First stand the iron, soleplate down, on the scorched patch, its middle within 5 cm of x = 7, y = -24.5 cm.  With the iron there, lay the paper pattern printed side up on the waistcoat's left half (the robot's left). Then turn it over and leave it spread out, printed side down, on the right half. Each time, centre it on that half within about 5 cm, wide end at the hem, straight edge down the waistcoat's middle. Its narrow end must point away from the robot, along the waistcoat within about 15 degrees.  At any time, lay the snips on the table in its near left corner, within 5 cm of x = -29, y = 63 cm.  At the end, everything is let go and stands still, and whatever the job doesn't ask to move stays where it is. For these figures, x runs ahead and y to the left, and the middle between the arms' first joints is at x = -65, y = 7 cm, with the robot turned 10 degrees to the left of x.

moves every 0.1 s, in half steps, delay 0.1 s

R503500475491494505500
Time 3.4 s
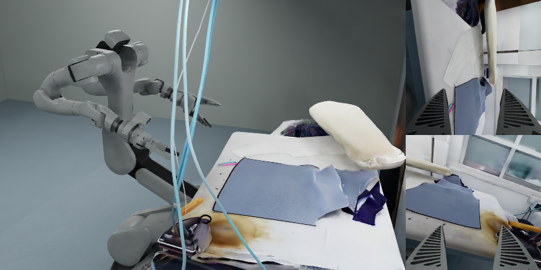C519 R473658635586539467477471407119e336620718 L520655758587537468535407487118e361617799

R506500448483486511500
R514494420474478516489e515608381
R520492400468472518489e523614340
R526490394465468520488
R526490394465468522494
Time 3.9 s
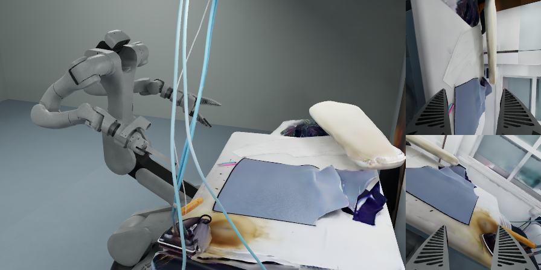C519 R473659616585545473498451413106e339637695 L520655758587537468535407487118e361617799

R525488392464468522490
R527488391463466521493
R525492390464466522489
R522492389462468523493
R520490390462468523490
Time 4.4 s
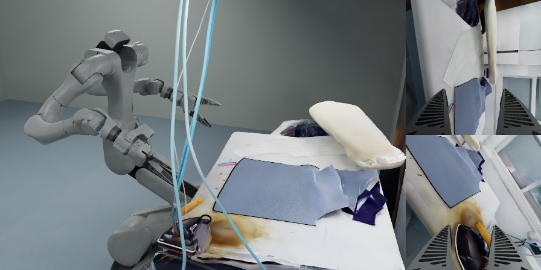C519 R477658588581555480532430436088e346642655 L520655758587537468535407487118e361617799

R517492387462468523493
R516496389464470522490
R515500394465470522493
R512506414470476518494
R512508431475482514500
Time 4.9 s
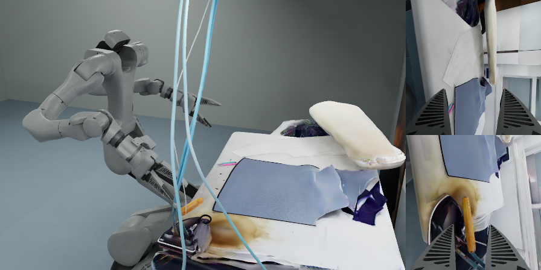C519 R481659561574565482558425470072e355630628 L520655758587537468535407487118e361617799

R508516465488490507500
R505522485496496501500e503488490
R501518497
R496512501
R498504501
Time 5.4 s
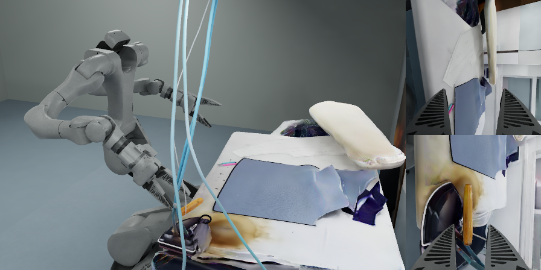C519 R482663554573566481563425479070e358626622 L520655758587537468535407487118e361617799

hold
hold
R509516514499498503489
R518528525499498503489
R515518518498498501495
R517514504
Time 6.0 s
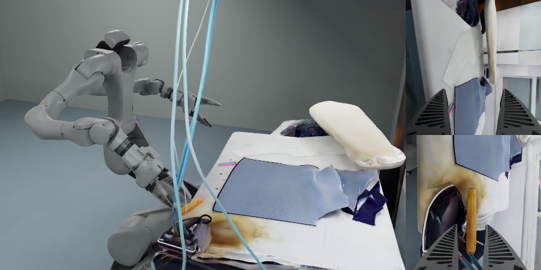C519 R484666557572567482564426481058e358626623 L520655758587537468535407487118e361617799

R520518501
R520514497
R512504493
R510502492
R510506492
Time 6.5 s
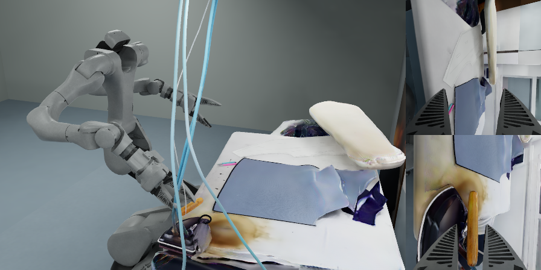C519 R488670559572567482564426481058e359627622 L520655758587537468535407487118e361617799

R510506492
R510504492
R510504492
R510504492
R510502492
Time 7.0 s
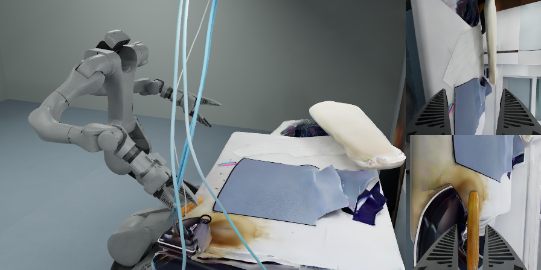C519 R490672558572567483564426481058e361627622 L520655758587537468535407487118e361617799

R506500493
R504498494500502500460
R502500495500502500460
R500498496500500500461
R499500496500500500475
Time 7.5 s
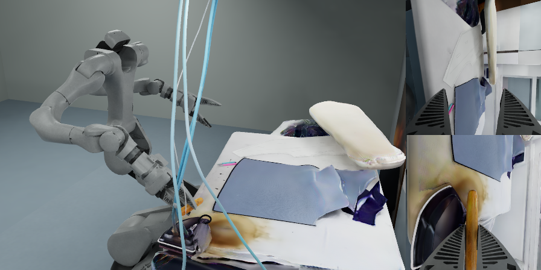C519 R491673558572567482564426481025e362627621 L520655758587537468535407487118e361617799

R500500496500502500475
R500500496500502500475
hold
hold
hold
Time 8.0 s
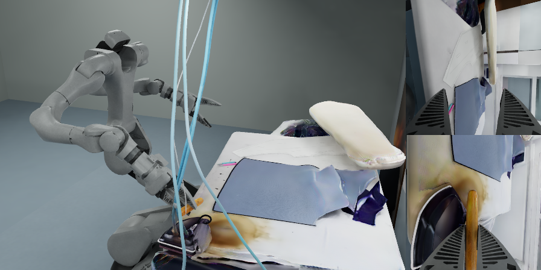C519 R491673558572567482564426481025e362627621 L520655758587537468535407487118e361617799

hold
R502480499
R506460500500504500490
R527452505499510498490
R552446512499516496490
R568458521498522494490
R578464520496526495490
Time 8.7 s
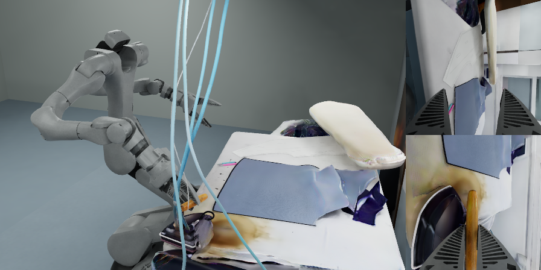C519 R495670560568569477564428474025e364627620 L520655758587537468535407487118e361617799

R566464511495520493490
R563454502495520491490
R559462499493520494490
R557460504495518493490
R551450493493516492490
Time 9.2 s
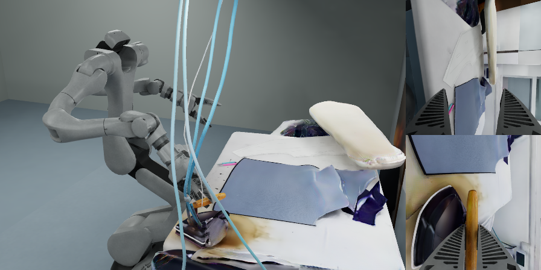C519 R507671566562570465559429462025e373628617 L520655758587537468535407487118e361617799

R537454490495508491490
R531462491495506493490
R528476494496508495490
R526478496496508495490
R528468494495506493490
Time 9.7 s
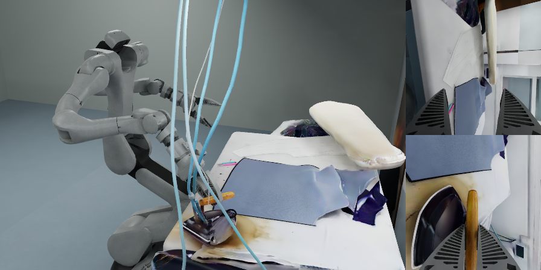C519 R513670567559570460556428458025e381628616 L520655758587537468535407487118e361617799

R525470493495504493490
R522476496495504493490
R519478495496504495490
R519478495498504494490
R519474493496504495490
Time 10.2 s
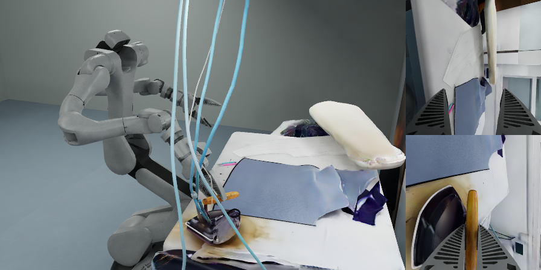C519 R516670568558569457554428457025e385630616 L520655758587537468535407487118e361617799

R513476489496504495490
R511474489496502495490
R508476488496500495490
R508476488496500495490
R509478490496500495490
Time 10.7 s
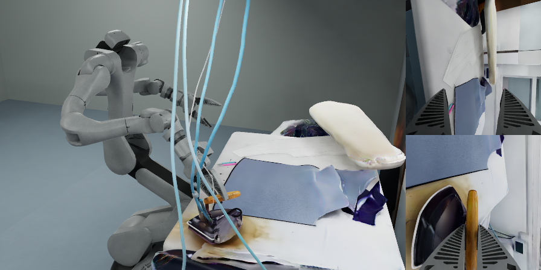C519 R517670568558569456553427456025e387630616 L520655758587537468535407487118e361617799

R506486493
R505488496
R503490497
R502496499
hold
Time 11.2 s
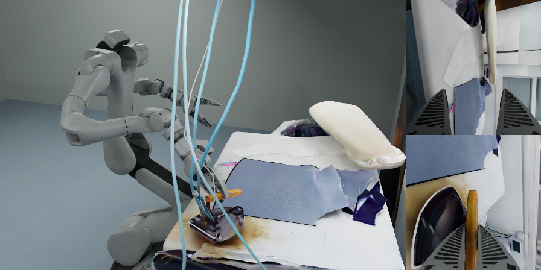C519 R518667567559567455552426457025e387630616 L520655758587537468535407487118e361617799

hold
hold
R500504500
R501508502
R501510502
R500514500
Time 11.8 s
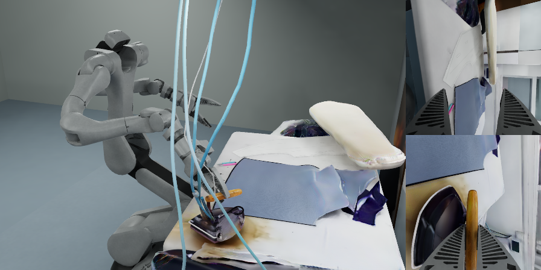C519 R518667567560567455552425458025e387630616 L520655758587537468535407487118e361617799

R498516501
R498514501
R499516503
R498516501
R498516501
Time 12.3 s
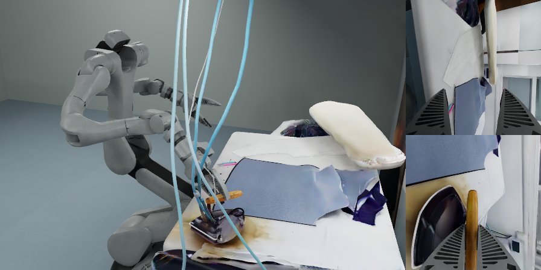C519 R519669567560567455551425458025e387631617 L520655758587537468535407487118e361617799

R498516501
R499516503
R497516503
R499516503
R498516501
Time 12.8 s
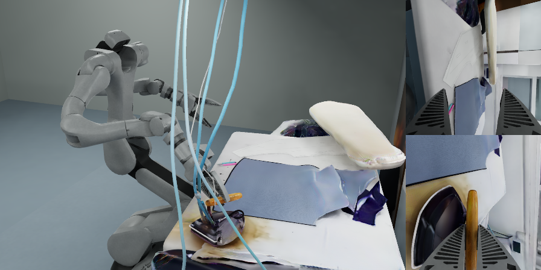C519 R519671567560567455551425458025e386632618 L520655758587537468535407487118e361617799

R498514501
R496518501
R496520501
R494522502
R493520503
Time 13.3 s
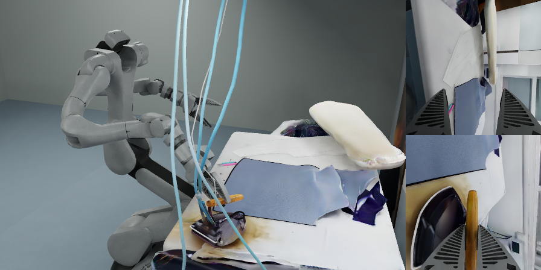C519 R519672567561566455551425459025e386633618 L520655758587537468535407487118e361618799

R493518503
R493518503
R493518503
R493518503
R493518503
R493518503
R493518503
R493518503503502503504 L524508495509502501495
R493518503 L547516489518506502495
R487514505503502503529 L582516480527508498488e618620551
R484510508503502503529 L606518475535510497491e658632556
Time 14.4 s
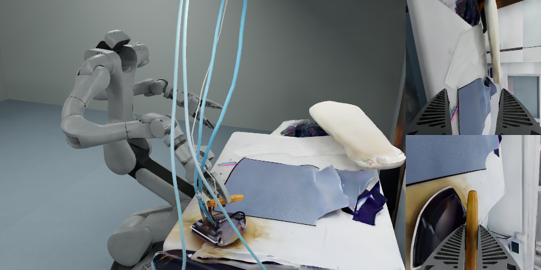C519 R520672567561565454551424459030e386633618 L525659757585543469537410477110e370627801

R461490528504502505520 L616516469539514496488
R440474544507500506505 L620512467539514496492
R438478566517498504500 L618514466540514498487
R441498587530498506500 L618514468540514498492
R456518604546498504496 L617514471540512498487
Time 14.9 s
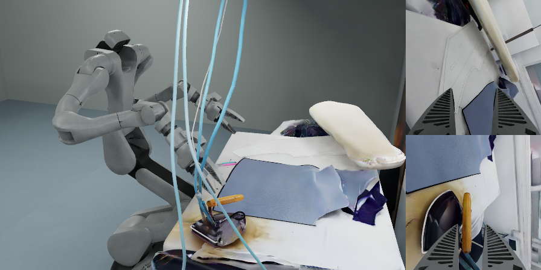C519 R512660574562565457549425456054e380630617 L551668751581553477534424445088e410652805

R473528615560496501500 L616516473540512498491e613544352
R482530620566496499493e499520515 L610522458535512502487
R486526621565496497500e499516513 L612520457535512502492
R483522613563496497494 L613520466537514501487
R484522615566496499500 L613520472539514500492
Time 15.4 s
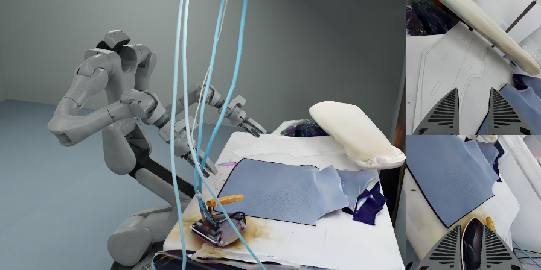C519 R508659599567574493547451427046e379633620 L579675744579560489528449419066e441658786

R486520621568496498494 L615520476539512500487e616466462
R488512620567496496500e497530531 L613520476539512500492e611460454
R489510607559494497500e488518524 L608522463537512501487
R484516583547496499500 L610522469539512500492
R489512566534496500500 L616520484535510502488
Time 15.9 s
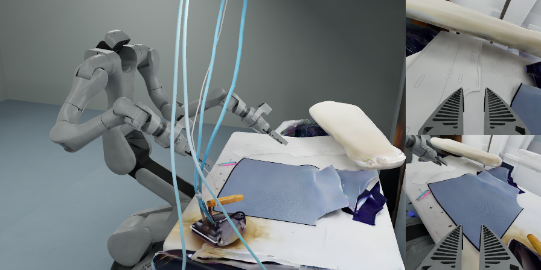C519 R506659623570564530548489413039e379640627 L605684737577563502518481403044e470648779

R490510559528496500500 L618520489531508503493e611408460
R490510540518496502500e479492495 L600514498519504506500e592410461
R489510528511496502500e475480484 L580512491505502509500
R488514513504496505500 L560506501
R489512517506496504500 L547498506501500504500
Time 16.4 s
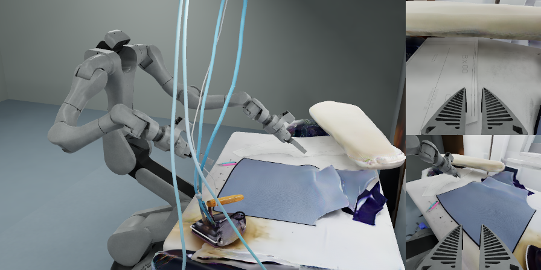C519 R506660629571559539548500412039e377641628 L628692735574567509513500401034e493628772

R493508520506496504500 L526496505
R493508522505496502500e494494496 L514488503
R495506515 L504494500
R495506504
R498502505
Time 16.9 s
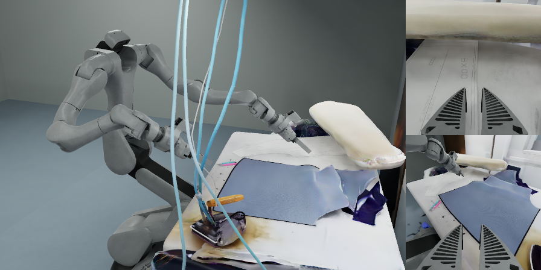C519 R505661631570559541549502413039e376640628 L632692735573568510513500401034e498620770

R500500504
hold
hold
hold
hold
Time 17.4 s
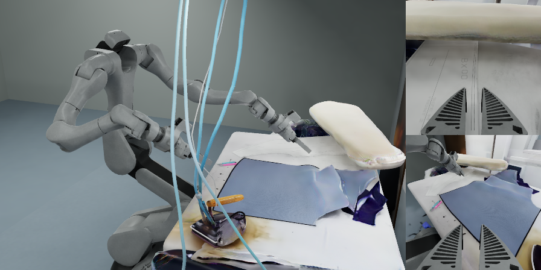C519 R505661631570559541550502413039e376640627 L633692735573568510513500401034e498620770

L499502498
L499506496499502498500
L498510494
L499510496
L499508498
L499508496
L500508496
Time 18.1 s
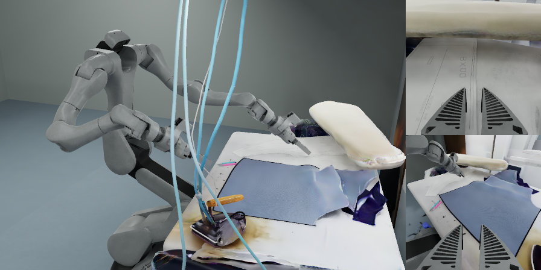C519 R505661631570559541550502413039e376640627 L632694734573567509512500401034e498621770

L501506497
L501504497
L499506498
L499506498
L500506500
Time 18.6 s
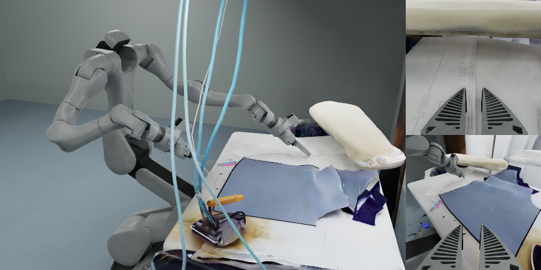C519 R505661631570559541550502413039e376640627 L632695734574567509512500401034e498620770

L500508500
L502506499
L501504497
L500500500
hold
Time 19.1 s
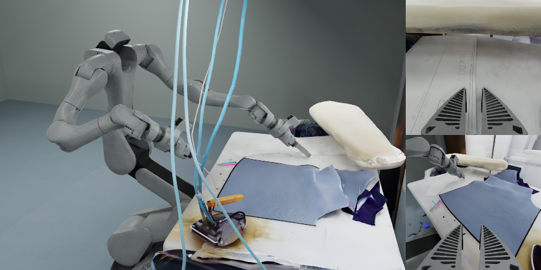C519 R505661631570559541550502413039e376640627 L632697734574567509512500401034e498620769

hold
hold
L498504501500500500466
L500502500500500500466
L500502500500500500485
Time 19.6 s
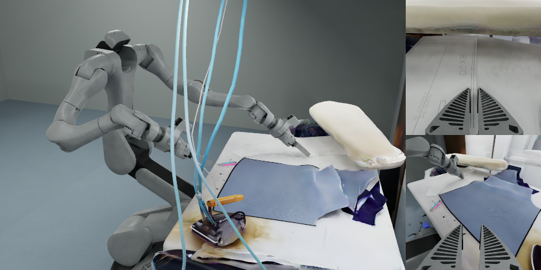C519 R505661631570559541550502413039e376640627 L632697734574567509512500401011e498620769

L500500500500500500493
L500500500500500500493
L500500500500500500493
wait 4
L488478502493506498493
L484472504491508499493
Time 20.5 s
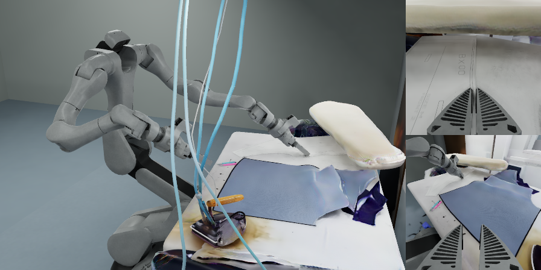C519 R505661631570559541550502413039e376640627 L632695734574567508511499401007e497621771

L468466517489512500493
L457458516485520499493
L453454522487526499493
L450468525494530500493
L452474527497532499493
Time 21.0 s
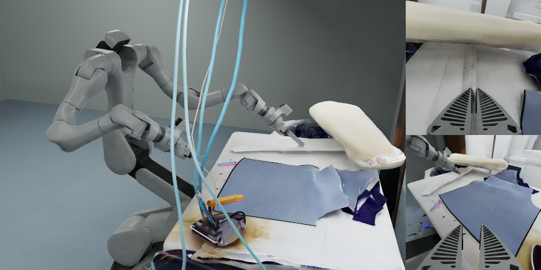C519 R505661631570559541550502413039e376640627 L624684735575565487494487401007e488633786

L461484526499528498493
L469490527502522499493
L472492521502520499493
L479494517502518499493
L478496515502518499493e497472559
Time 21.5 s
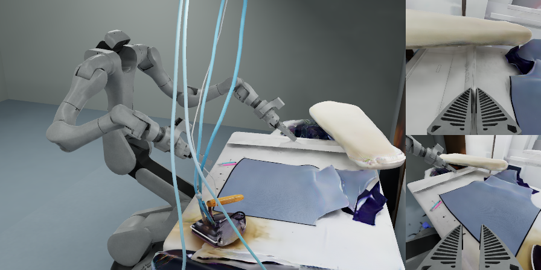C519 R505661631570559541550502413039e376640627 L616679739571564470472486405007e484633803

L475492514502518499493e496466562
L480488527503518497493
L481490522502518499493
L480492520502516499493
L480490520501516497493
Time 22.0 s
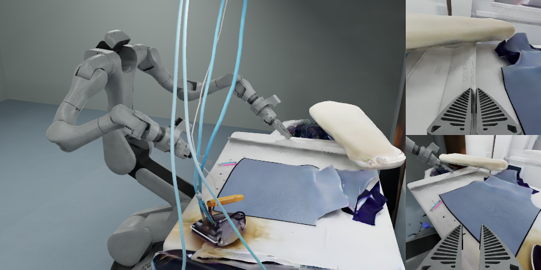C519 R505661631570559541550502413039e376640627 L610677742565564459456487411007e482625816

L478492521499516498493
L479494525502516499493
L486496520502512499493e495466532
L490496523501512497493
L486496525499514498493
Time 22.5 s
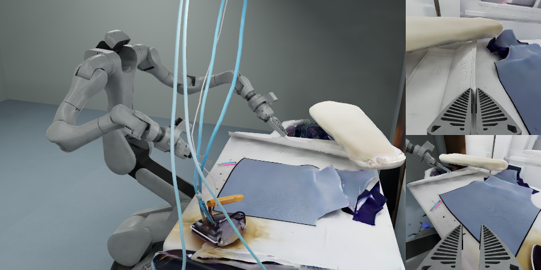C519 R505661631570559541550502413039e376640627 L605675745559563450444488418007e480618825

L483498530502512499493
L485498534502512499493
L484498532501514497493
L490500525501510497493
L490500523502508499493
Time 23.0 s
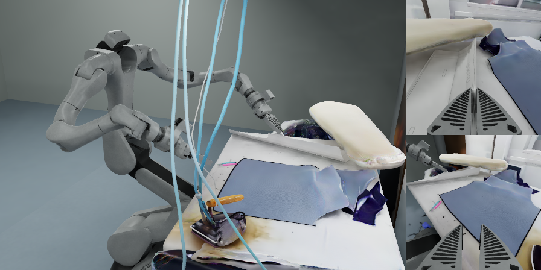C519 R505661631570559541550502413039e376640627 L600674750553562443434488426007e477611831

L486498525502510499493
L486498531502512499493
L484500532502514499493
L486498531501514497493
L490498525501510497493
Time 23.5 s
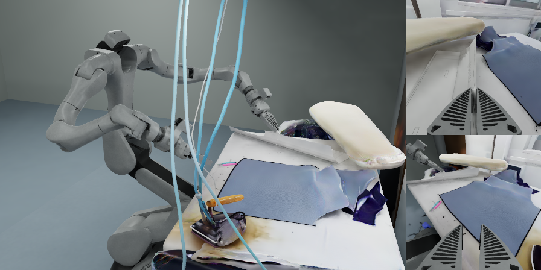C519 R505661631570559541550502413039e376640627 L596673756547562437426488433007e476606834

L488500526502510499493
L484498525502512499493
L487496528501512497493
L487496528501514497493
L485498529501514497493
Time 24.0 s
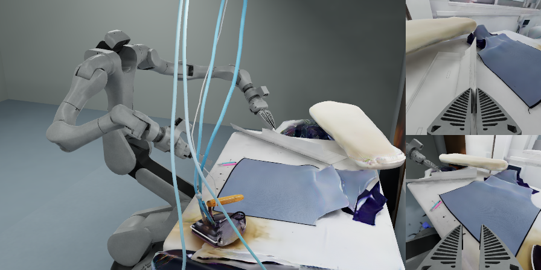C519 R505661631570559541550502413039e376640627 L592673761540562433419489442007e476602836

L491492523501510497493
L489494521501512497493
L485492523501516497493
L488488524500516496493
L490486523500518496493
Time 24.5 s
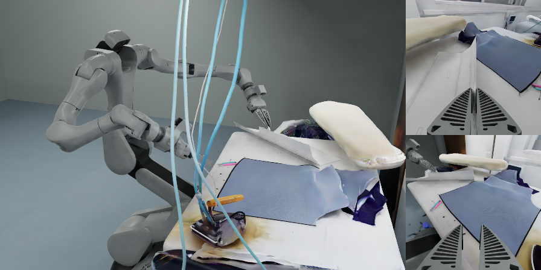C519 R505661631570559541550502413039e376640627 L587672766532562428412490453007e477599836

L493492515499510498493
L495484508498516494493
L481484507497528493493
L491482505497522493493
L498474494496524491493
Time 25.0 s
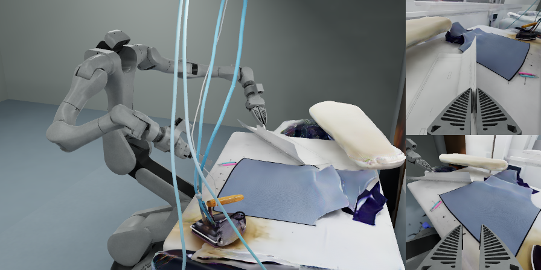C519 R505661631570559541550502413039e376640627 L582671770520561424405493469007e482598832

L487478488496532491493
L503452490495530482493e568420453
L509442490496528478493e564422448
L512442491496526478493e559430448
L514444486497522475493e547446454
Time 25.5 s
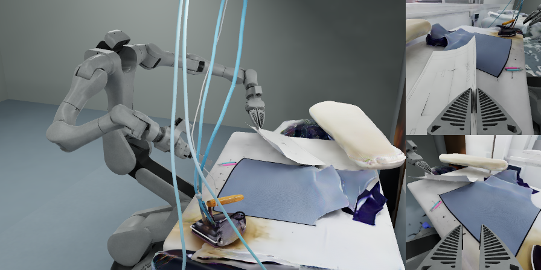C519 R505661631570559541550502413039e376640627 L576673765506560420401494488007e492590824

L518444480497518475493e528458472
L518448469497514475493e509468495
L510468464497508482493
L498484467498506488493
L494494479500506494493
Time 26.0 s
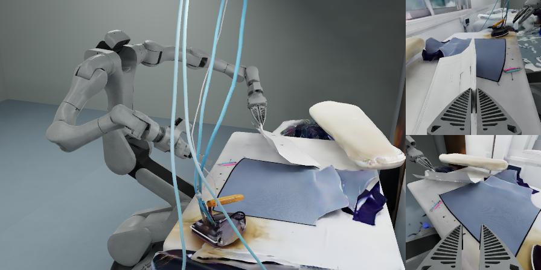C519 R505661631570559541550502413039e376640627 L577667759506558419400509499007e496583821

L494498479502504493493
L494500472501502491493
L493496471500502489493
L494498472501504491493
L494498472501504491493
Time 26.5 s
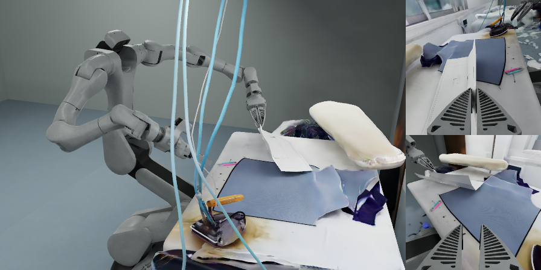C519 R505661631570559541550502413039e376640627 L575666753508558419401516502007e494581825

L493498471500502489493
L493498471500502489493
L493498477500502494493
L493498477500504494493
L491500476501504491493
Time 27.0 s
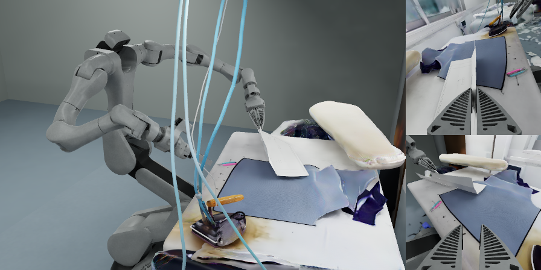C519 R505661631570559541550502413039e376640627 L573666746510557419403523504007e491580827

L487500473501506491493
L487500471499506492493
L489500470499504492493
L485502472501504491493
L486502473501504491493
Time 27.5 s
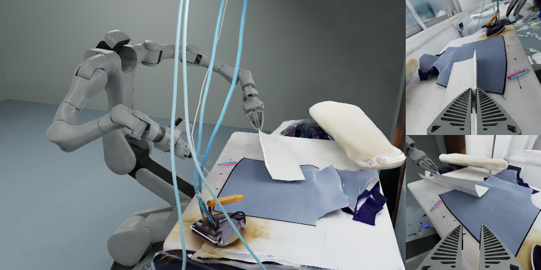C519 R505661631570559541550502413039e376640627 L571666739512556418405530507007e490580828

L491502482500504496493
L488504481500504496493
L484504476502506493493
L479504474502508493493
L482504475500506494493
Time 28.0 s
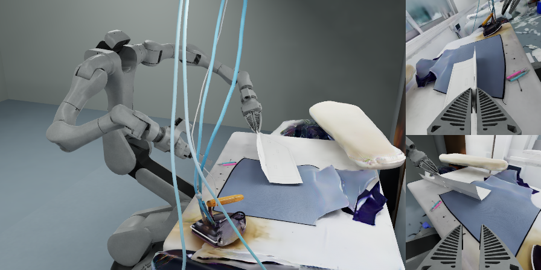C519 R505661631570559541550502413039e376640627 L568667734512557418407535511007e489579829

L482504475499506492493
L480506476502508493493
L480504476502508493493
L485502478500506494493
L482504481500506494493
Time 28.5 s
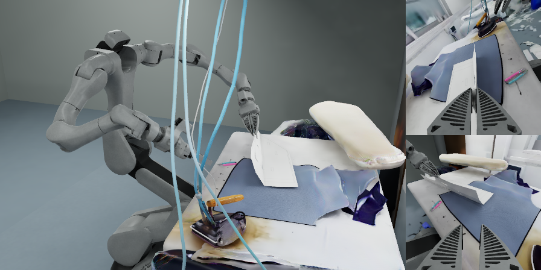C519 R505661631570559541550502413039e376640627 L564668728511556418410541516007e489580829

L478508481500506496493
L477508479500506496493
L477510479502506493493
L476510481502508493493
L476510481500508496493
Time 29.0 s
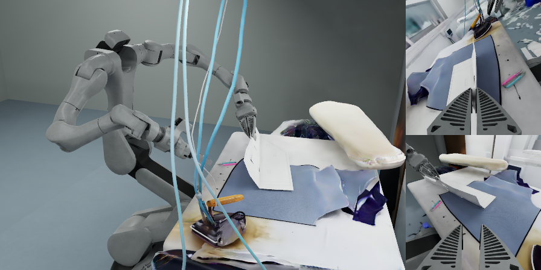C519 R505661631570559541550502413039e376640627 L559670723509556418413545521007e489580830

L480508482500506496493
L477512485500506496493
L477516490500506496493
L474518493500506496493
L474518493501504497493
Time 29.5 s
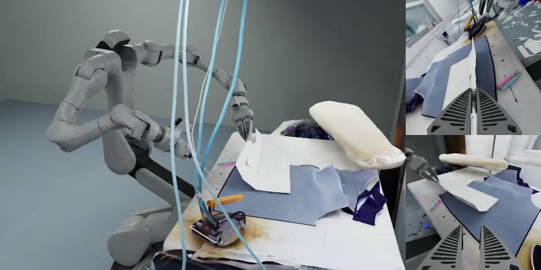C519 R505661631570559541550502413039e376640627 L554673720507556418416548526007e489581829

L476516494501504497493
L481516496503504497493
L488510496
L489510500
L489514504
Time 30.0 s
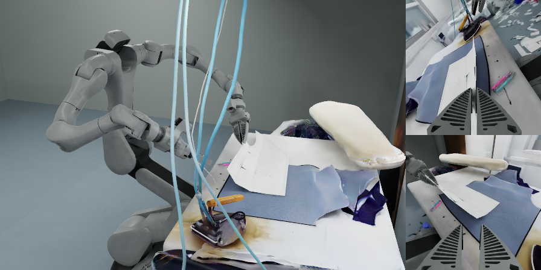C519 R505661631570559541550502413039e376640627 L549676719506557418418550529007e488581830

L489516506502502499493
L489512504e505496496
L491510504
L503494497
L499498498
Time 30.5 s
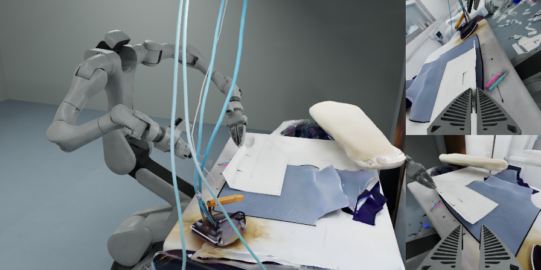C519 R505661631570559541550502413039e376640627 L546680721506558419418549530007e488581830

L494506502
L493508503
L490508502499502498493
L490508502
L493508503502502499493
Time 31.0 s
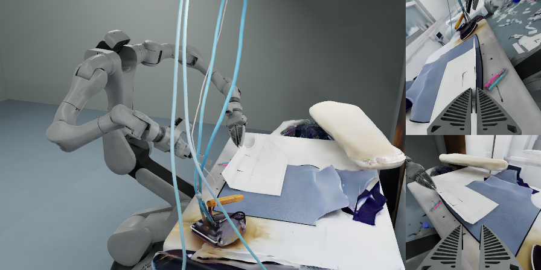C519 R505661631570559541550502413039e376640627 L545681721506558419419550530007e488582830

L493508503
L493508503
L493510503
L493510503
L494506500
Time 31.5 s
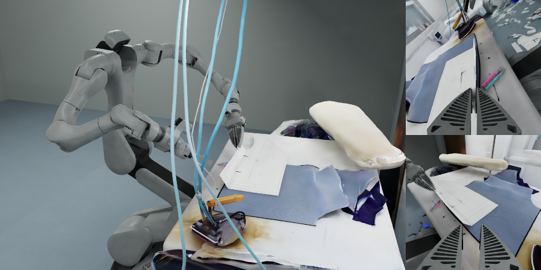C519 R505661631570559541550502413039e376640627 L544682722506558419419550530007e488582831

L496502500
hold
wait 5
L500500500500502500514
hold
hold
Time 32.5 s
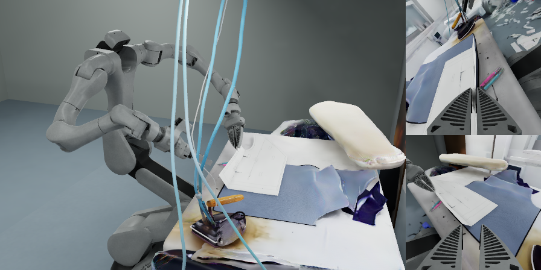C519 R505661631570559541550502413039e376640627 L543683722505558419419550531013e488582831

L500500500500500500492
L500500500500500500491
L500500500500500500495
hold
hold
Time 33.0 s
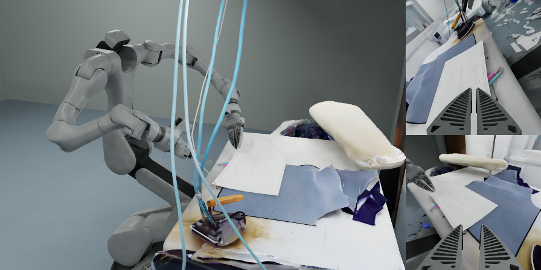C519 R505661631570559541550502413039e376640627 L543683722505558419419550531009e488582831

hold
L501494502500500500519
L500490504500500500519
R503504507500496500500 L503462518500500500524
R506508515501494502500 L505438530500498500516
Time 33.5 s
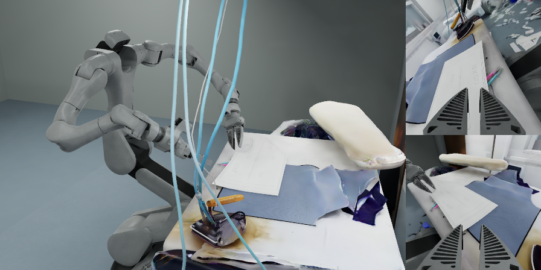C519 R505661632569559541550502413039e377639627 L542682723504559419419550532028e487581831

R519522544497478503500e518476469 L529430547500492504514
R533532571493466503500e539466455 L544436558502490510508
R543534574488460502500 L569450568504486516500
R549530578488456502500 L584456569505482518500
R556524575487456501495 L586464568505480519500
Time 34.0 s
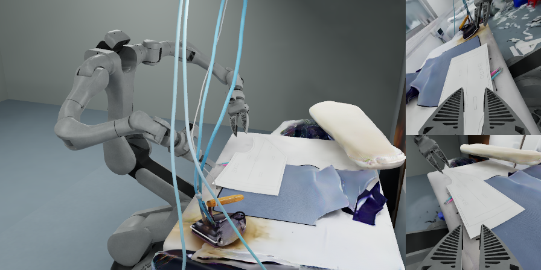C519 R509673650552564556571504429039e386635621 L550669736504561421413540527045e483576834

R563518575489456498495 L582468569506482521500
R565518580490456497500e624482500 L582468569506482521500
R566520584490458497500e626478512 L583468567506482521500
R560514563492472495500 L573472556503484518500
R549514556496484495500 L562476545503486514500
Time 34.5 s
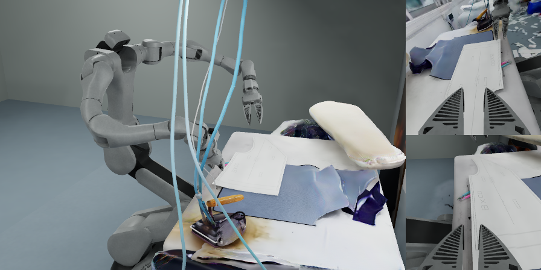C519 R519686671526571565592502460034e412633621 L569662755503566425403521515045e490574828

R527522543499492498500 L544482530502490510500
R517520532e516490498 L533484520500492506500
R510512515e505486490 L518490508
R512494493 L506494500
R507492495 L503494497
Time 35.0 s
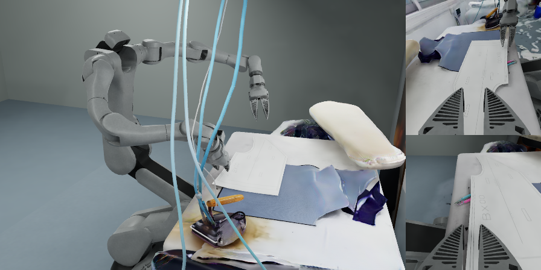C519 R524691679523571566594501466034e419632624 L577660761503568426401514509045e496574822

R504494499 L503494497
R504494499 L503494497
R503496501 L503494497
R503496501 L501496497
hold
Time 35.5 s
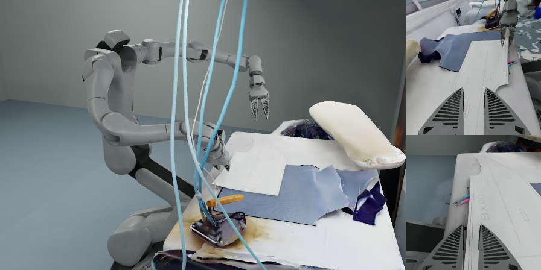C519 R525691679524571566594501465034e419632624 L577659761503567426401514508045e496574822

hold
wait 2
R496502501
R495506504500502500500
R493510503
R488514502e485490484
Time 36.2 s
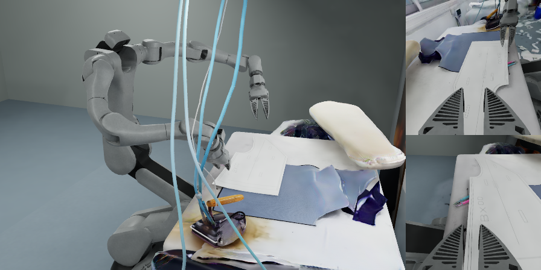C519 R525690679525571566594500465034e419632623 L577659761504567426401514508045e496574822

R490514502501504502500e484486480
R496508495
R493510498
R492512501500502500500
R492514501
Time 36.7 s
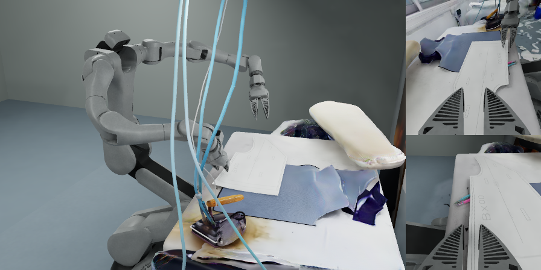C519 R523692680526571566593500463034e417630621 L577659761504567426401514508045e496574822

R494516500e495494491
R496516501e499492492
R502508493
R500506496
R497510499
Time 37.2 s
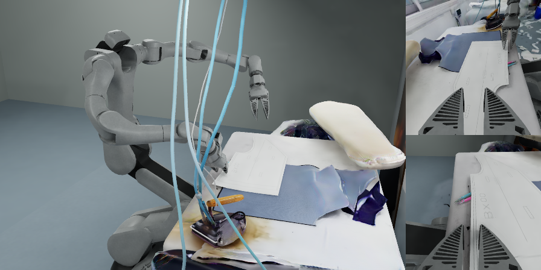C519 R523694680526571566593500463034e415630620 L577659761504567426401514508045e496574822

R497514499
R497514499
R496516501
R496516501
R496518501e500494496
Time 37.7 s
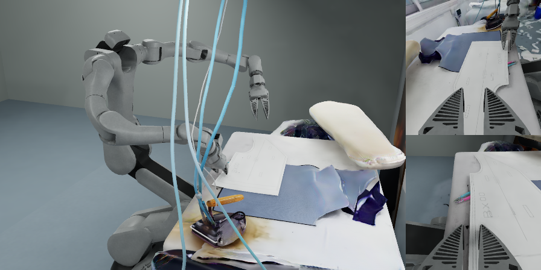C519 R523695680527571566593500462034e415630620 L577659761504567426401514508045e496574822

R496518500e500492494
R500500500
R500500500500500500500
hold
R497504499
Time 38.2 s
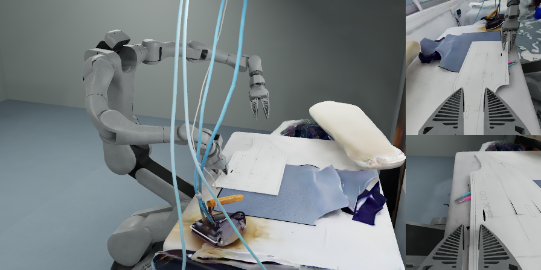C519 R523696681527570566593500463034e416629619 L577659761504567426401514508045e496574822

R497504499500500500466
R497504499500500500466
R498504501501500502487
R498504501501500502492
R497502503500500500492
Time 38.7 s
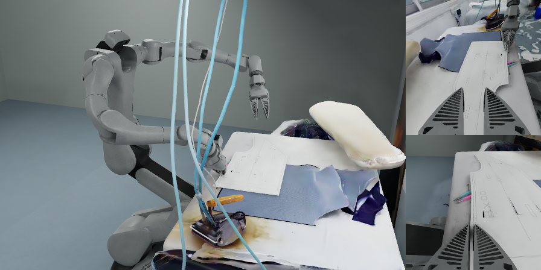C519 R523697681527570566593500463008e416629619 L577659761504567426401514508045e496574822

R499500503500500500492
hold
hold
hold
hold
R502476476504502516492
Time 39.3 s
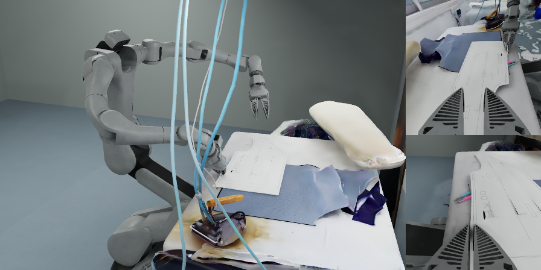C519 R523697681527570566593500463008e417628620 L577659761504567426401514508045e496574822

R506452453507502529492
R520434439506504532492
R523428438507506529492
R519428431507510523492
R514430424505512518492e538402464
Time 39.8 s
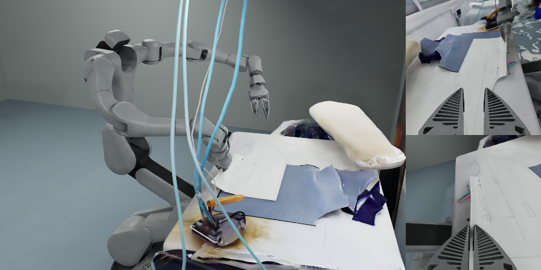C519 R522686670510571570588526461008e429621620 L577659761504567426401514508045e496574822

R512426408502516510492
R525410392497522499492
R498432428500524500492
R479450457501528502492
R467462491500534500492e397466447
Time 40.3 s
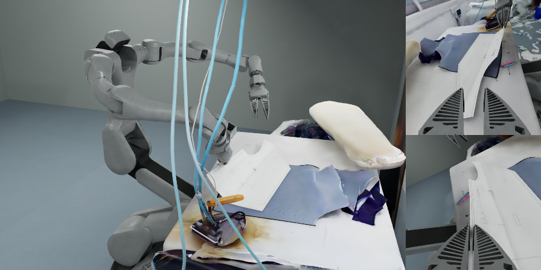C519 R522670653516569571578535448008e426605611 L577659761504567426401514508045e496574822

R456476514498536501492e382470453
R449478524496536501492
R446482531498538501492
R445490536498538501492
R450492538498538501492
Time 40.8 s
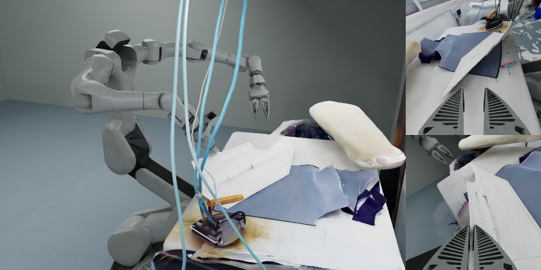C519 R513662660539568562558535426008e401599602 L577659761504567426401514508045e496574822

R463492544498540501492
R476488550497540499492
R477508564499538503492
R474524585502544506492e471544513
R473528598505546507492e494568517
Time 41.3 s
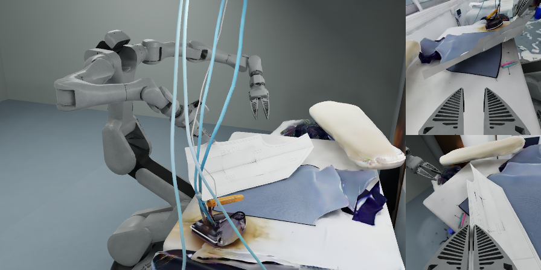C519 R511655671559567546533532411008e387599602 L577659761504567426401514508045e496574822

R485516596504544505492
R491506567505528502492e528586524
R507486568504526499492e555602539
R516488571504532499492
R518472564505520496492
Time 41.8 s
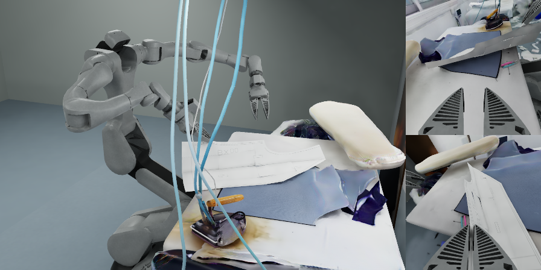C519 R509660687567570526502533406008e392615607 L577659761504567426401514508045e496574822

R539452545507516489492e585412465
R540456515498518490492
R544436558508514488492e645330471
R547446512493528488492e730198509
R545452496489528487492e733188540
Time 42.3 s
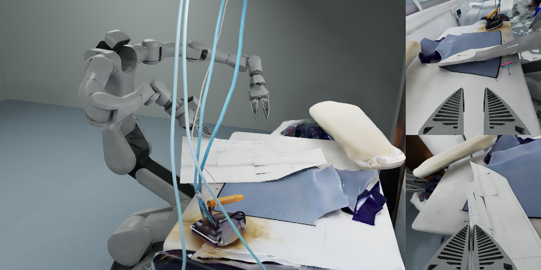C519 R510659702568569525493540409008e412607607 L577659761504567426401514508045e496574822

R558460478479540489492e776166624
R576466463474554488492e781170710
R579472438469550486492e721226711
R600472430468552482492e664298712
R614460450473548480492e614372694
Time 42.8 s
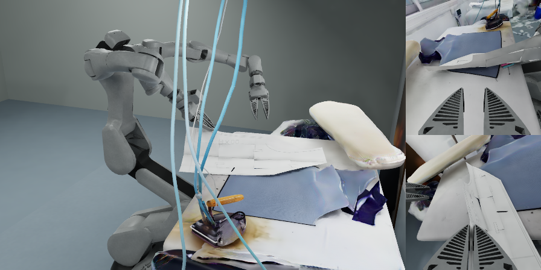C519 R515656712569571513475540412008e449573622 L577659761504567426401514508045e496574822

R583462488485528484492e561438633
R563474513496510491492
R565488497499508496492
R564494493499508498492
R561498485
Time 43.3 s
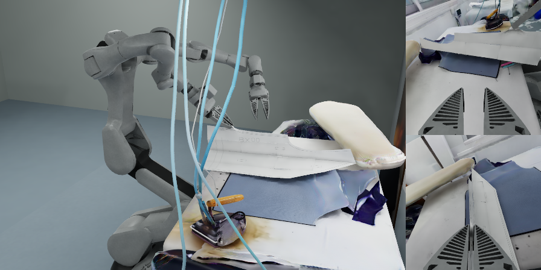C519 R535651707575565491460534415008e462559645 L577659761504567426401514508045e496574822

R565498480e494494489
R568496472499502498492e493492488
R549490482
R546494480
R559496475
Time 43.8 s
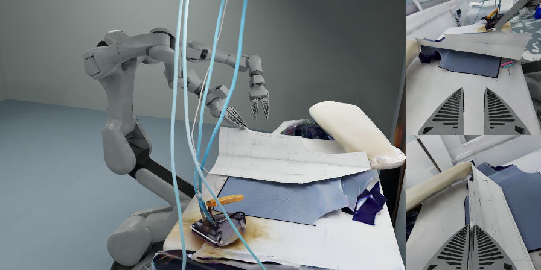C519 R549651702575565489459534416008e462559643 L577659761504567426401514508045e496574822

R563498470
R542502475
R533502481
R534502483
R532500483
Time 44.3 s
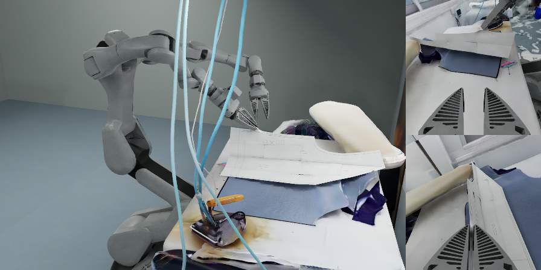C519 R561650697576564489459534415008e461561640 L577659761504567426401514508045e496574822

R525500486
R521500488e498516488
R518502491e498516488
R514502492
R511498496
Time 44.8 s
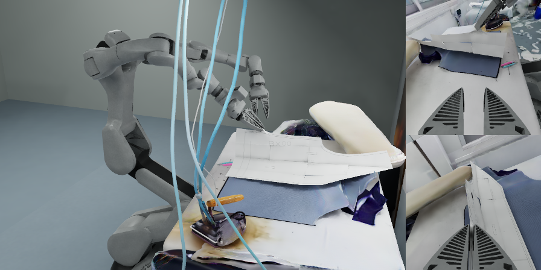C519 R567650694575565489459534416008e460564638 L577659761504567426401514508045e496574822

R511496496
R512496498
R512498498
R510498498
R504498500
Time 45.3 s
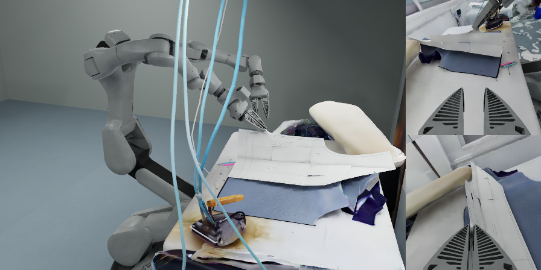C519 R569650693575565489458534416008e461564638 L577659761504567426401514508045e496574822

hold
hold
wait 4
R509518524498496501492
R519536544493494505492
R519546557491494505492
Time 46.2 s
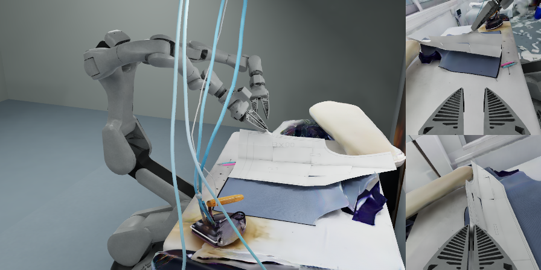C519 R571652695575565489459533415008e462566640 L577659761504567426401514508045e496574822

R517550556491494505492
R517554556492494507492
R515550552492494507492
R513554551491494505492e515552550
R514560548493494505492e510560550
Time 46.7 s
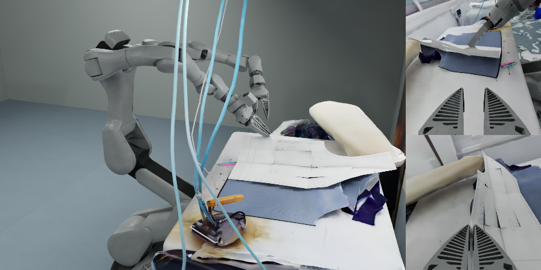C519 R577663708573567488463525411008e467574654 L577659761504567426401514508045e496574822

R509554540495494504492
R508550533495494504492
R511548528494496502492
R508546527496496501492
R503530518
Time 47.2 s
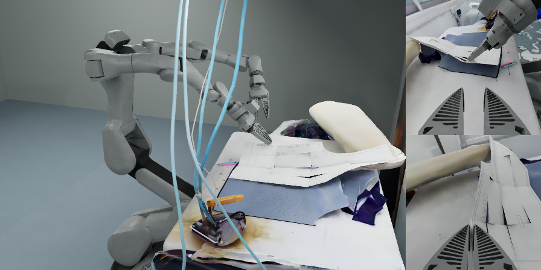C519 R580675716572568488466521408008e469585663 L577659761504567426401514508045e496574822

R502526512e497530510
R504524511498496501492e495532510
R500528511
R501522508
R502516510
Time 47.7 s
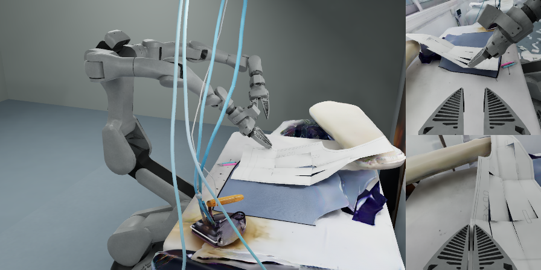C519 R581681719572569489467520408008e468592666 L577659761504567426401514508045e496574822

R500514506498498501492
R502512506
R504510505
R502510506
R501510504497498499492
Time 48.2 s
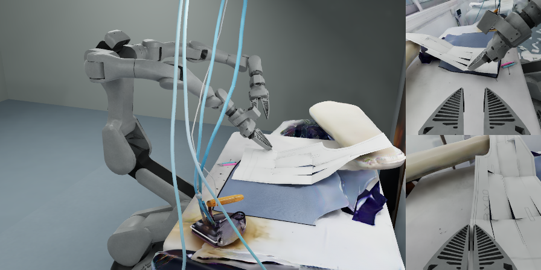C519 R582683720572569490468520407008e468594669 L577659761504567426401514508045e496574822

R501506502497498499522
R499504503498498501522
R500502500498500501518
hold
hold
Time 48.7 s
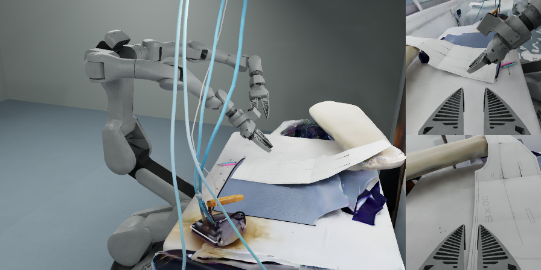C519 R582684721572569490469519407028e468595670 L577659761504567426401514508045e496574822

hold
hold
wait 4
R499504503
R499508503498500501500
R497510503496502501500
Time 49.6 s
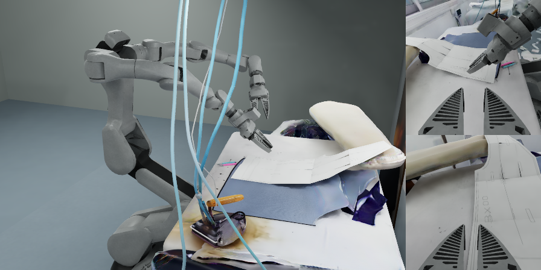C519 R582685721572569489468518407028e468596670 L577659761504567426401514508045e496574822

R498508505
R497508508
R497510503499502503500
R497510503
R498508505
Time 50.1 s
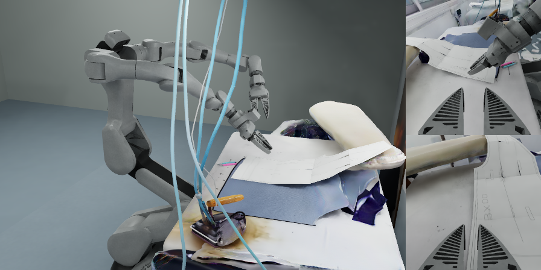C519 R582687721571569487467516407028e467598674 L577659761504567426401514508045e496574822

R498510505499502503500e494520513
R498510505497502503500e492522518
R497514508
R498508507498500501500
R498506507
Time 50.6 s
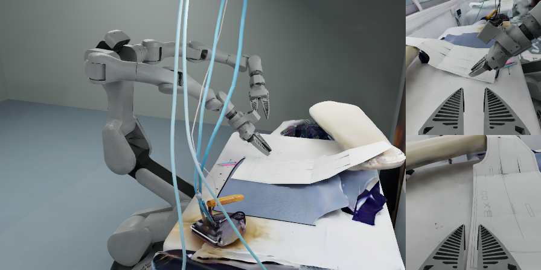C519 R581689722569571484465514407028e466602677 L577659761504567426401514508045e496574822

R498506505496502501500
R500508504
R498508507
R496510506498500501500
R498508505
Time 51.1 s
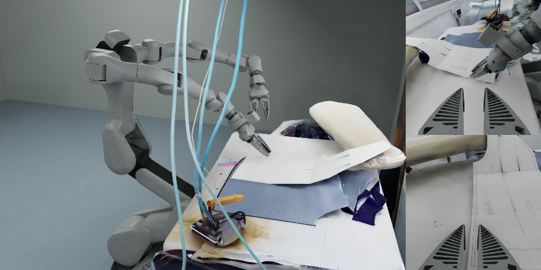C519 R581691723568571482464511407028e464604681 L577659761504567426401514508045e496574822

R498510507498502501500
R500508504e488522519
R498508507
R496512501
R500510500
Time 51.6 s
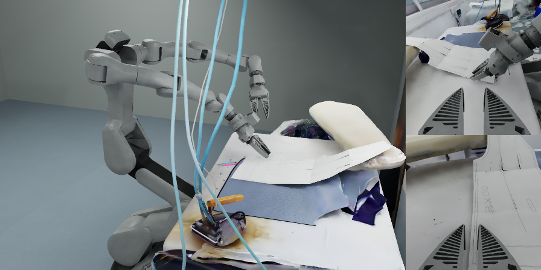C519 R580694724568571481463510408028e463608684 L577659761504567426401514508045e496574822

R503506501e492516512
R501506504e490518512
R499512496
R499512496
R502506499
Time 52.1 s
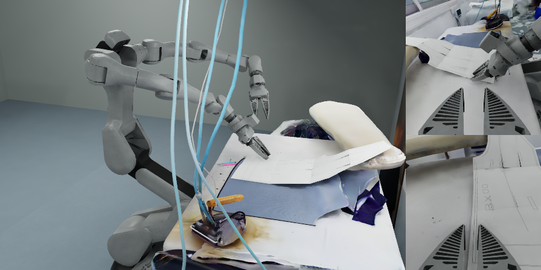C519 R580696723568571480463510408028e461611685 L577659761504567426401514508045e496574822

R501506504
R501506504
R500500500
R500500500
R502498499
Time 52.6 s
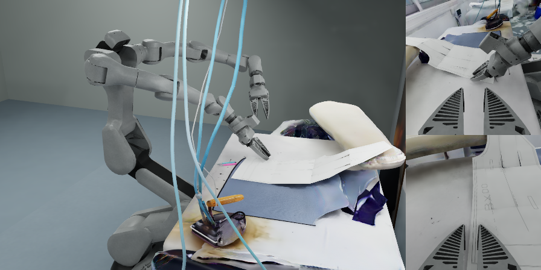C519 R580696723568571480463510408029e461612686 L577659761504567426401514508045e496574822

hold
R500498500500502500471
R500498500500502500471
R499500503500500500490
R501500502500500500493
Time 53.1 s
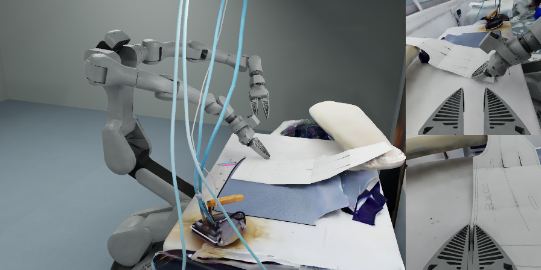C519 R580696723568571480462510408008e460612686 L577659761504567426401514508045e496574822

R502498499500500500493
R501500497500500500493
hold
hold
hold
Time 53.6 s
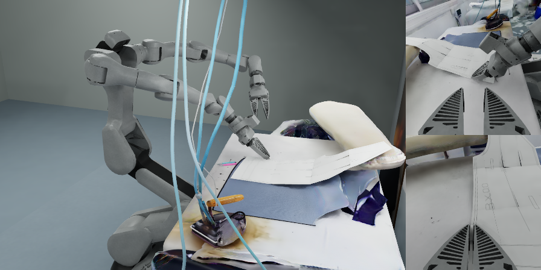C519 R580696723568571480463510408008e460612686 L577659761504567426401514508045e496574822

hold
hold
R498482494515498494493
R496464491532498488493
R503442473537498484493e517466348
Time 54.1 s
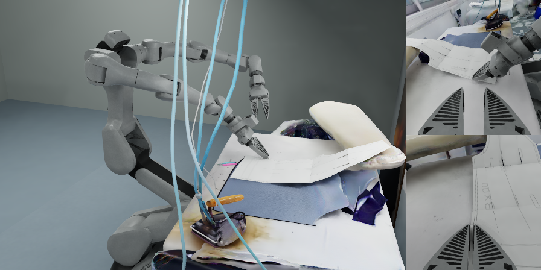C519 R579695725569571486465517408008e462610679 L577659761504567426401514508045e496574822

R504438464535498485493
R492430469530498489493
R484422470528500489493
R473408474519500488493
R460404474514500491493
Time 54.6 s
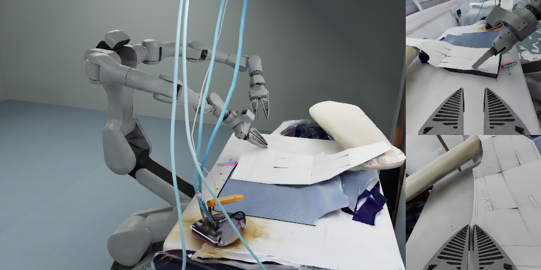C519 R576679721577564507470545416008e462603649 L577659761504567426401514508045e496574822

R449398479508500493493
R443400479504500494493
R437400481
R434404478
R434404474499498498493e480414452
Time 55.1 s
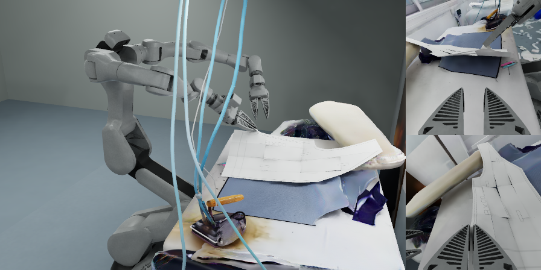C519 R560656717579561511473550418008e457591633 L577659761504567426401514508045e496574822

R435406469e473408452
R439404459497498497493
R440410450494498500493
R444424436490498502493
R449430427485498501493e435414454
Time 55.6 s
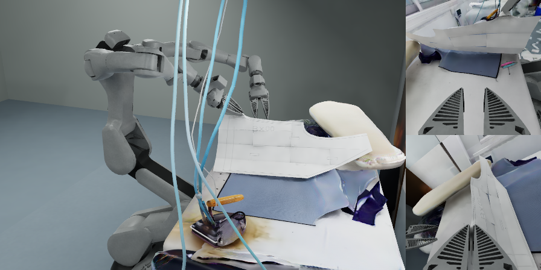C519 R544635708578561511475548416008e448573621 L577659761504567426401514508045e496574822

R461456425486500503493e436424460
R474462431487500501493
R473480435490500502493
R475498435492500501493
R476510430494500500493e430478469
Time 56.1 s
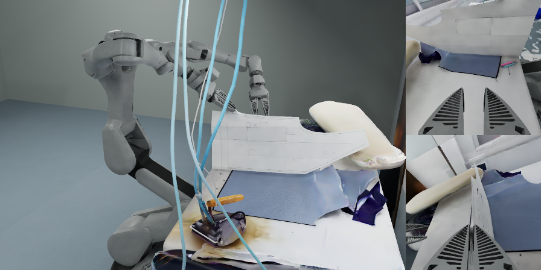C519 R534627691577564505474538411008e433560611 L577659761504567426401514508045e496574822

R476512432496500501493e425478471
R491490460
R492506462
R484528453e444508481
R481534443e433510481
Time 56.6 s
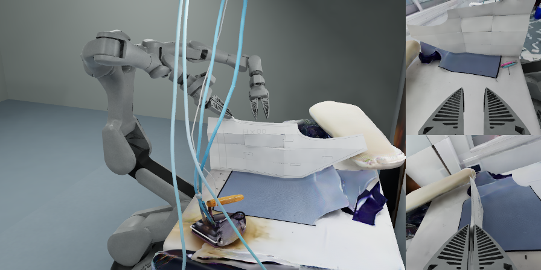C519 R529632677576565503474535410007e419560605 L577659761504567426401514508045e496574822

R492530450
R495544453
R494550457
R496536472
R499530481
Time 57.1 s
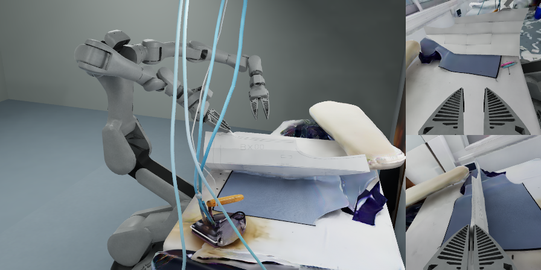C519 R527642665576564503474535410007e407565601 L577659761504567426401514508045e496574822

R502534482
R500536483
R501530485e502502499
R500526489e503498501
R505514492
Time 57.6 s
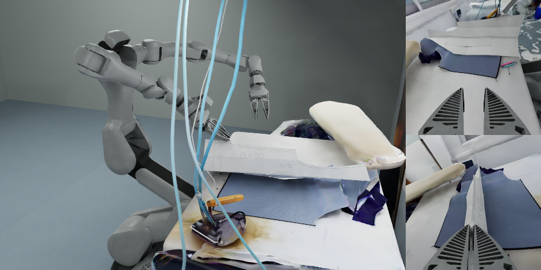C519 R527650661576565503474535410007e405568601 L577659761504567426401514508045e496574822

R503510492
R500514494
R500512494
R502512493
R502512493
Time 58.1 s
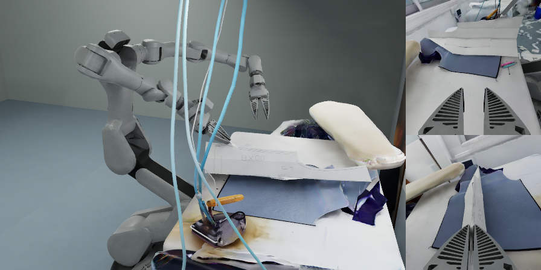C519 R528652660576565503474535410007e405568601 L577659761504567426401514508045e496574822

R500512494
R499508496
R499504498
hold
hold
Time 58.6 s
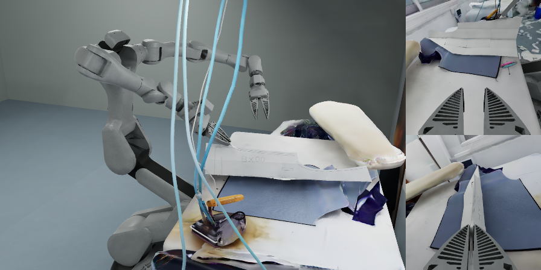C519 R528653659576565503474535410007e404569601 L577659761504567426401514508045e496574822

R516502475
R534504449500498500493
R541502433
R525500454
R523500455
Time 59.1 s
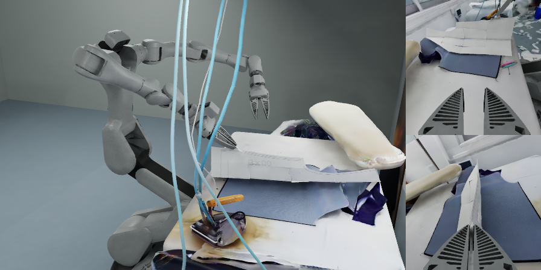C519 R534654650576565504475535410007e403569600 L577659761504567426401514508045e496574822

R528502444498498501493
R534502432e493510498
R522500455e496510500
R513510455
R515512443
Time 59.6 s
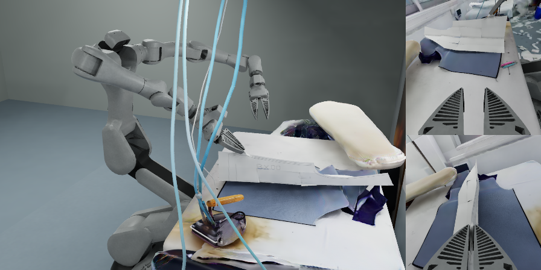C519 R540654638576564504476534409007e402570600 L577659761504567426401514508045e496574822

R519514431
R509524433496500501493
R497534435494500502493
R493536441
R485542444494500502493
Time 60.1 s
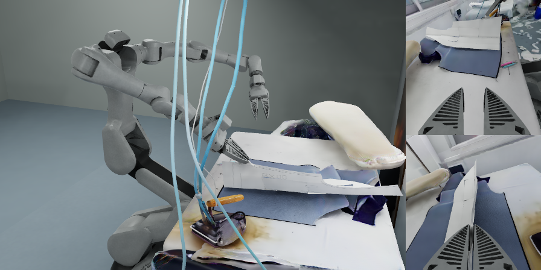C519 R543658622576565503476532408007e400571600 L577659761504567426401514508045e496574822

R478550446492500501493
R476552449494502500493
R479552450494502500493
R477556451494502502493
R478550459494502502493
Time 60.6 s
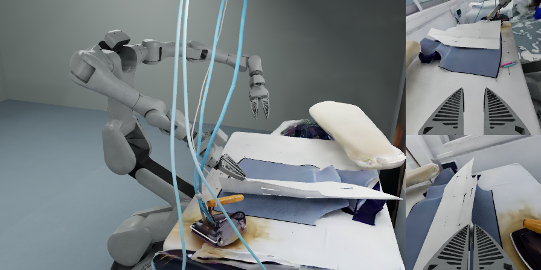C519 R538670609576565499476526407007e398575600 L577659761504567426401514508045e496574822

R479550463494502502493e492526501
R482550468494502502493e494528500
R479552472495502504493
R487530483
R495520487
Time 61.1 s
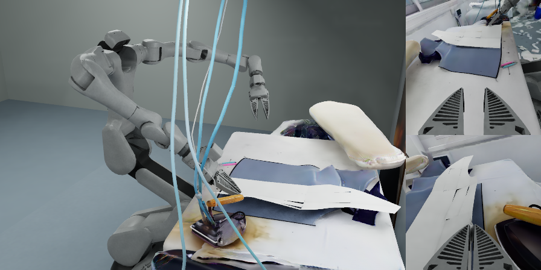C519 R533682601574567494474521406007e397580600 L577659761504567426401514508045e496574822

R495520487497500499493
R493522488
R494520489496500501493
R495516491
R495512493
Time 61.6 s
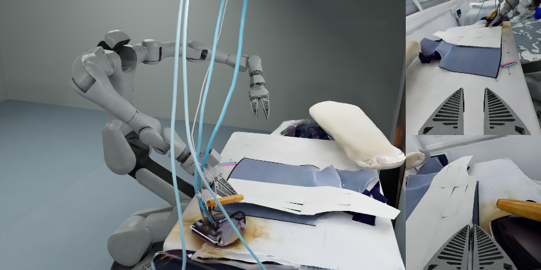C519 R532686598575566493474519405007e397581600 L577659761504567426401514508045e496574822

R495512493
R498512494
R499512496498500501493
R499510496
R499504496
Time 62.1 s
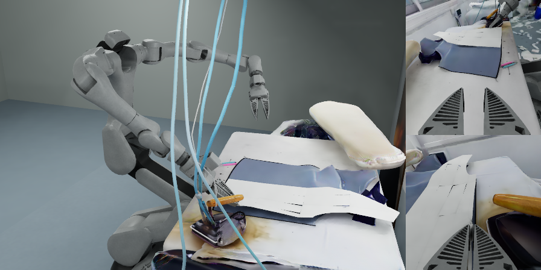C519 R531689597574567492473518405007e398582600 L577659761504567426401514508045e496574822

hold
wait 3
R500500500500500500514
hold
hold
R500500500500502500490
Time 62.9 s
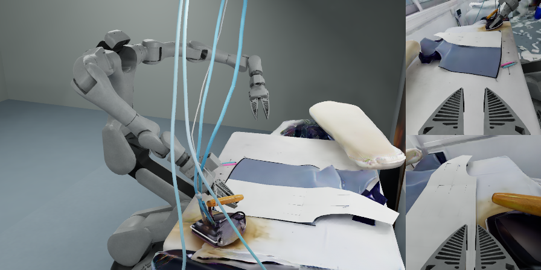C519 R531689596574567492473518405019e398582600 L577659761504567426401514508045e496574822

R502500499500502500489
R501500502500500500495
hold
hold
hold
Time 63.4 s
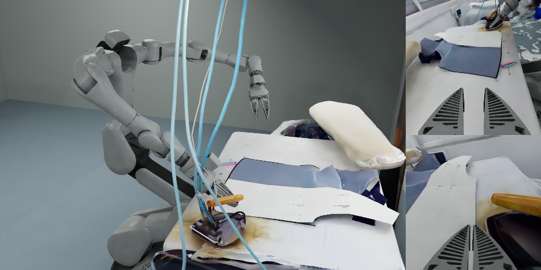C519 R531689596574567491473518405006e398582600 L577659761504567426401514508045e496574822

R499496503498500501515
R497492503498502501515
R490470508495504504508
R483452513493506505500
R482428526491508504500
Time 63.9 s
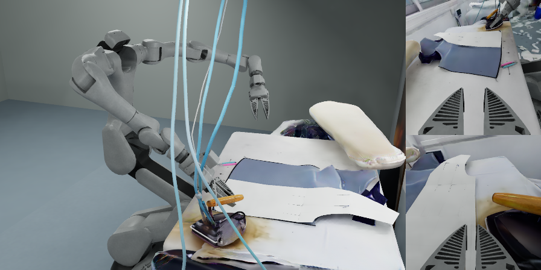C519 R529687597572568488470515406020e396581600 L577659761504567426401514508045e496574822

R476420533489512504500
R474410544489514504506
R470406550489516504506e482494503
R473418547491514504506e496492501
R477436541493512505500
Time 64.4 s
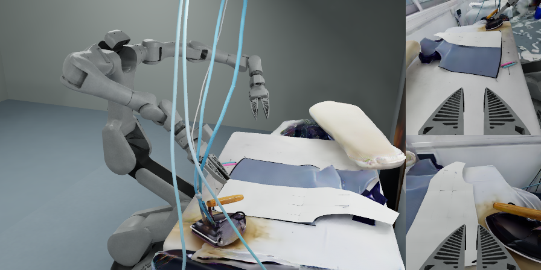C519 R521668607566570473458504409025e391577601 L577659761504567426401514508045e496574822

R485452529494508502500
R493462522496504500500
R497480510
R503488503e508482499
R502494499e508484499
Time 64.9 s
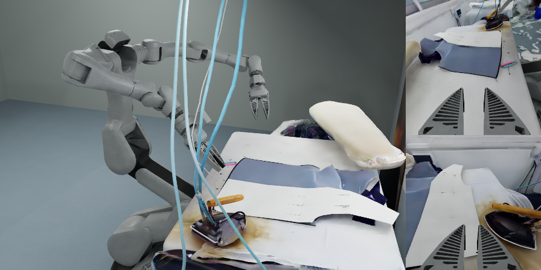C519 R517660612563570467453500412027e393574600 L577659761504567426401514508045e496574822

R506490500
R504494500
hold
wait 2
L487508483507512497500
L473514468514522492500
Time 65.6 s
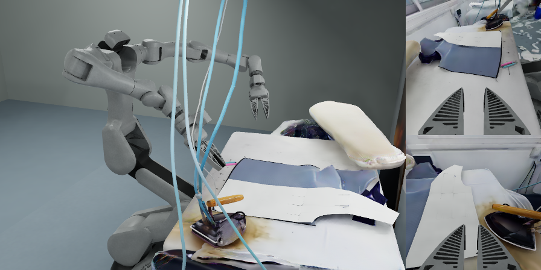C519 R518659612563570467453500412027e393572600 L577659761503568427402515509045e496574822

L452522441521538488500
L440524427526546484500
L436524417527550481500
L436524417527550481500
L437526419528550483500
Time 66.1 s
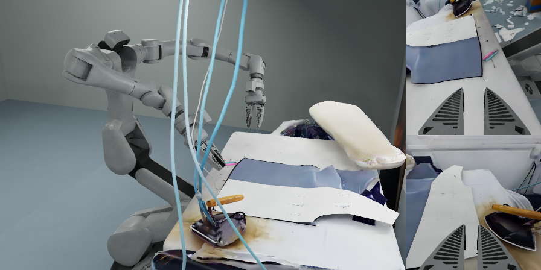C519 R518659612563570467453500412027e393572600 L564667746489583445414520547045e498570818

L437526419528550483500
L436526417528550483500
L436526417528548483500
L435528420530548482500e529464414
L434530422530550482500e527460398
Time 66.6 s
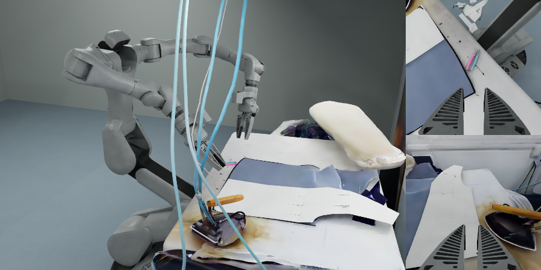C519 R518659612563570467453500412027e393572600 L547675728485595474444513582045e504565805

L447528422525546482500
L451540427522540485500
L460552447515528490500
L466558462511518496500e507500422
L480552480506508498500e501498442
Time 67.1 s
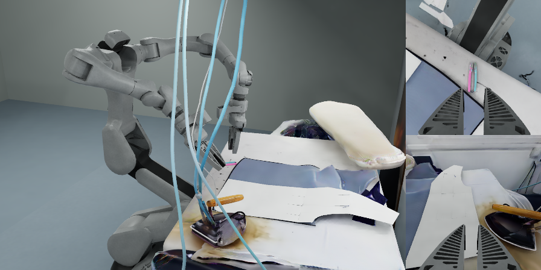C519 R518659612563570467453500412027e393572600 L535686712491600497475501597045e509561784

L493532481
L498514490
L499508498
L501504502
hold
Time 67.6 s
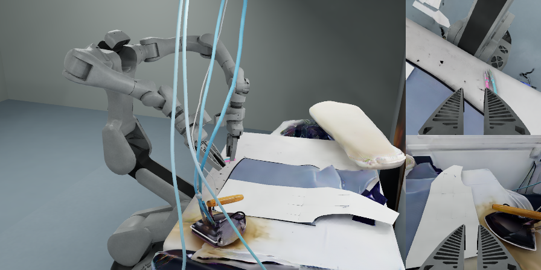C519 R518659612563570467453500412027e393572600 L533691709492600498477500597045e509561777

hold
L496504517500492500496
L491506531500484500500
L488504541500478500500
L487502544500476500500e493478537
L490500536500482500500e492476524
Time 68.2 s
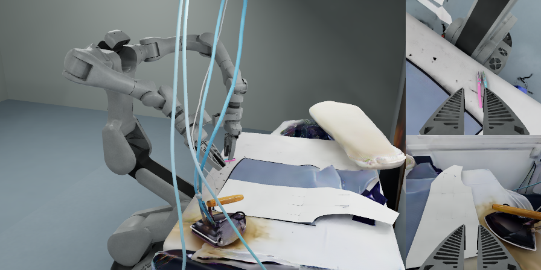C519 R518659612563570467453500412027e393572600 L531693716492600498466500594041e509560783

L500494522499488498500
L501494508500494500500
L499496503
hold
hold
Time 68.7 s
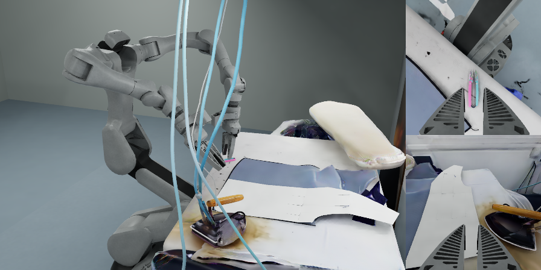C519 R518659612563570467453500412027e393572600 L530693720493600497459499591041e508558786

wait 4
L499504498
L499508498
L497512497
L497508499
L500508500
L500512500497500499500
L500514500
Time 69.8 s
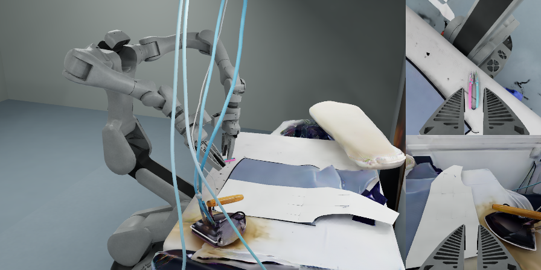C519 R518659612563570467453500412027e393572600 L530694720492600497459500591041e508558785

L500512504e500494489
L501512504e499494487
L503506497
L501508497
L500508500
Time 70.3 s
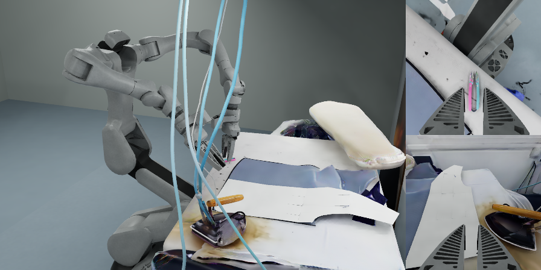C519 R518659612563570467453500412027e393572600 L530697720493600496459500591041e508558784

L501506502500500500470
L500504500500500500470
L500504500500500500487
L498504501500500500493
L498504501500500500493
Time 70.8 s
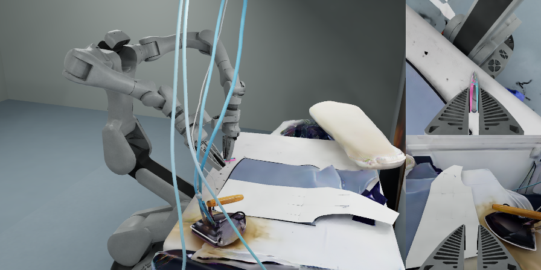C519 R518659612563570467453500412027e393572600 L530697720493600496459500591018e508558784

L500500500500500500493
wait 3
L500482500
L500464500
L509454524500498500490
L518456549500496500490
L529472583500492500504
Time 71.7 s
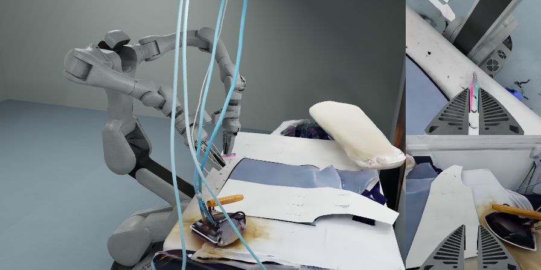C519 R518659612563570467453500412027e393572600 L531691723492600497459500591018e507555788

L536488602499492498500
L540494611499490498500
L540494611499490498490
L541496613500490500490
L541496613500490500504
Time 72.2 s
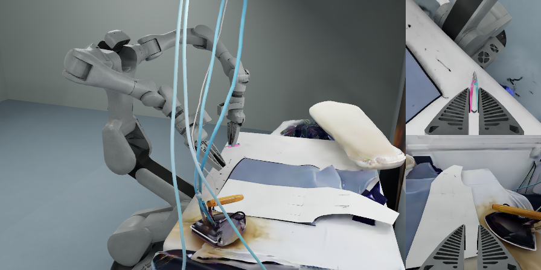C519 R518659612563570467453500412027e393572600 L539689748493600496452500588018e502554805

L541496615499490498500
L541498615499488498500
L541498613500488500490e479506536
L540498615500490500490e484506525
L541496613499492498504
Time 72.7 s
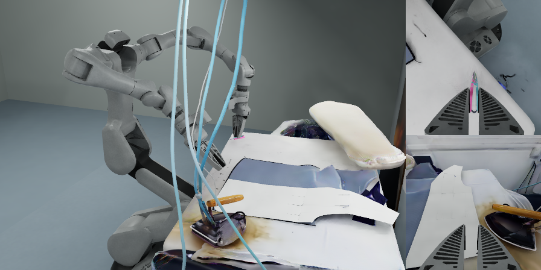C519 R518659612563570467453500412027e393572600 L548688776493600495444500583018e496557817

L541498615501490497500
L534506601502490499500
L524514587500492500490
L513526551
L505534524501500502504e517512478
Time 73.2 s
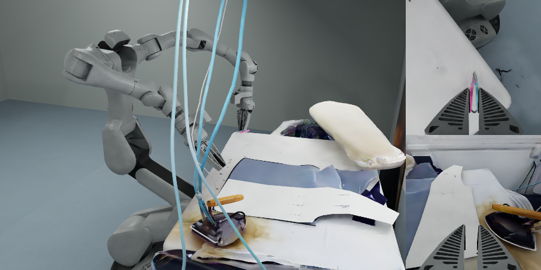C519 R518659612563570467453500412028e393572600 L557689800494600494438501579018e495560819

L499534509e517508478
L499528503
L498522501
L496518501500500500490
L498510501
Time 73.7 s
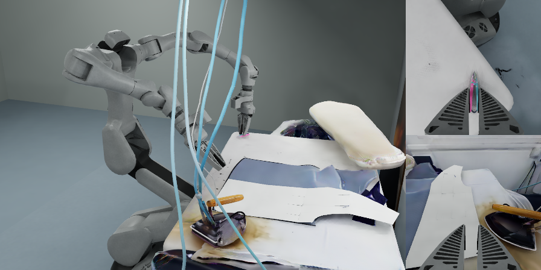C519 R518659612563570467453500412028e393572600 L558696802494600495439500579018e498563816

L498506505502500499504
L498504507
L500502504
L501502504
L500502504500500500490
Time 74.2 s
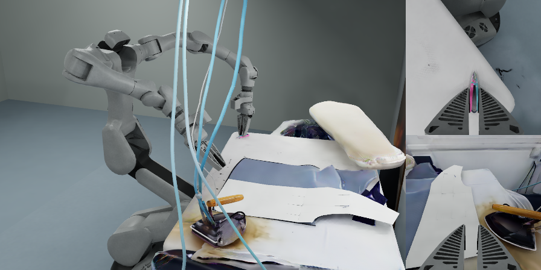C519 R518659612563570467453500412028e393572600 L557696801494600495439500579018e498563816

L500502504
L499502503500500500504
hold
hold
hold
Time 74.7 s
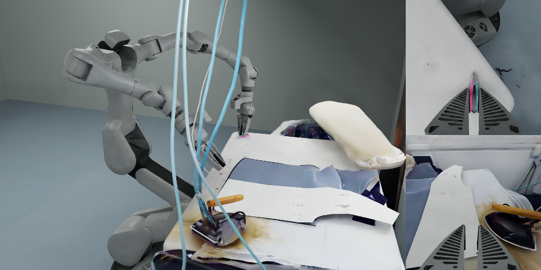C519 R518659612563570467453500412028e393572600 L557697802494600495439500579018e498563816

L500500500500500500490
L500500500500500500514
hold
hold
L500500500500500500493
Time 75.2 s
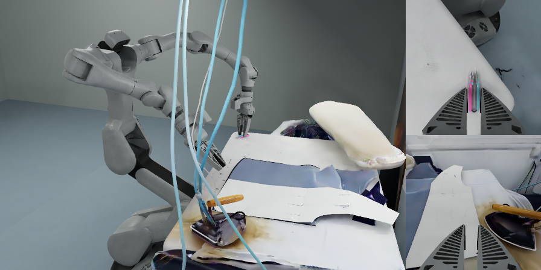C519 R518659612563570467453500412028e393572600 L557697802494600495439501579029e498563816

L500500500500500500492
L500500500500500500495
hold
hold
hold
L500494500500500500518
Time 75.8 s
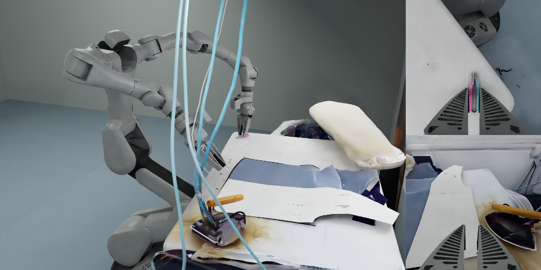C519 R518659612563570467453500412028e393572600 L557697802494600495439501579021e498563816

L500488500500500500518
L500464500500500500511
L502442499
L505420496
L504408494
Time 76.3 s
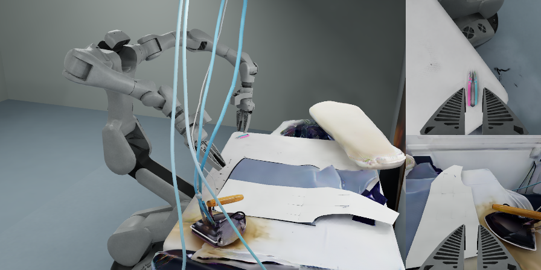C519 R518659612563570467453500412028e393572600 L557689803494600496439499579038e496560818

L505414492
L505426492e487458499
L503446492e495460487
L515448488
L512468491
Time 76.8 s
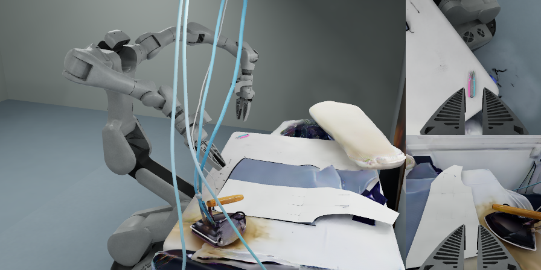C519 R518659612563570467453500412028e393572600 L557673803493600495438499579038e492552820

L503488497
L500496496
L500498496
L499498496
hold
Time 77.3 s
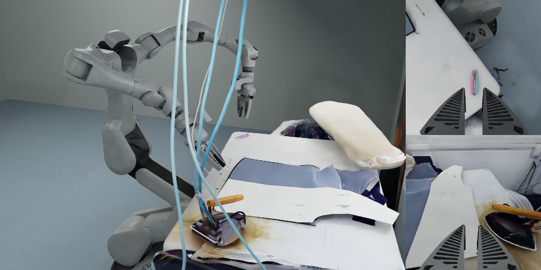C519 R518659612563570467453500412028e393572600 L558670802494600495439500579038e492550820

hold
hold
hold
hold
hold
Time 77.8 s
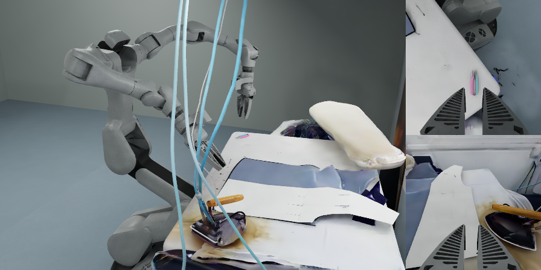C519 R518659612563570467453500412028e393572600 L558670802494600495439501579038e492550820

hold
hold
hold
hold
hold
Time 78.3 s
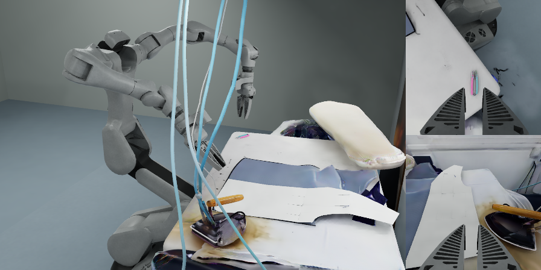C519 R518659612563570467453500412028e393572600 L557670802494600495439501579038e492550820

hold
hold
hold
hold
hold
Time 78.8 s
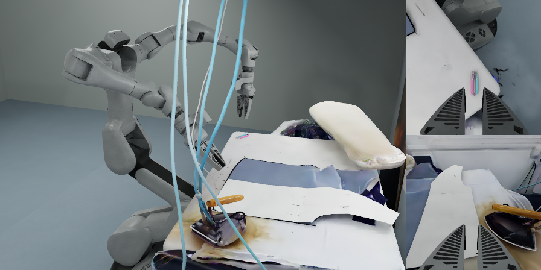C519 R518659612563570467453500412028e393572600 L557670802494600495439501579038e492550820

done
